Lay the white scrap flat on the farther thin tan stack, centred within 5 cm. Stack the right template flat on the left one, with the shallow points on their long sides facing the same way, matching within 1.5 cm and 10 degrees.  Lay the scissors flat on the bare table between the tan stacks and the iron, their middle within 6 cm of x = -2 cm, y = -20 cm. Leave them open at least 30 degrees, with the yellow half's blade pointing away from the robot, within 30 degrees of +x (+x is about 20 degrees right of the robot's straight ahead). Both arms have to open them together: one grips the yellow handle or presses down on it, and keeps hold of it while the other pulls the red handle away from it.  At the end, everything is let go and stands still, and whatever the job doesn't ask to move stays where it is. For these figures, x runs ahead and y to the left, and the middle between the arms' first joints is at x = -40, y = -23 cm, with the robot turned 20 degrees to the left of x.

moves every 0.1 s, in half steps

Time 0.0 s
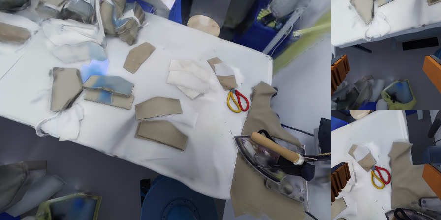C569 R641569310494583556583535457069 L427566224503582557587526458068

R496506503498498498500
R482518516493490493500
R468538528486480486500
R453562537478472481500
R439586539472464480500
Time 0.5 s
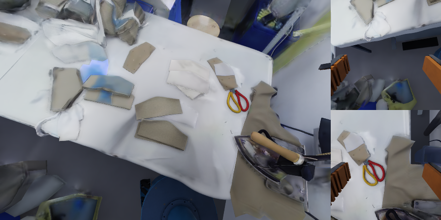C569 R635580317496590543593519469069 L427566224503582557587526458068

R427606533468458480500
R420620524466456482500
R418630510466456484500
R418632496467456488500
R423624485471460492500
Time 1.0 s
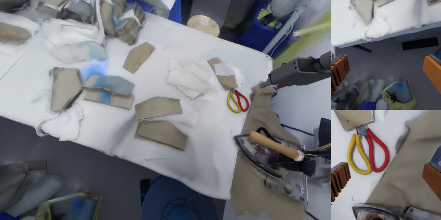C569 R615614320499599510600500507069 L427566224503582557587526458068

R434608476474466495500
R451582476480474498500
R470546484490486499500
R487516494
R494502501
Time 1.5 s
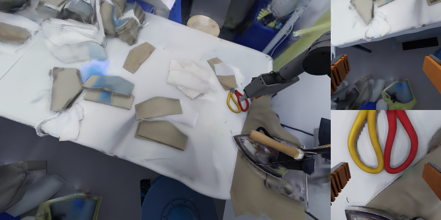C569 R607629316501600497597500523069 L427566224503582557587526458068

R496498503
R498496502
R498496502
R496498503
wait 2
R500510500500498500493
R500522498500498500493
R498526498500498500492
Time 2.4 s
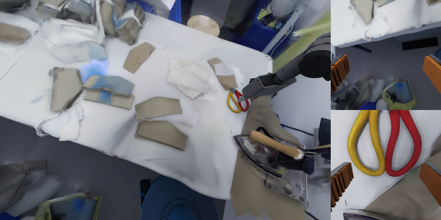C569 R606632316501600498597500525061 L427566224503582557587526458068

R498520500500500500493
R500518500500500500486
R500518500500498500488
R500518500
R498516500
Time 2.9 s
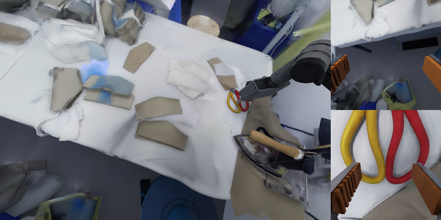C569 R606637316501600498597500526047 L427566224503582557587526458068

R498514500
R500514500
R500510500
R500508500
R500508500
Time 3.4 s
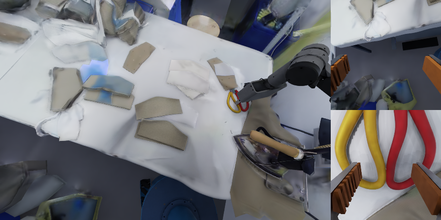C569 R606640315501600498597500526047 L427566224503582557587526458068

R500508500
R498508500
R498508500
R500508500
R500506500
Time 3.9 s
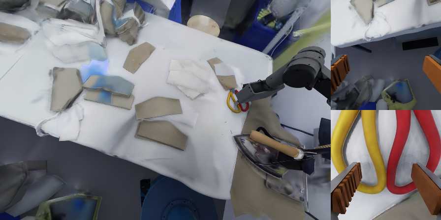C569 R606642315501600498597500526047 L427566224503582557587526458068

R500504502
R500504502
R498506500
R500506500
R500504500
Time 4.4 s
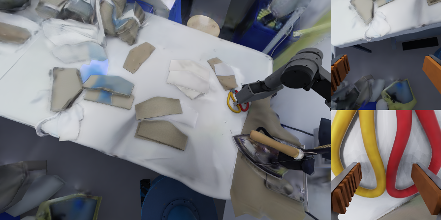C569 R606643315501600498597500526047 L427566224503582557587526458068

R498504500
R500504500
R500506500
R500506502
R500504500
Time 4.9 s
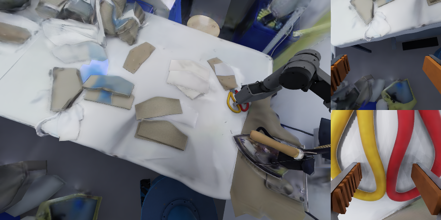C569 R606644315501600498597500526047 L427566224503582557587526458068

R498504500
hold
hold
hold
R500500500500498500493
R500500500500498500493
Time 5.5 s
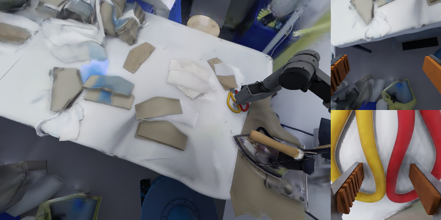C569 R606645315501600498597500526043 L427566224503582557587526458068

R500500500500500500486
R500500500500500500486
R500500500500500500488
R500500500500500500490
R500500500500500500492
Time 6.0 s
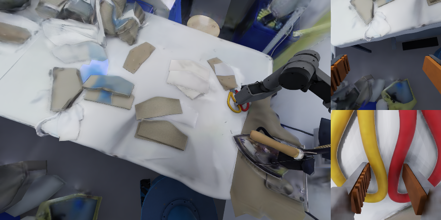C569 R606645315501600498597500526030 L427566224503582557587526458068

R500500500500500500493
hold
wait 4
R494496497500504500490
R487492494500510500490
R481496490500514500490
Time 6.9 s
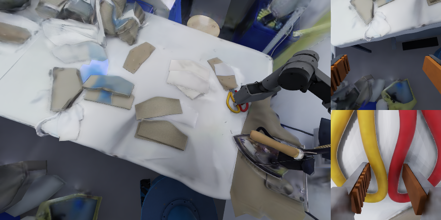C569 R604645315501600498598500520030 L427566224503582557587526458068

R477500487500518500490
R475500487500518500490
R479500489500512500490
R481500490500514500490
R477500487500518500490
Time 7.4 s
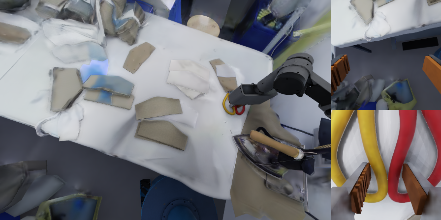C569 R599645312501600497600500504030 L427566224503582557587526458068

R475500487500518500490
R481500490500512500490
R481500490500512500490
R477500487500516500490
R476500485500516500490
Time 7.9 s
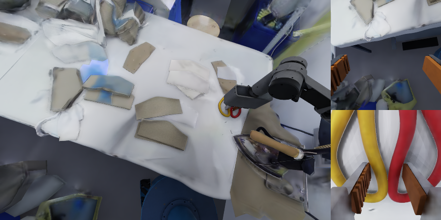C569 R593645308500600497599499488030 L427566224503582557587526458068

R481500490500512500490
R483500490500510500490
R480500485500512500490
R478500483500514500490
R484500486500510500490
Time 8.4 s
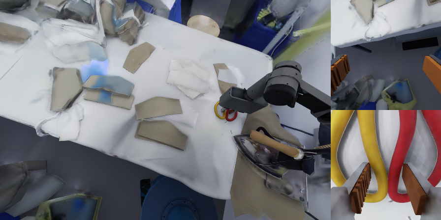C569 R588645305500600497597499476029 L427566224503582557587526458068

R484500486500506500490
R482498482500508500490
R480498479500510500490
R482500482500508500490
R482500480500504500490
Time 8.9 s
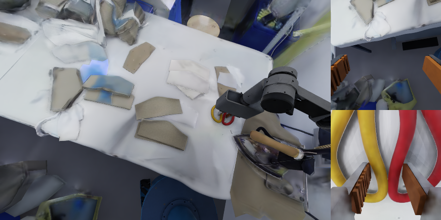C569 R583644301500600498595499469029 L427566224503582557587526458068

R483500478500504500490
R485500478500504500490
R485500478500504500490
R490500487
R492500487
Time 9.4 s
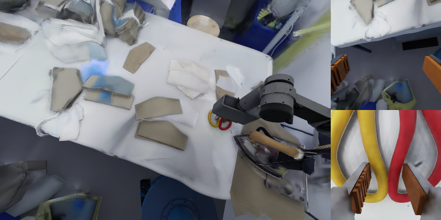C569 R579644295500600498594499466029 L427566224503582557587526458068

R489500478
R487500476500502500490
R487500478
R487500478
R487500476
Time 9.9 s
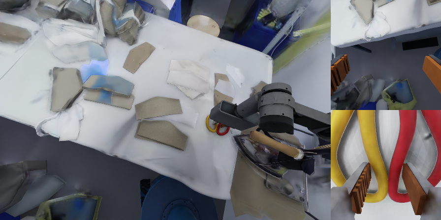C569 R576644289500600498594499465029 L427566224503582557587526458068

R487500476500502500490
R487500476
R492500485
R492500485
R487500478
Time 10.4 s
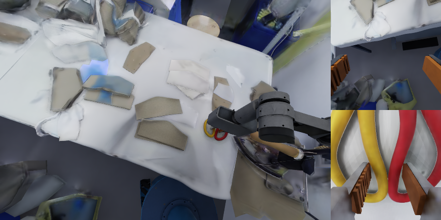C569 R573644283500600498593499464029 L427566224503582557587526458068

R485500476500502500490
R487500476
R492500487
R492500485
R489500478
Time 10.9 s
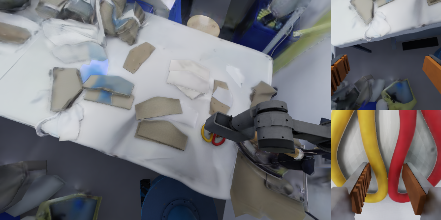C569 R570644278500600498593499463029 L427566224503582557587526458068

R487500476500502500490
R487500476
R492500485
R492500485
R488500480500502500490
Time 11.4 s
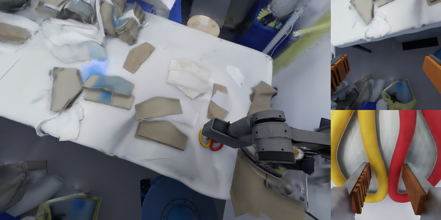C569 R567644274500600498592499462029 L427566224503582557587526458068

R487500478
R488500480
R490500483
R492500485500502500490
R492500487
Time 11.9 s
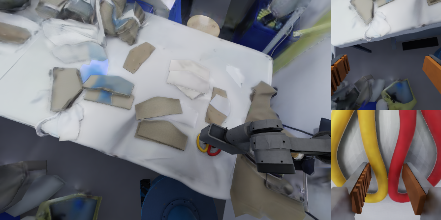C569 R564644269500600498592499460029 L427566224503582557587526458068

R492500487
R494500487
R495500489
R495500491
R495500491
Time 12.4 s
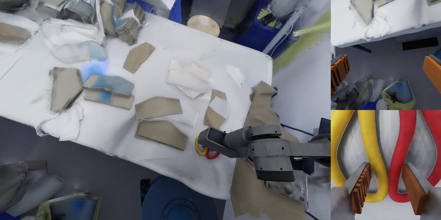C569 R562644265500600498592499460029 L427566224503582557587526458068

R495500491
R495500491500502500490
R497500494
R497500494
R497500494
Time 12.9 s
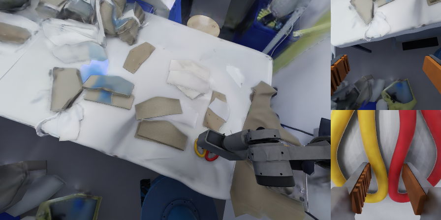C569 R561644264500600498591499459029 L427566224503582557587526458068

R497500496
R497502496
R499502496
R499500496
R497500496
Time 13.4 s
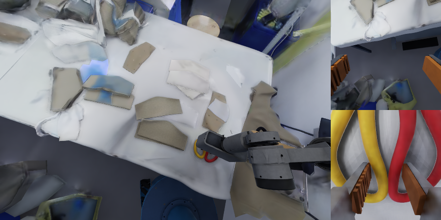C569 R561644263500600498591499459029 L427566224503582557587526458068

R497502496
R499502496
R499500496
R497500496
R497502496
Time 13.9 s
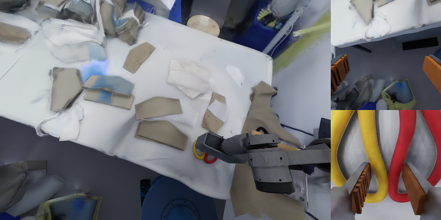C569 R560644262500600498591499459029 L427566224503582557587526458068

hold
R500500498500502500514
R500500500500502500513
hold
hold
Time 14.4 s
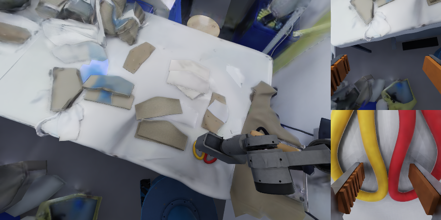C569 R560645261500600498591499459042 L427566224503582557587526458068

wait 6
R500488500
R500476500
R500478502
R501478504500498500515
R501474506500500500515
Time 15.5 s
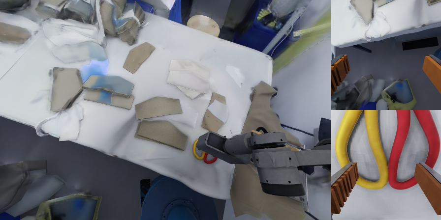C569 R559639261500600498591499459055 L427566224503582557587526458068

R501472508
R503474508
R503474508500498500512
R503474508500500500512
R501474508
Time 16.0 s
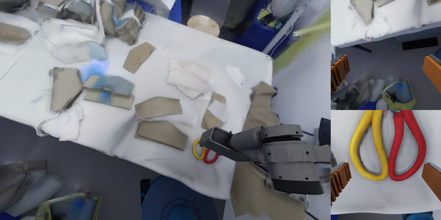C569 R560633263500600498591499459068 L427566224503582557587526458068

R500486504
hold
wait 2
L502500502
L509502507500508502500
L520502515498516502500
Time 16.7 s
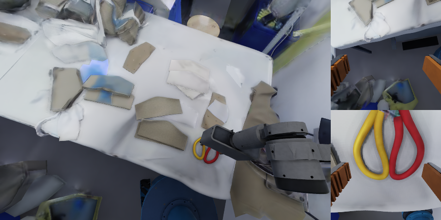C569 R560631264500600498591500458068 L429566225505582557585526455068

L530504522496522501500
L539508527496528503500
L548510532496534503500
L556510535496540501500
L564514538498542500500
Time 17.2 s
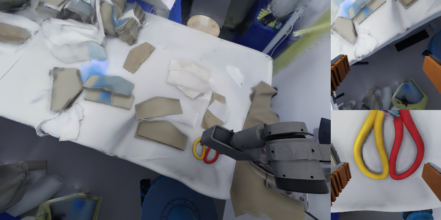C569 R560631264500600498591500458068 L441569233520584550565527429068

L572516541498546498500
L578518540499550496500
L584520541501550494500
L588520539503550490500
L588520539504548486500
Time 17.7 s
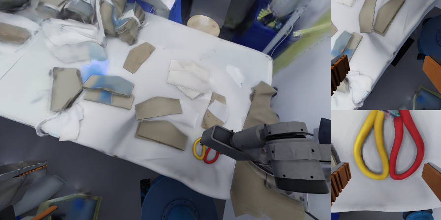C569 R560631264500600498591500458068 L464574244546581535526526407068

L590520537506546483500
L590520537509546479500
L588520537511542477500
L584520537511536475500
L580518538511530473500
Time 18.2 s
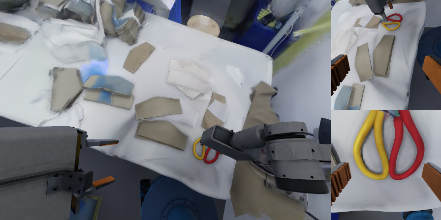C569 R560631264500600498591500458068 L488578255573565519493535407068

L576518540513526473500
L568520541515520474500
L561520542515514474500
L555520541513510473500
L547524540513506477500
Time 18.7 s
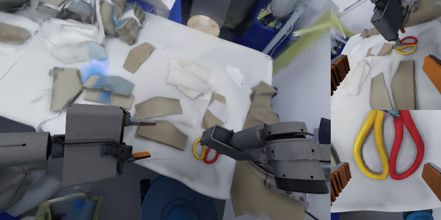C569 R560631264500600498591500458068 L505583266590542514489551415068

L540526539513502479500
L534526538512500481500
L526526535510498485500
L523526529507496489500
L517524526507496491500
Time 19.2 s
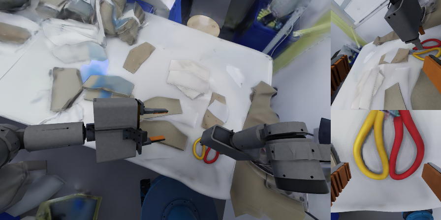C569 R560631264500600498591500458068 L513589275594528519498561421068

L513520522505496493500
L508514515502496496500
L505508507
L502504502
hold
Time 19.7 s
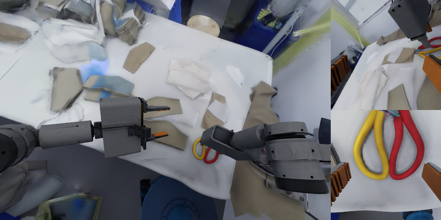C569 R560631264500600498591500458068 L515592278595524521502563422068

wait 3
R501500512504498502500
R503502543510498503500
R506504581516498502500
R514506613524496501500
R526508634529494497500
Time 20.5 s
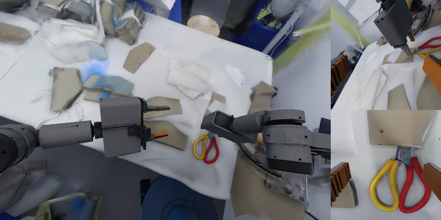C569 R562632284499599513593506463068 L515592278595524521502563422068

R540508648531494494500
R554506648531496490500
R566504639530496486500
R571504624528496481500
R568502601522498483500
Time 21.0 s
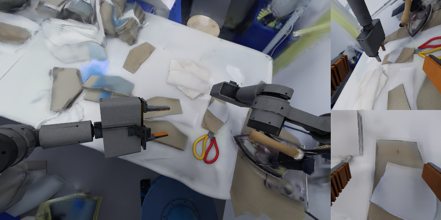C569 R577633318508592539595504469068 L515592278595524521502563422068

R553500573516498486500
R533500540509500491500
R512502514
hold
hold
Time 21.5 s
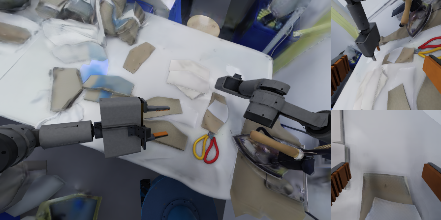C569 R584633328515588546595500470068 L515592278595524521502563422068

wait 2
R500506500
R500512500500498500500
R498514500
R498514500
R498512500
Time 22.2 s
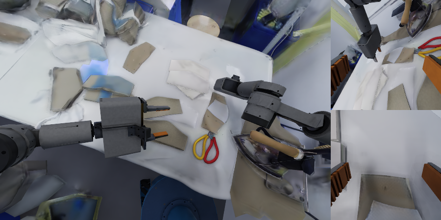C569 R585636329514588546596500471068 L515592278595524521502563422068

R500510500500498500500
R500508500
R500508500
R498508500
R498508500
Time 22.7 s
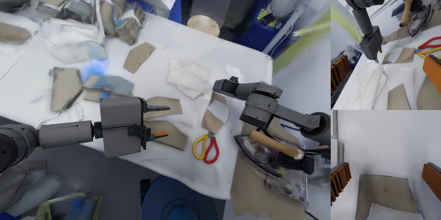C569 R584638329514588546596500472068 L515592278595524521502563422068

R500506500
R500506500
R500506500500498500500
R500504500
R500504500
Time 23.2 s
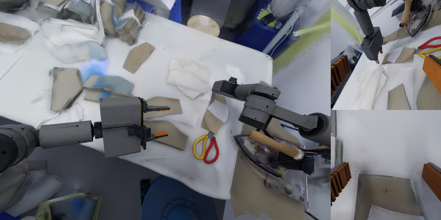C569 R584639329513588546596500472068 L515592278595524521502563422068

R498504500
R498506500
R500506500
R500504500
R500504500
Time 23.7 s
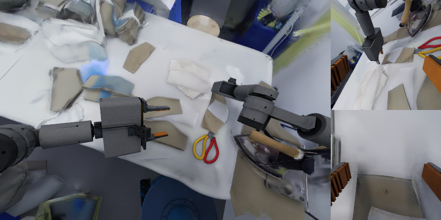C569 R584641329513588546596500472068 L515592278595524521502563422068

R498504500
R498506500
R500504500
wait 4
R500502498
R500504498
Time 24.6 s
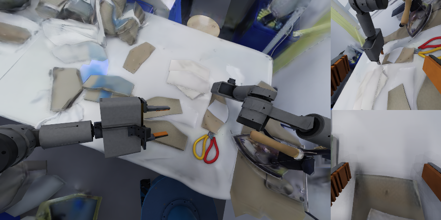C569 R584642329514588546596500473068 L515592278595524521502563422068

R498504498
R498506498
R498506498
R498504500
R500504500
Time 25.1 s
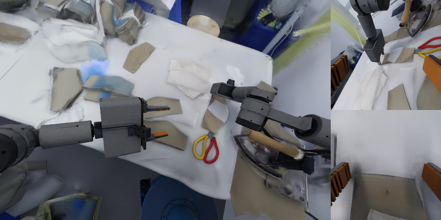C569 R584643328514588546596500472068 L515592278595524521502563422068

R500504498
R500504498
R500506500
R500506500
R500504500
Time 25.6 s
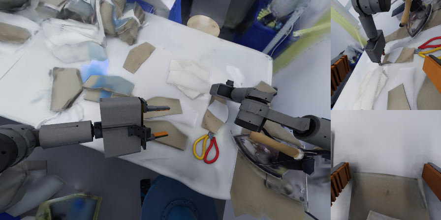C569 R584644328513588546596500473068 L515592278595524521502563422068

hold
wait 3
R500502498500502500495
R500502498500502500495
R500500500500500500495
R500500500500500500495
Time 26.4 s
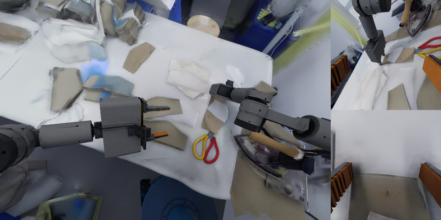C569 R583644328513588547596500472062 L515592278595524521502563422068

R500500500500500500495
R500500500500500500495
R500500500500500500495
R500500500500500500508
hold
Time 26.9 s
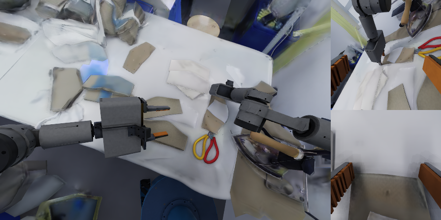C569 R583644328513588547596500472061 L515592278595524521502563422068

hold
hold
R500488500 L502500500504500500500
R500476500 L504500500508502501500
R500472500 L504500500510502501500
R500480500 L506502499508502501500
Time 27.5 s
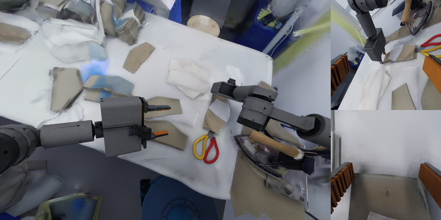C569 R584641328513588546596500472061 L515593279595523522500567426068

R494480497500498500500 L504500500506502501492
R491476495500494500500 L504500499508502503492
R491476495502492500500 L504500499510502503500
R491478495502494502500 L504500500510502501500
R489480493502490502500 L506502501510502501495
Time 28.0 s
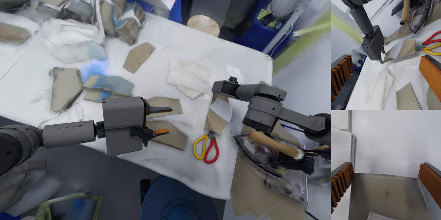C569 R581635326510587547597501478061 L516593279595523522498573431060

R483480488502486502500 L506502499510502503495
R483482488500488502500 L506500499510502503500
R483482490502488502500 L506500501510502501500
R489488495502492502500 L502500498506502501500
R489490493500490502500 L502500498508502503500
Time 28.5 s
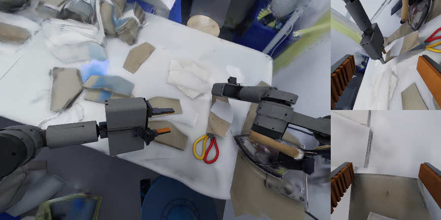C569 R577631324504587549599503487061 L517593279595523522496577436057

R483486488502486502500 L506500501512502503500
R483482488502486502500 L506502499510502501500
R483484490500488502500 L504502499510502501500
R483484490501488504500 L506500501510504503492
R481484488501486504500 L506500501510504503492
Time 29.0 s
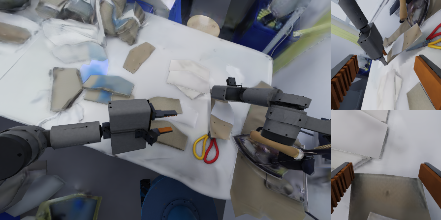C569 R572627320494587549600506501061 L519593278595523522492583445051

R483484488502486502500 L506500499512502501500
R483484488502486502500 L504500499510502501500
R483484490502486502500 L504502499510502503495
R481484490502486502500 L506502499512502503495
R481484488501486504500 L506500501512504503500
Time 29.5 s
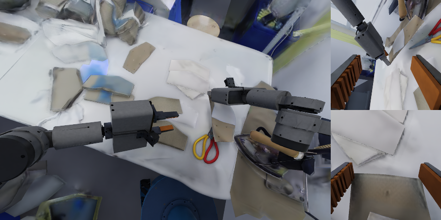C569 R567622317486586549599508515061 L520593278595523522489588453045

R485484488500486504500 L506500501510502501500
R485484490500486502500 L506500499510502501495
R481484488502486502500 L504500499510502503495
R481484488502486502500 L504502500510502503500
R485484490502488502500 L506500501510504501500
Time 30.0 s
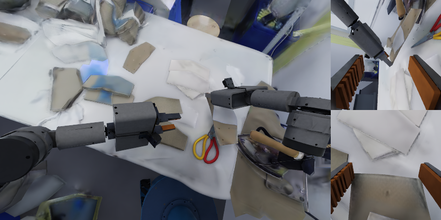C569 R563619314478585548596510527061 L521593278595523522486591461041

R483484488501488504500 L506500499510502501500
R481484488501486504500 L506502499510502503500
R481484488502486502500 L506502499512504503500
R485486488502488502500 L506500501510502501500
R483484488502486502500 L506500501510502501492
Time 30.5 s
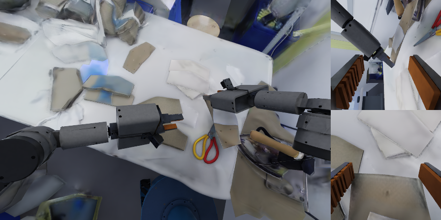C569 R558615311469584545591512539061 L523593278595523522484594470041

R481484488500484502500 L508502499512502503492
R481484488500486504500 L508500499510502503500
R485484490501488504500 L506500499510504503500
R485484490502488502500 L508502501510502501495
R481484488502486502500 L510502501510502501495
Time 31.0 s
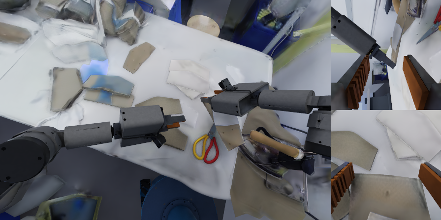C569 R553610307461582541584514553061 L525594278595523522481596480030

R480484485501486504500 L510502501512502503500
R483484488501488504500 L510502501510502503500
R485484490502486502500 L510502501510502501500
R483484488500486502500 L514502500510504501500
R481484488500488502500 L516502500510504503500
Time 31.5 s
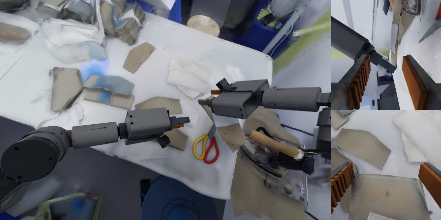C569 R548606304453581536576515563061 L528594278595523521478597490029

R481484488502488502500 L514504502510502503500
R491490493502492502500 L508502501
R493492493500492502500 L508500501502500500494
R489490493500490502500 L510502501502500500494
R487490492502492502500 L510502501
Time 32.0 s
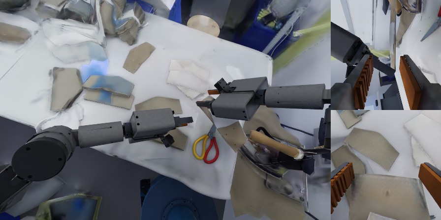C569 R545603302449580532570516570061 L530595279595523522477597493024

R487490492502492502500 L510502501504502500500
R491490493500492502500 L508502501
R493492493500494502500 L508502501
R491492495500496500500 L508502501
R494496497 L504500500
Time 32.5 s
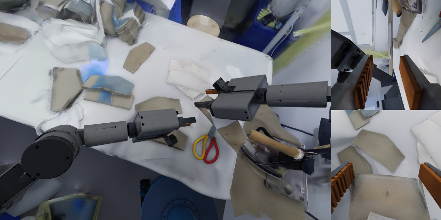C569 R542600300446579529565517574061 L532595279595523521477597495024

R495496495502496502500 L504500500
R495494495 L506502501
R495496495500496500500 L506502501
R495496495500494500500 L506502501
R496496498 L504500500
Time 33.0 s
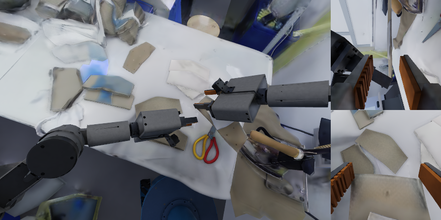C569 R541599299444578528562517577061 L534596279595523521477597495024

R496496498 L504500500
R494496497500496500500 L504502500
R496496498 L504500500
R496496498 L504500500
R496496498500498502500
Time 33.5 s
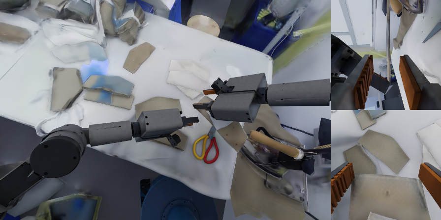C569 R540598298444578526560517578061 L535596280595523521477597495024

R496498498 L504500500
R498498498502498500500 L504500502
R498496498502496500500 L504502500
R496496498
R496498498 L504500500
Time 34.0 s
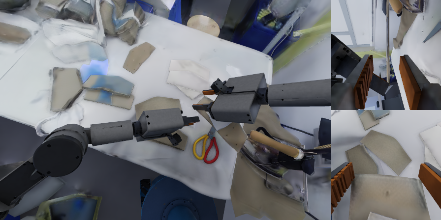C569 R539598297443578526558517580061 L535596280595523521477597495024

R496498498500498500500
R496496498 L504500500
R498496498500498502500
hold
hold
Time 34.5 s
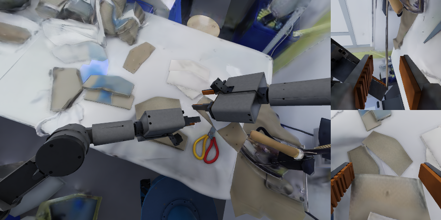C569 R539597297442577525557517580061 L536596280595523521477597495024

hold
hold
L508504501502500500495
L514506504502500500495
L516504504
L514504504
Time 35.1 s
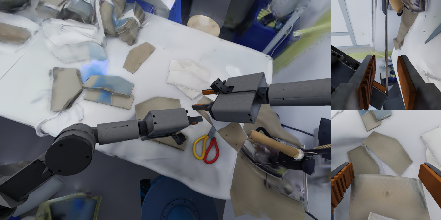C569 R539597297442577525557517580061 L539597281595523521477597496020

L510504501
L510502501
L510502501
L510502501
L510502503
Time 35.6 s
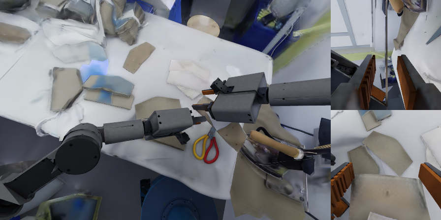C569 R539597297442577525557517580061 L541598281595523521477597496019

L508502503
L508502501
L506502501
L504502500
L504502500
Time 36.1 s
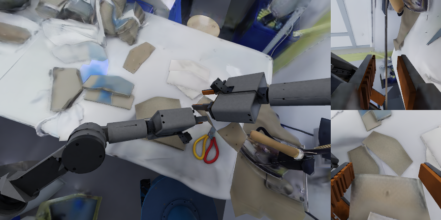C569 R539597297442577525557517580061 L543598282595523521477597496019

L506500501
L506500501
L504502502
L504502502
L504500500
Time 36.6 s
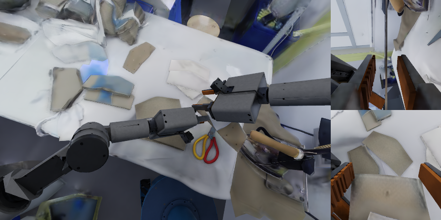C569 R539597297442577525557517580061 L544599282595523521477597496019

L504500500
L504502500
L506502501
L506500501
L504500500
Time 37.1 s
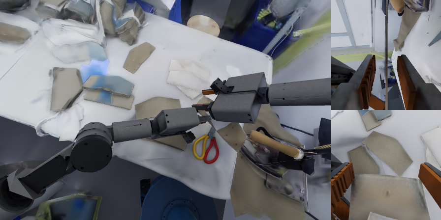C569 R539597297442577525557517580061 L545599282595523521477597496019

hold
hold
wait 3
L502500500500500500480
L500500502500500500480
L500500500
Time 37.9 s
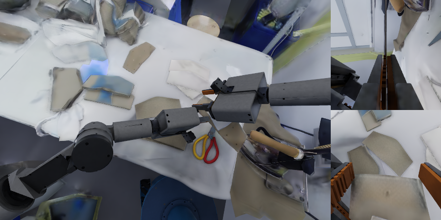C569 R539597297442577525557517580061 L546599282595523521477597496001

hold
hold
hold
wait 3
R500502500500500500514
R500502500500500500507
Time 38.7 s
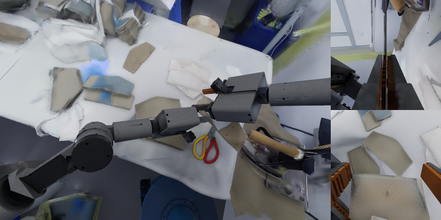C569 R539597297442577525557517580067 L546599282595523521477597495001

hold
hold
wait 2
R502488500
R504476500
R506474503
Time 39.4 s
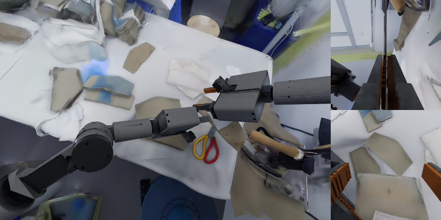C569 R539594297441577524557518580068 L546599282595523522477597496001

R508474503
R508472501
R506474501
R502486500
hold
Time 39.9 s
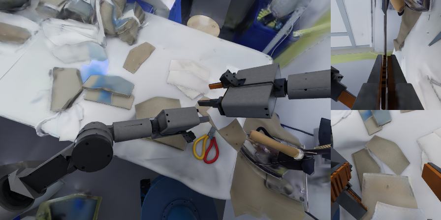C569 R540589297441577525557518580068 L546599282595523521477597496001

hold
hold
L490506503498498500499
L479510507498496500499
L475512507498494500499
L477512507496494500499
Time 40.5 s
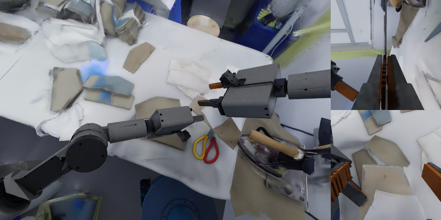C569 R540589297441577525557518580068 L542601284594523524477597494001

L477512507
L475512507498496502499
L475512507496494501499
L477512507498494500499
L477512507498494500499
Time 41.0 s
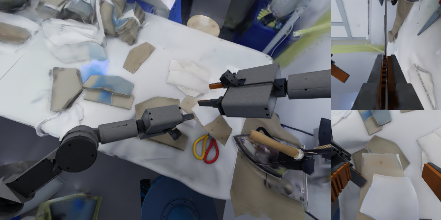C569 R540589297441577525557518580068 L535604286593525528478597490001

L477512507496496500499
L477512507496496500499
L477512505496494500499
L475512507498494500499
L477512507498496500499
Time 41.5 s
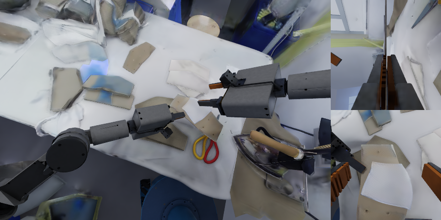C569 R540589297441577525557518580068 L529607288591525532478597486001

L477512507496496500499
L475512507496494500499
L475512507
L475512507498496500499
L477510505496494500499
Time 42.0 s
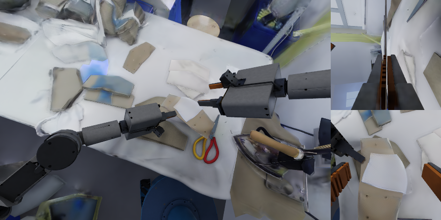C569 R540589297441577525557518580068 L522610290590526535480596482001

R504504499498504498500 L477510507496494500499
R507506495496510498500 L477512507498496500499
R507506495494510497500 L477514507498496502499
R507506495494510497500 L475512507496494501499
R507506493494510497500 L477510507496494500499
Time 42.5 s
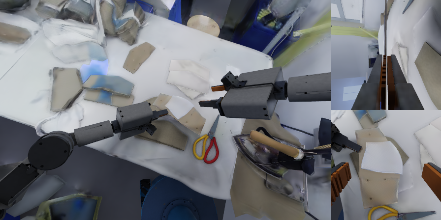C569 R542590297445579526563520575068 L517613292588527538480596479001

R507508493494512497500 L477512507
R507508493494514497500 L477512507498496500499
R509508493494512497500 L475512507496494500499
R509508493494512497500 L475512507496494500499
R507508493494512497500 L477512507
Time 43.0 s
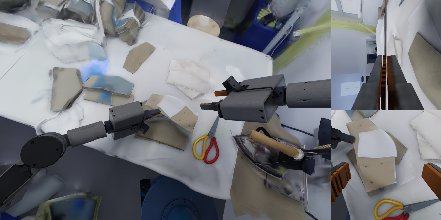C569 R544592295450582528573522565068 L510616293587528541481595475001

R507508493494512497495 L477512505498496500499
R507506495495512495495 L477512505496494500499
R507506495495512495500 L477514507496494500499
R507508493494514497500 L477514507496494500499
R509508493494512497500 L477512507498494500499
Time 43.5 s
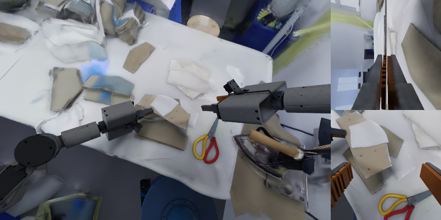C569 R546594293456585529581523554064 L504620295585529544483594472001

R511508491492516497500 L481516506498494500499
R511510489490520497500 L485522504496494501499
R511512489491520495500 L485524504496494501499
R507508493495512495500 L492514503
R509510491493516495495 L498516502494496501499
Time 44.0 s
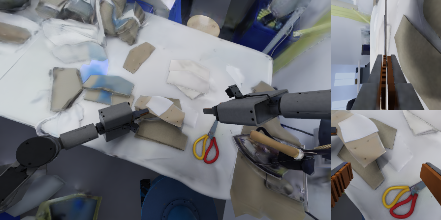C569 R550597290465589528590523537063 L500625296582531548484593467001

R516514488487526494495 L502524502488494503499
R509510489492516497500 L502516502492496503499
R509510489492518497500 L501508504491500505499
R516514486487528494500 L501506506485500506499
R509512489491518495500 L501504504491500505499
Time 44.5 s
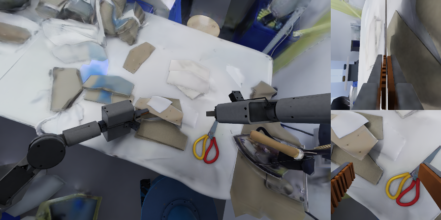C569 R553600287475593525596522514060 L500629297580539546482588456001

R509512489492518497495 L501502504491500505500
R514516484488526497495 L503504504485500506499
R509512489490518497500 L501502504491500505500
R509512489490518497495
R512514483488526497500
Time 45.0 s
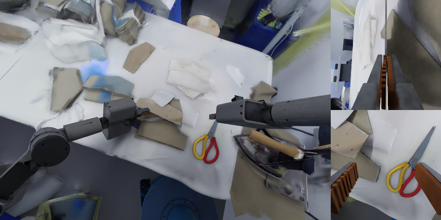C569 R556603284481596522598520494054 L501629298578545543479584450001

R508512487492520497500
R508512487492520497500
R512516483490526499500
R508512485492518499500
R508512485492520499495 L497498492
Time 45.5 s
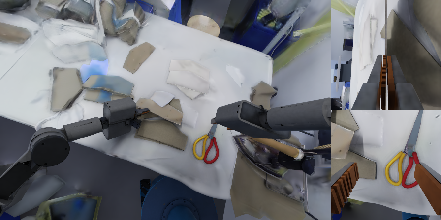C569 R558606280487598517595517473053 L501629298578545543479584450001

R510516483490528499495 L494498483
R508514485492520499500 L494498485
R506514485492520501500 L494498485
R506516481492526501500 L492498481
R506512485494520501500 L492498485
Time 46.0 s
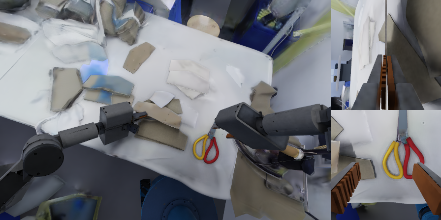C569 R560610276491599511585514449049 L499629294578545544479584450001

R506512485494520501495 L494498485
R506516481492526501495 L492496481
R504514484492520501500 L494498485
R504512484494520503495 L494498485
R504516480494526503495 L492498483
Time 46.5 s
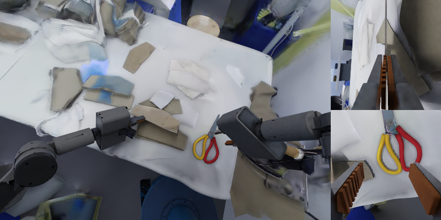C569 R562614270491599506570511429042 L497628289578545544479584450001

R504514484494522503500 L492498485
R502512484496522503500 L492498485
R502514480496526503500 L492498483
R502514484496520503500 L494498485
R502514484496522503495 L494498485
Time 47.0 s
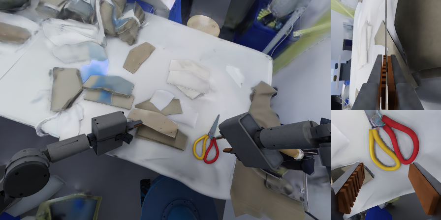C569 R563618266489599504552509415040 L495628285578545544479584450001

R502514480495526505495 L492496481
R500512484496520503500 L494498485
R500512484496522503500 L497500494
R500514480495524505500
R502512484496520503500
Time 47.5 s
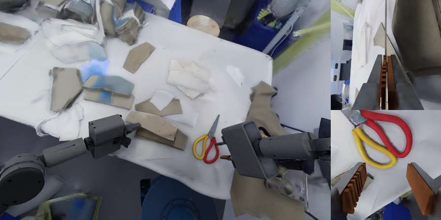C569 R563622261486599502531506405038 L494627283578545544479584450001

R502512486498520504495
R500512484498520504495
R502510486496516503500
R501510488498514502500
R501506494500508502500
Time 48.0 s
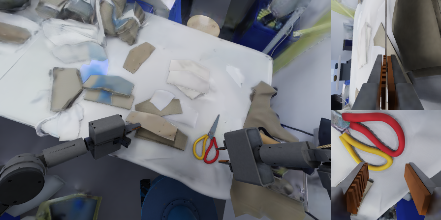C569 R563625257483599502515505401034 L494627283578545544479584450001

R499504494498508502500
R499506492498512502500
R501508490498510502500
R501506492498510502500
R501506494498510502500
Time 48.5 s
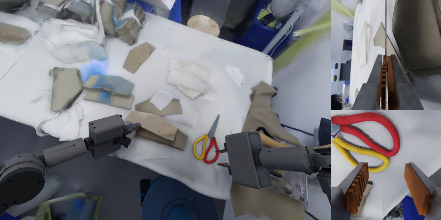C569 R564626255482598502505503400034 L494627283578545544479584450001

R501506494498508502500
R499504494500508502500
R499502496
R500502498500504500495
R500504496498506500495
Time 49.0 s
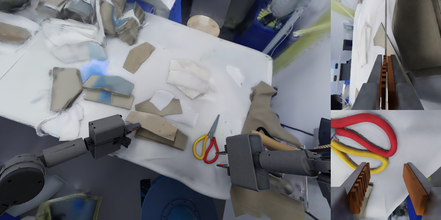C569 R564627254481598502499502400031 L494627283578545544479584450001

R501504494498504502500
R500502496500504502500
R500502498500504500500
R500504496500504500500
R500504496498506502500
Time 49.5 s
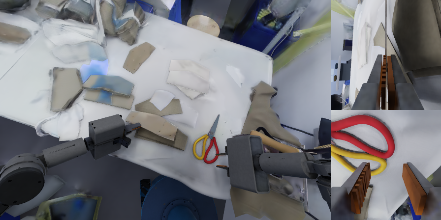C569 R564628253481598502495501400030 L494627283578545544479584450001

R499502496
R499502496500504500500
R500502496500504500500
R500502496500504502500
R500504496500506502500
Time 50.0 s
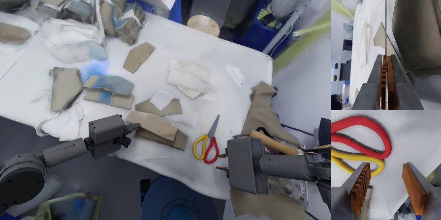C569 R564629252480598503491501400030 L494627283578545544479584450001

hold
hold
hold
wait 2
L500488500
L500476500
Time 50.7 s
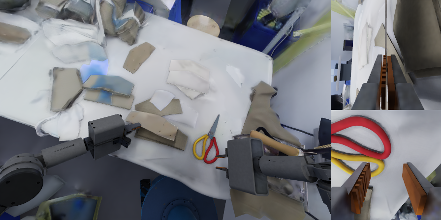C569 R564629251480598503490501401030 L494625282578545544479584450001

L500472502
L500472502
L499480512500496502499
L497486522500490502499
L499486524502490502499
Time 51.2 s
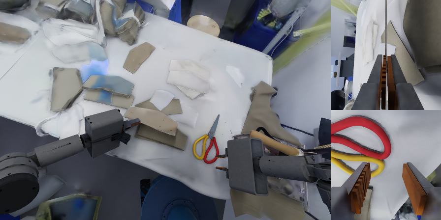C569 R564629251480598503490501401030 L493620285575546547481583448001

L499486524502490502499
L497488524500490500500
L497496524500490502500
L499500528502488502499
L499502528502488502499
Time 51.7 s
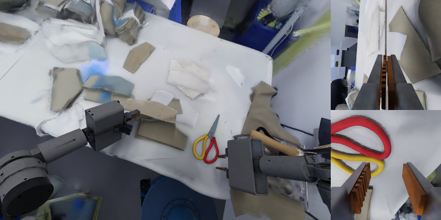C569 R564629251480598503490501401030 L493618292570547554485583447001

L497502526500488502499
L497502528500488502499
L499502524502490502499
L499502522502490502499
L497502526500488502499
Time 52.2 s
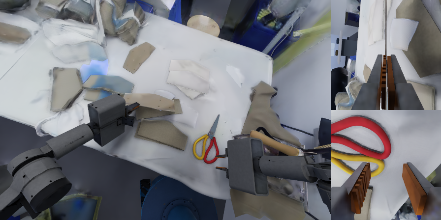C569 R564629251480598503490501401030 L492619299562548562490583445001

L499502528502488502499
L499502528502488502499
L499502528500488502500
L497502522500490502500
L498502520501490504500
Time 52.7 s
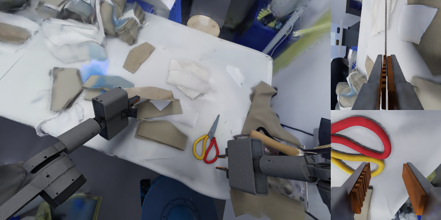C569 R564629251480598503490501401030 L492619306554548569496583445001

L497502526501488504500
L499502528500488502500
L499504528500488502500
L499502528502488502500
L500502520502490502500
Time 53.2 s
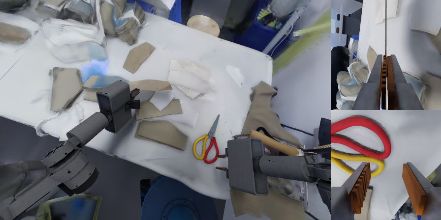C569 R564629251480598503490501401030 L491620314544549575501583445001

L500502518500490502500
L497502526500488502500
L497502528500488502500
L499502526500486502500
L499502526500486502500
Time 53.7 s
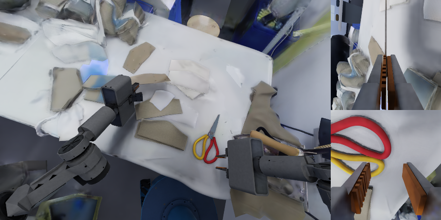C569 R564629251480598503490501401030 L490620321533550580507583445001

L500502520502492502500
L500502520500492502500
L499502524500488502500
L499502526500486502499
L499502528500486502500
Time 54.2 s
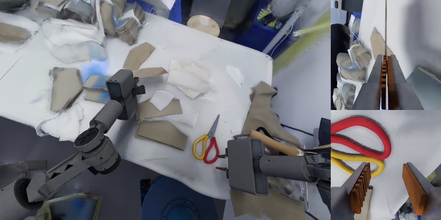C569 R564629251480598503490501401030 L489621327523551583512583446001

L499502528502488502499
L500502518500492500500
L500502518500490500500
L497502526500486502499
L499500528500488502500
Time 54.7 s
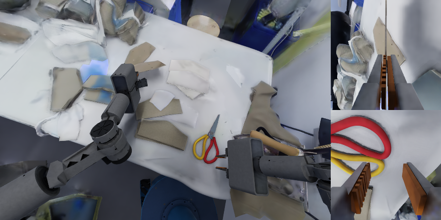C569 R564629251480598503490501401030 L488622333514551585516583447001

L499502526500488502499
L499502526500486502499
L502502518500490500499
L500502520500492500499
L497502526500488502499
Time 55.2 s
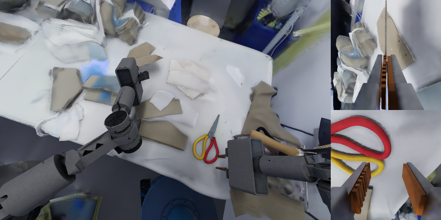C569 R564629251480598503490501401030 L487622340503552586521583449001

L499502526500486502499
L501502526500488502499
L501502526502488502499
L500502520502490500499
L500502520500490500499
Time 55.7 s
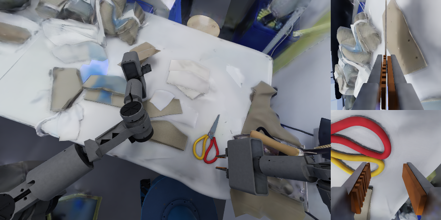C569 R564629251480598503490501401030 L487623347492551586526584452001

L499502524500488502499
L499502522500490502499
L500502520500490500499
L500500518500490500499
L502500516500492502499
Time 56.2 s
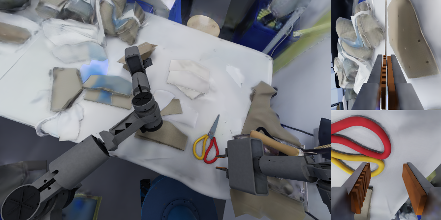C569 R564629251480598503490501401030 L486623352484551584529584455001

L500502516500494502499
L500502514500494500499
L501500506
L501500506500498500499
L499500510500496500499
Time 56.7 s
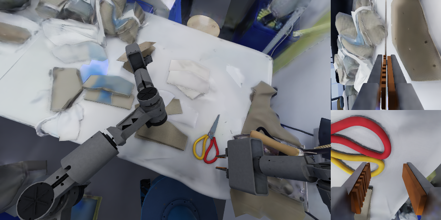C569 R564629251480598503490501401030 L485623356479551583531584456001

L499500510500494500499
L501500508
L501502508500496500499
L501502508
L501500506500498500499
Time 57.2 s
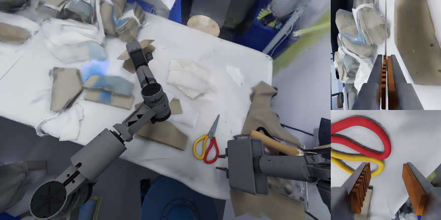C569 R564629251480598503490501401030 L485624358475551583533584458001

L499500506
L501500504500498502499
L500500504
L500500504500498500499
L500500504
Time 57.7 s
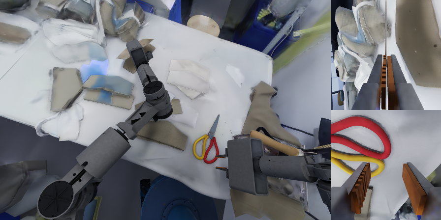C569 R564629251480598503490501401030 L485624359474551582533585458001

L501500504500498500499
L501500506
L501500506500498500499
L500500504
L501500504500498500499
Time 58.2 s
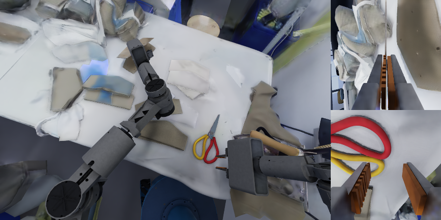C569 R564629251480598503490501401030 L485624361472551581534585459001

L500500504
L501502504500498500499
hold
hold
hold
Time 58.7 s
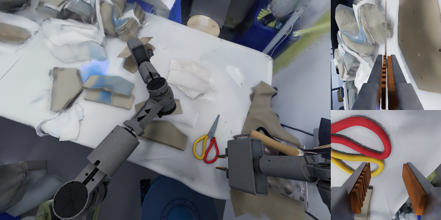C569 R564629251480598503490501401030 L485624362471551581534585459001

hold
L500504500
L500510500
L500510500
L500510500
L500508500
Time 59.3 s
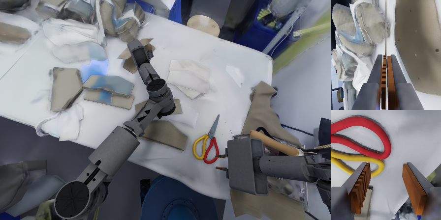C569 R564629251480598503490501401030 L485626362471551581534585459001

L500508500
L500506500
L500504500
L500504500
L500506500
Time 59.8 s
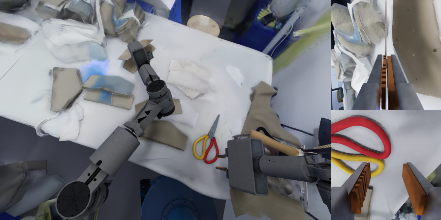C569 R564629251480598503490501401030 L485627362471551581534585459001

L500506500
L500504500
L500504500
hold
L500504500
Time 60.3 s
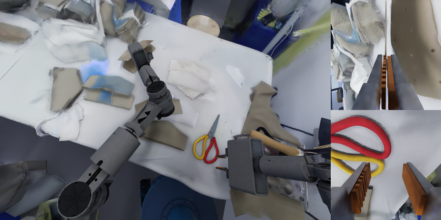C569 R564629251480598503490501401030 L485629362471551581534585459001

L500504500
L500504500
L500504500
L500506500
L500506500
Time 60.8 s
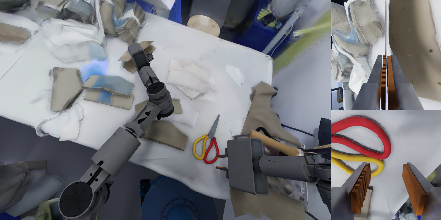C569 R564629251480598503490501401030 L485630362471551581534585459001

hold
hold
hold
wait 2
L500500500500498500540
L500500500500498500540
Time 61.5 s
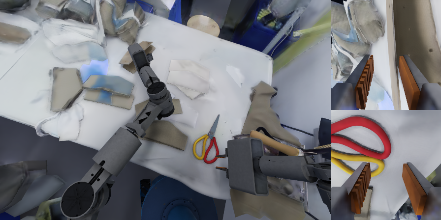C569 R564629251480598503490501401030 L484630362470551581534585459023

L502500500500500500540
L500500500500500500528
L498502500500500500509
hold
hold
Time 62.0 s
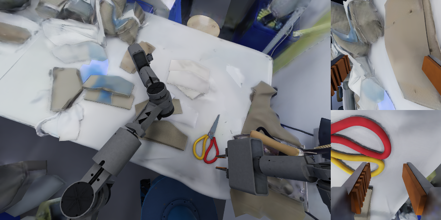C569 R564629251480598503490501401030 L484630362471551581534585459067

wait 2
L505500489
L509500477
L507500475
L505500474
L504500486
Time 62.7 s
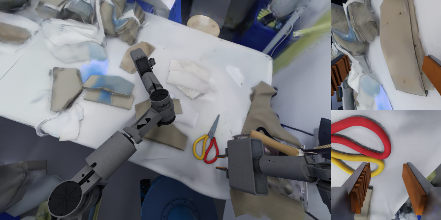C569 R564629251480598503490501401030 L487630356471551581534585459067

L504498486
L509494479498502500500
L506486483496506500500
L503476488494510499500
L503474490492510499500
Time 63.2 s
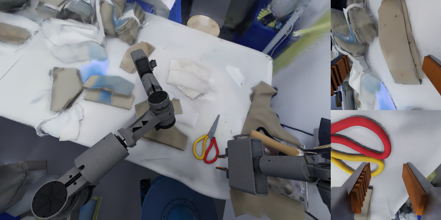C569 R564629251480598503490501401030 L489627352475553581533583455067

L503476492492510497500
L503482494494506497500
L503482494494506499500
L507476493494510499500
L503474492494510499500
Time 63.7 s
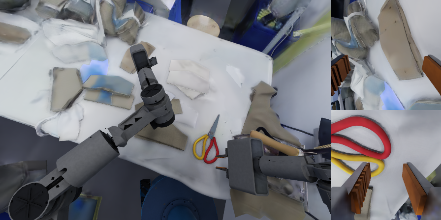C569 R564629251480598503490501401030 L490622350482559579530580447067

L503474492492510499500
L505474493492510497500
L503484494496506498500
L503484494496506500500
L505478493492508499500
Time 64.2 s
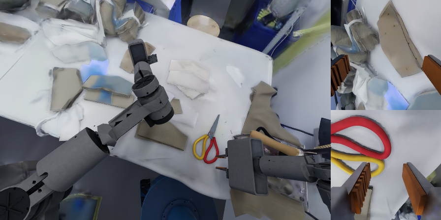C569 R564629251480598503490501401030 L491615348490564576526575439067

L503474492492510497500
L505474491492510497500
L503474492492508499500
L502484496496506500500
L503484494496506498500
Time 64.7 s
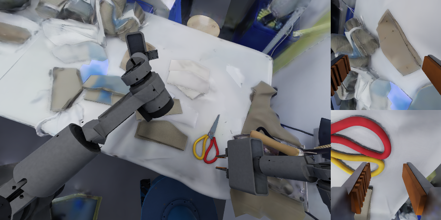C569 R564629251480598503490501401030 L493610346496569573522572434067

L505478491494510497500
L505474493492510499500
L505478495494508499500
L502490496
hold
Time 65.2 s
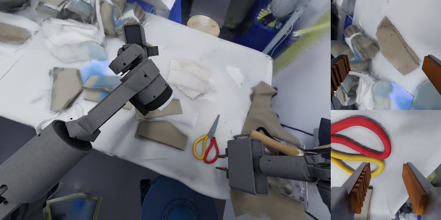C569 R564629251480598503490501401030 L493604345502572569518568429067

hold
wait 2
L498504504499496496500
L492514515500488484500
L484528528500478470500
L475542539501468458500
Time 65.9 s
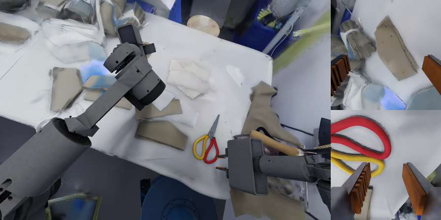C569 R564629251480598503490501401030 L492608348505572569532564431067

L464552546500460450500
L452560548499456443500
L444564549501452442500
L434566546501450444500
L431564540503454446500
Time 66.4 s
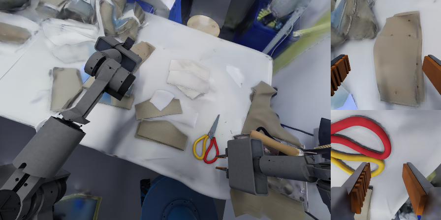C569 R564629251480598503490501401030 L479623361511567574586531459067

L432560530502458452500
L437552522501464462500
L452538516501474472500
L471522508502484482500
L490508503501494494500
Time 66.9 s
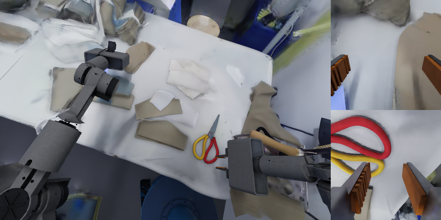C569 R564629251480598503490501401030 L464635367510562578599500488067

hold
hold
hold
hold
L500508500500500500460
L498516500500500500460
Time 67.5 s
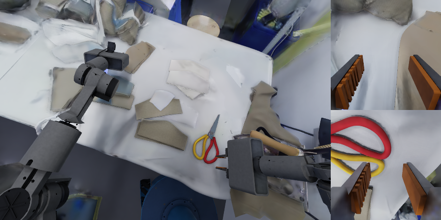C569 R564629251480598503490501401030 L464637367510562578599500488036

L500518500500500500460
L500518500500500500469
L500514498500500500495
L500514500
L500514500
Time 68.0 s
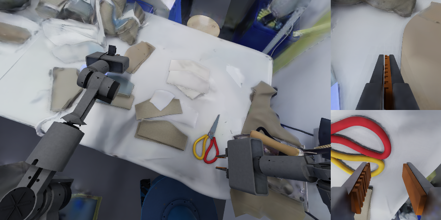C569 R564629251480598503490501401030 L464641367510562578599500488000

L500512500
L500508500
L500508500
L500508500
L502506500
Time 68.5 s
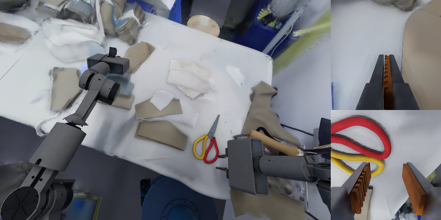C569 R564629251480598503490501401030 L464643367510562578599500488000

L504504499
L508500499
L508500499
L504500500
L504500500
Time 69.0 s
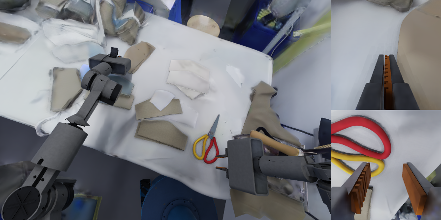C569 R564629251480598503490501401030 L465643367510561578599500488000

L508500501
L506500501
L504502500
L504502500
L504500500
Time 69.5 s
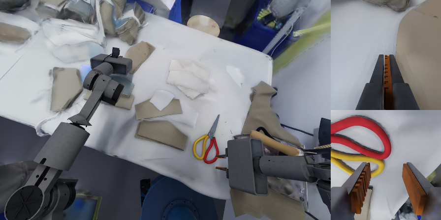C569 R564629251480598503490501401030 L467643367510561578599500488000

L506500501
L504500502
L504500500
L506500501
L504500500
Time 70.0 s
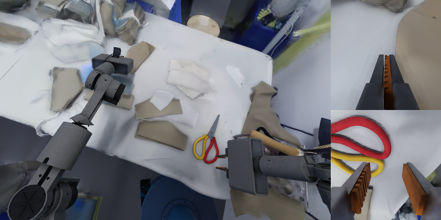C569 R564629251480598503490501401030 L468643368510561578599500488000

L506500501
L504500500
L504500500
hold
hold
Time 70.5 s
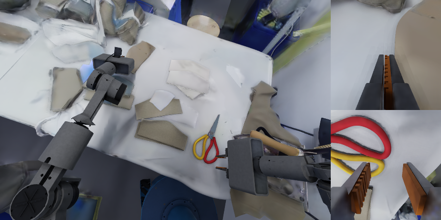C569 R564629251480598503490501401030 L469643368510561578599500488000

hold
hold
L498488500500500500514
L496478501500500500506
L496476501
L498476498500504500512
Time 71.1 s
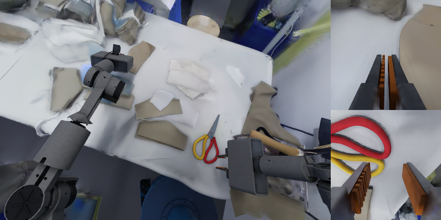C569 R564629251480598503490501401030 L468639368510562578599500487008

L500474496500506502514
L500472496500506502500
L501472494500506500500
L499480496
L500480496500506500519
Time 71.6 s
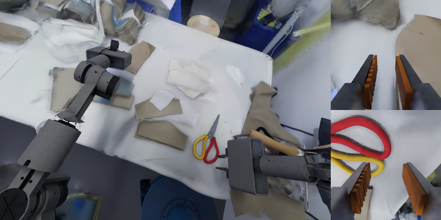C569 R564629251480598503490501401030 L468633367513562578599500483016

L501474494500508502519
L501472494500506502500
L501474494500506500500
L500476496500506500500
L500476496500506502518
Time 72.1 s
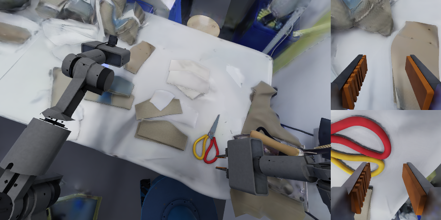C569 R564629251480598503490501401030 L469626365518562576597502476035

L503474494500506500518
L501472494500506500500
L501472494500506502500
L502476496500506502500
L500476496500506500514
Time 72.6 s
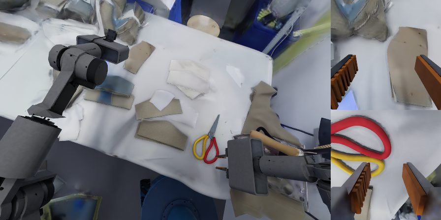C569 R564629251480598503490501401030 L469619363522562575595503469059

L501474494498506500514
L501472494498506500500
L502476496500504500500
L502488498
hold
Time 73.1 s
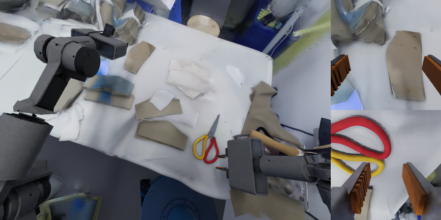C569 R564629251480598503490501401030 L469613362524563574594503466067

hold
hold
L504502497500504502500
L524508487498510504500
L547516476493518507500
L569522462491528511500
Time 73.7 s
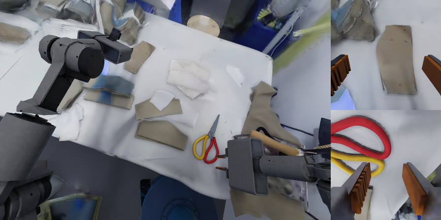C569 R564629251480598503490501401030 L474615360528566570591505459067

L587524446488536513500
L599528430488544515500
L611530415488552515500
L617530400486558514500
L617528383488564515500
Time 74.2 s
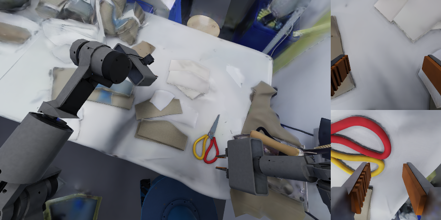C569 R564629251480598503490501401030 L505624335546579541557510418067

L615524371488568513500
L604520360489572511500
L593514352491576509500
L579510349491574507500
L565504351492572503500
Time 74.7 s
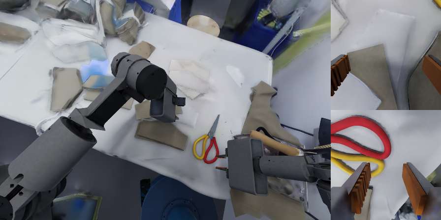C569 R564629251480598503490501401030 L531628296552585498488505401067

L550498357494572501500
L536496367494566499500
L523494380492558497500
L515492397492550497500
L508492418495542495500
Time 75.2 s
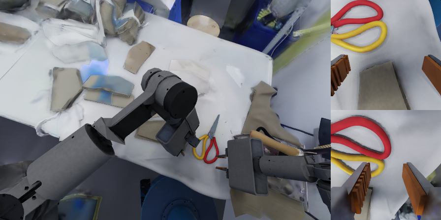C569 R564629251480598503490501401030 L538627265544583467439500421067

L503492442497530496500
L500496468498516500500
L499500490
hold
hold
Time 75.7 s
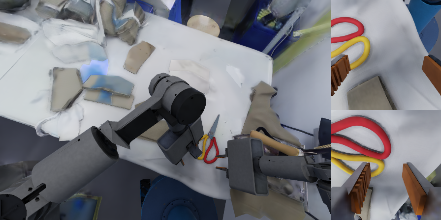C569 R564629251480598503490501401030 L538626257539582459428500431067

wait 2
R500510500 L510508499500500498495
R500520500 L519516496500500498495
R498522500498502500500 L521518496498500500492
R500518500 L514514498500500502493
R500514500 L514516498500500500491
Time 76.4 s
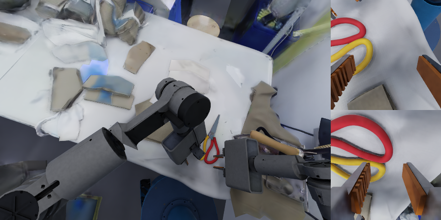C569 R563633252479598502489500401030 L542630256539582458427500431054

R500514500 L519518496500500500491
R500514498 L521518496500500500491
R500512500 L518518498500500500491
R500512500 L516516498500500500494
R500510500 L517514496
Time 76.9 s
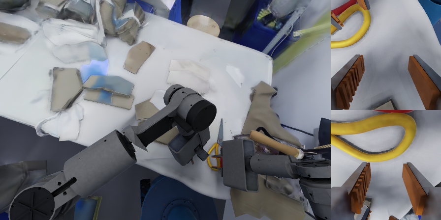C569 R563637252479598502489500401030 L547634255539582458427500431040

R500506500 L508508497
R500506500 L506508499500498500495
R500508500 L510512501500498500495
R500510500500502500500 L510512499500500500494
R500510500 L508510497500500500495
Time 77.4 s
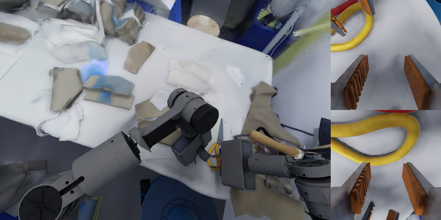C569 R563639252479598502488500401030 L549637254540582458428500431032

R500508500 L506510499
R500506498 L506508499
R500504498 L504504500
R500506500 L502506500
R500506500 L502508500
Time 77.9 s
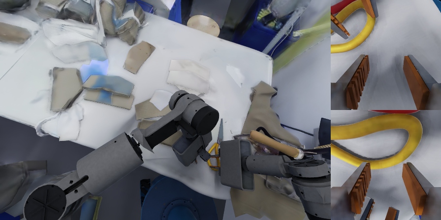C569 R563640252479598503488500401030 L551639254540582458428500431031

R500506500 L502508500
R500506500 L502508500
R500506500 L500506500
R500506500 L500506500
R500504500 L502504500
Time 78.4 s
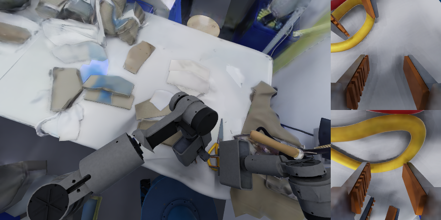C569 R563642252479598503488500401030 L551641254540582458428500431031

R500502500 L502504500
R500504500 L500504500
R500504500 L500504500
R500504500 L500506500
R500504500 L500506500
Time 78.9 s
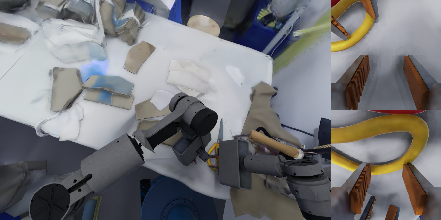C569 R563643252479598503487500401030 L551642254540582458428500431031

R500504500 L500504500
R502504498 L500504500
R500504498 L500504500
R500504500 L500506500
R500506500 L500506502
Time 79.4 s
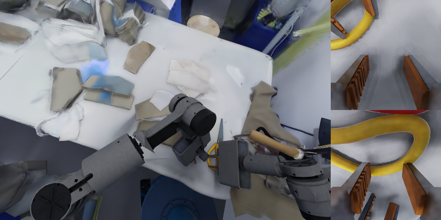C569 R563643252479598503487500401030 L551643254540582458428500431031

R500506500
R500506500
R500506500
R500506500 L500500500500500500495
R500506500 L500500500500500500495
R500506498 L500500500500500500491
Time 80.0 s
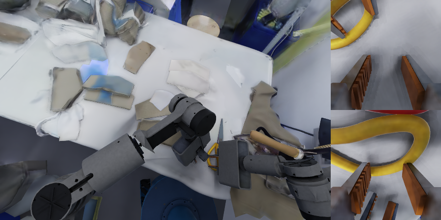C569 R563643252479598503487500401030 L551644254540582458428500431027

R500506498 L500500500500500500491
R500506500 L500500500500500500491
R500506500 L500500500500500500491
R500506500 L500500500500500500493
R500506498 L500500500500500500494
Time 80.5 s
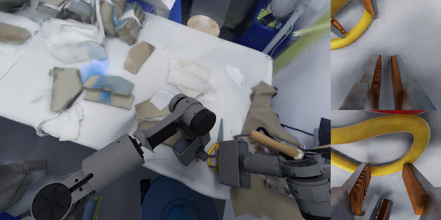C569 R563643252479598503487500401030 L551644254540582458428500431007

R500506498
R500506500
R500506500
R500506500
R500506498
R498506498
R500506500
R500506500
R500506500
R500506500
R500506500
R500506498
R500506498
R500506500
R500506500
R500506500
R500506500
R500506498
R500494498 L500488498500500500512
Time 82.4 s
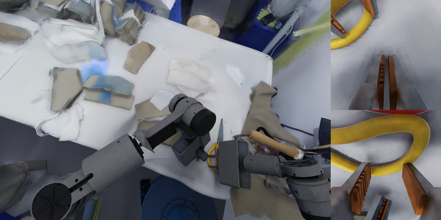C569 R563643252479598503487500401030 L551644254540582458428500431003

R500482500 L500478498500500500512
R502476498 L500476500
R511478495500494500500 L509482493500494500508
R519486492502490500500 L518488488500490500508
R523488493500490500500 L520490486500490500500
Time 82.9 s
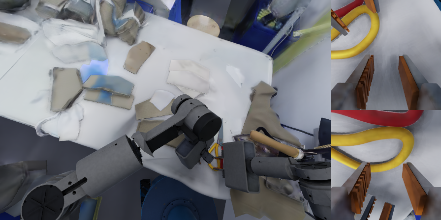C569 R566639250480598502491500400030 L553639253541582460431500428022

R523488493500490500500 L520490486500488500500
R521492493500490500500 L518494486500490500500
R519498492500490500500 L516498488500492500500
R519498492500490500500 L515498490500492500500
R517498492500490500500 L513498490500492500500
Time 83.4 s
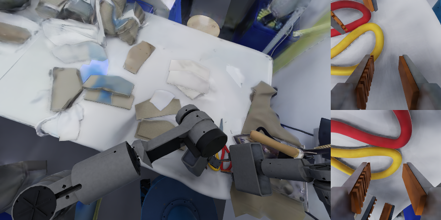C569 R572637248480598499503500400030 L558637249545582464438500421022

R515498494500494500500 L511498489500492500500
R515498496500494500500 L511498491500494500500
R513500496500494500500 L511498493500494500500
R511500495500494500500 L509498495
R508498497 L504500497500496500500
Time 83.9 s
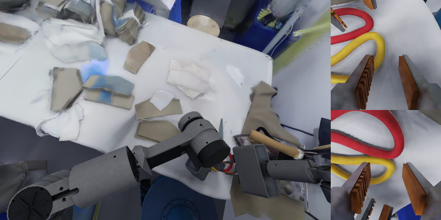C569 R575637246480598498508500400030 L561637247547582467443500418022

R508498499 L505500495500496500507
R508500497500496500500 L507498495500496500507
R506500497 L506498497
R506500497500496500500 L504500497
R506500497 L504500497500496500500
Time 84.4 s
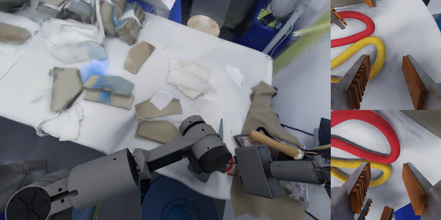C569 R577637246480598497511500401030 L562637246548582468445500416029

R506498499500498500500 L504500497
R506498499 L504500497
R504500499500498500500 L504498497500498500500
R504500497 L504498499
R504500497500496500500 L502500498
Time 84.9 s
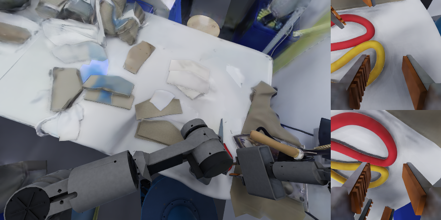C569 R579637245480598497513500401030 L563637245549582469447500415029

R504500499 L502500498500496500500
R504500499 L504500499
R504500499500498500500 L502500498
R504498499 L502500496
R504498499500498500500 L504500499500498500500
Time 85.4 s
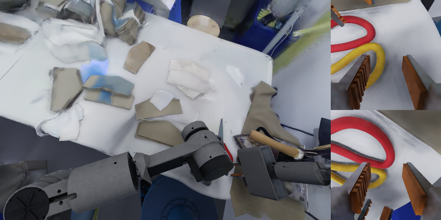C569 R580637245480598497515500401030 L564637245549582470448500414029

R504500499 L504498499
R504500499500498500500 L502498496500498500500
hold
hold
hold
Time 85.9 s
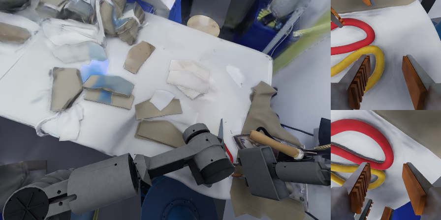C569 R580636244480598496516500401030 L565636244549582471449500414029

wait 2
R500506498 L504506500
R500512498 L508510501
R500514500 L508510499
R500512500 L506510499
R500510500 L504510499
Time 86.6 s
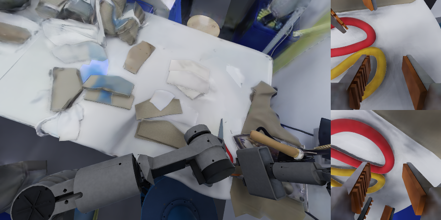C569 R580639244480598497517500401030 L566639244549582471449500414029

R500508500 L504508499
R500506500 L504506500
R500506500 L502506500
R500508498 L502506500
R500508498 L502506500
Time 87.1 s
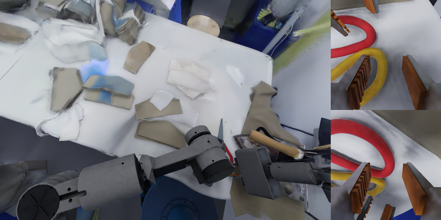C569 R580641244480598497517500401030 L567640244549582471449500414029

R500506500 L500506500
R500504500 L500506500
R500504500 L502504500
R500504500 L500504500
R500504500 L500504500
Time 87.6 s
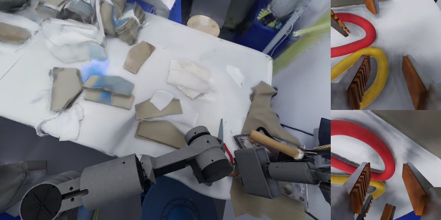C569 R580642244480598497517500401030 L567642244549582471449500414029

R500506500 L500504500
R500506500 L500506500
R500504500 L500506500
R500504500 L500504500
R500504500 L500504500
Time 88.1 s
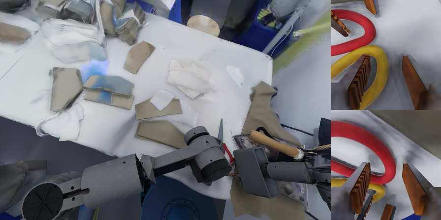C569 R580643244480598497517500401030 L567643244549582471449500414029

R500504500 L500504500
R500504500 L500504500
hold
hold
L500500500500500500494
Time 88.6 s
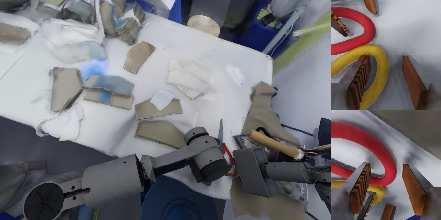C569 R580644244480598497517500401030 L567644244549582471449500414027

L500500500500500500494
L500500500500500500487
L500500500500500500487
L500500500500500500490
L500500500500500500492
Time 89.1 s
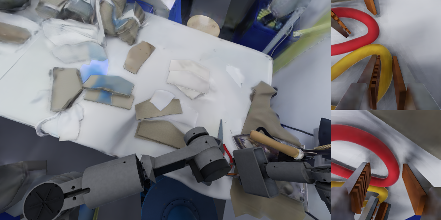C569 R580644244480598497517500401030 L567644244550582471450500414011

L500500500500500500495
hold
hold
L500500500500500500504
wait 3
R498500502500502500500 L498500502
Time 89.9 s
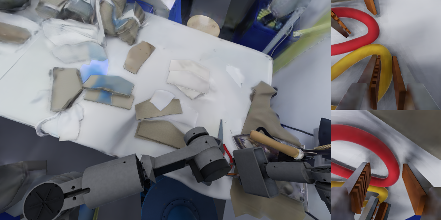C569 R580644244480598497517500401030 L567644244550582471450500414010

R494500503500504500500 L493498505500502500500
R485498508500506500500 L485498510500508500500
R478498511500510500500 L480500516500510500500
R483500508500508500500 L484500512500506500500
R485500508500506500500 L485498510500506500500
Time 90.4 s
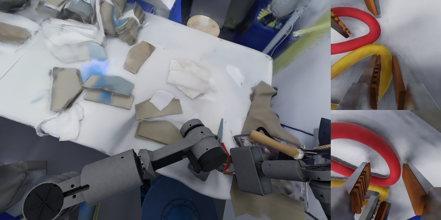C569 R577644246479598498511500401030 L564644247548582468445500417010

R483500510500508500500 L482500514500508500500
R481500508500508500500 L482500514500508500500
R483500508500508500500 L484500512500506500500
R485500508500506500500 L487500510498506502500
R487500506500506500500 L489500511498506502500
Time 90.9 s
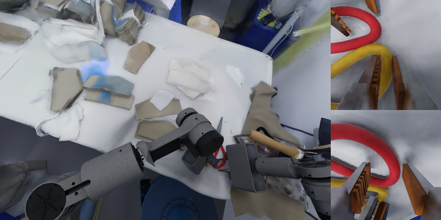C569 R572644249479598500503500400030 L559643251545582464438500421010

R487500504 L489500509500504500500
R489500507500504500500 L489500509500504500500
R489500507500506500500 L491500507
R491500505 L493498507500504500500
R494500503 L493498505
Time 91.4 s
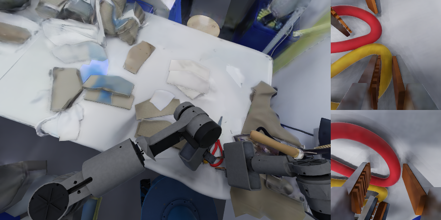C569 R569644250479598500499500400030 L557643253544582463435500424010

R494500503500504500500 L493500505
R494502503 L493500505500502500500
R494502503 L493500505500504500500
R494500503500504500500 L495500505
R494500503 L496500503
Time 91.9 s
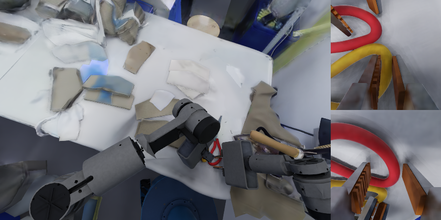C569 R568644251479598501496500400030 L555643254543582462434500425010

R496500503 L496500503500502500500
R496500501 L498500504
R496500501500502500500 L496500503500502500500
R496500501 L496500503
R496500503500502500500 L496500503500502500500
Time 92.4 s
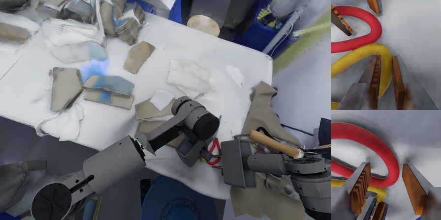C569 R567644252479598501496500400030 L554643255542582461433500426010

R496500503 L496500501
R498500502500502500500 L498500502
R498500502 L498500504500502500500
R496502501500502500500 L498500504
R496502501 L498500502
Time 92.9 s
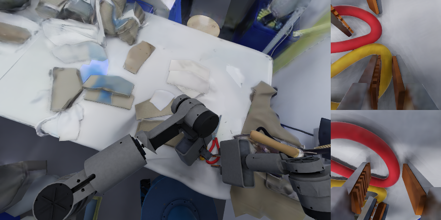C569 R566644252479598501494500400030 L554643255541582461431500427010

R496500501500502500500 L496500503500502498500
R496500501 L496502503
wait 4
R502500500
R504500500500498500500
R506500499500494500500
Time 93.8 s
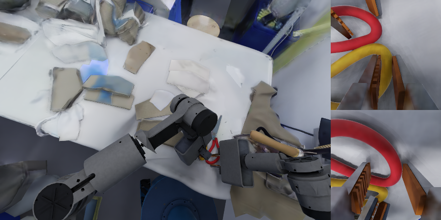C569 R566644253479598501494500400030 L553643256542582460431500428010

R508500499500494500500
R510500499500494500500
R512500497500490500500
R514500500500488500500
R514500500500490500500
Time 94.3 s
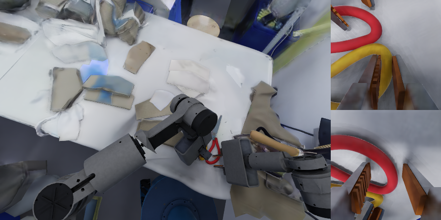C569 R569644252480598500503500400030 L553643256542582460431500428010

R516500500500488500500
R518500500500486500500
R518500500500486500500
R518500500500486500500
R518500502500486500500
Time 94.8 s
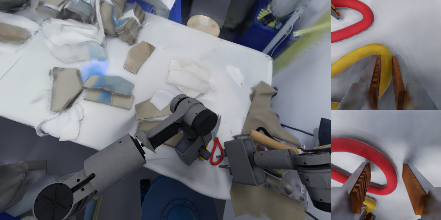C569 R574645252480598497517500401030 L553643256542582460431500428010

R520500504500486500500
R520500504500486500500
R518500504500486500500
R510500501500492500500
R510500501500492500500
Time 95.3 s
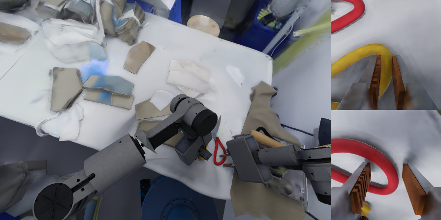C569 R577644253480598494529500404030 L553643256542582460431500428010

R514500504500490500500
R511500505498492500500
R510500503500492500500
R510500503500492500500
R510500503500492500500
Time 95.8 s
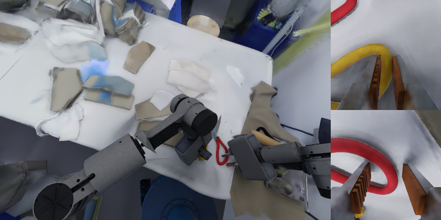C569 R580645253481598492537500407030 L553643256542582460431500428010

R508500503500494500500
R508500503500494500500
R508500503500494500500
R506498503500494500500
R506500503
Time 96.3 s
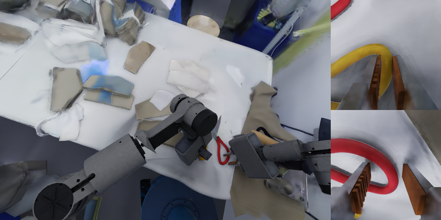C569 R582644254481598491543500409030 L553643256542582460431500428010

R506500503500496500500
R504500502
R504500502500498500500
R506500503500496500500
R504500502
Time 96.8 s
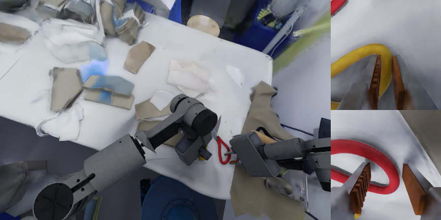C569 R583644255482598491545500411030 L553643256542582460431500428010

R504500502500496500500
R506500501
R504500500500496500500
R504500502
R504500502500496500500
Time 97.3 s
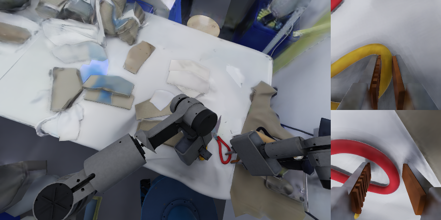C569 R584644255482598490549500413030 L553643256542582460431500428010

R504500502
hold
hold
hold
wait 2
R498500498 L500500500500500502515
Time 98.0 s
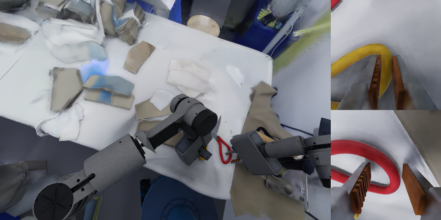C569 R585644256482598490550500413030 L553644256542582460431500428015

R494500497 L500500500500500502515
R496488498 L500486498
R498478498 L500474500
R500480500 L500478502
R498480500 L496480503
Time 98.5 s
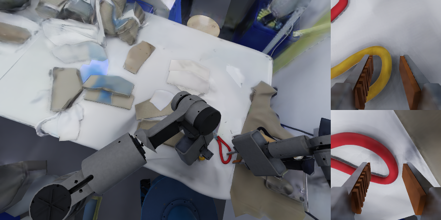C569 R584641255482598490550500413030 L553640256541582460430500428024

R496478500 L489476505
R496476500 L487476504
R496478498 L489478507
R494478497 L489478507
R494476499 L487476506
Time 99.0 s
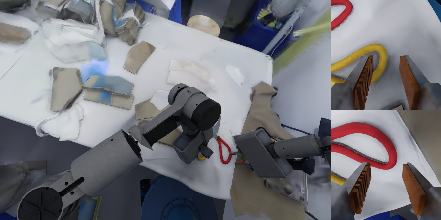C569 R583634255482598490549500413030 L550633257541582460430500428024

R494476497 L485476506
R492478497 L485478508
R492478499 L485478508
R494476497 L487478506
R496480498 L489482507
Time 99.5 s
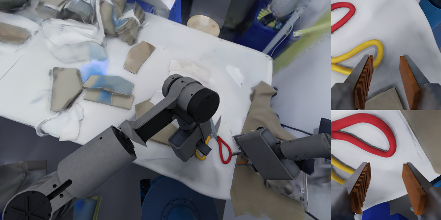C569 R581628254482598490549500413030 L546628259541582460431500428024

R494482497 L489482507
R494478497 L487478506
R494476497 L485478506
R494482497 L489482505
R498492500 L496492503
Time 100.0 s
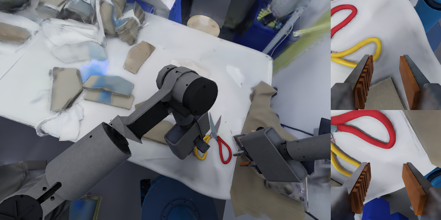C569 R580623254482598490549500413030 L543623260541582460431500428024

hold
hold
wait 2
R500488518503500504500
R502452565512506516500
R510406618525514527500
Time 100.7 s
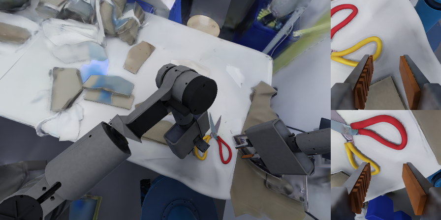C569 R580619260477597494548506413030 L543623261541582460431500428024

R528360653536520535500
R553324662543522540500
R574308648547520542500
R588314618546520538500
R587348581537516529500
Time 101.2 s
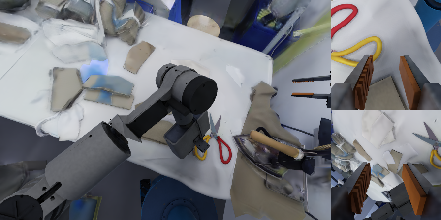C569 R595574299448577537522554419030 L543623261541582460431500428024

R557406543522510517500
R522464515507504507500
R504494502
hold
hold
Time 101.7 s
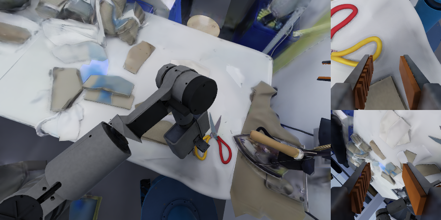C569 R603562304444569546515563424030 L543623261541582460431500428024

hold
hold
hold
hold
hold
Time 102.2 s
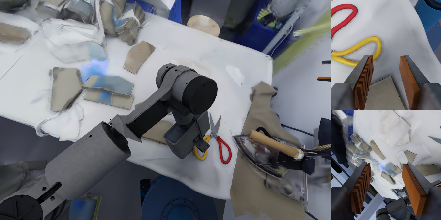C569 R603562304444569546515563424030 L543623261541582460431500428024

hold
hold
hold
hold
hold
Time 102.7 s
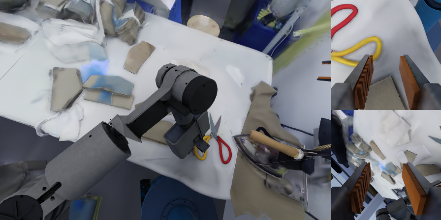C569 R603562304444569546515563424030 L543623261541582460431500428024

done
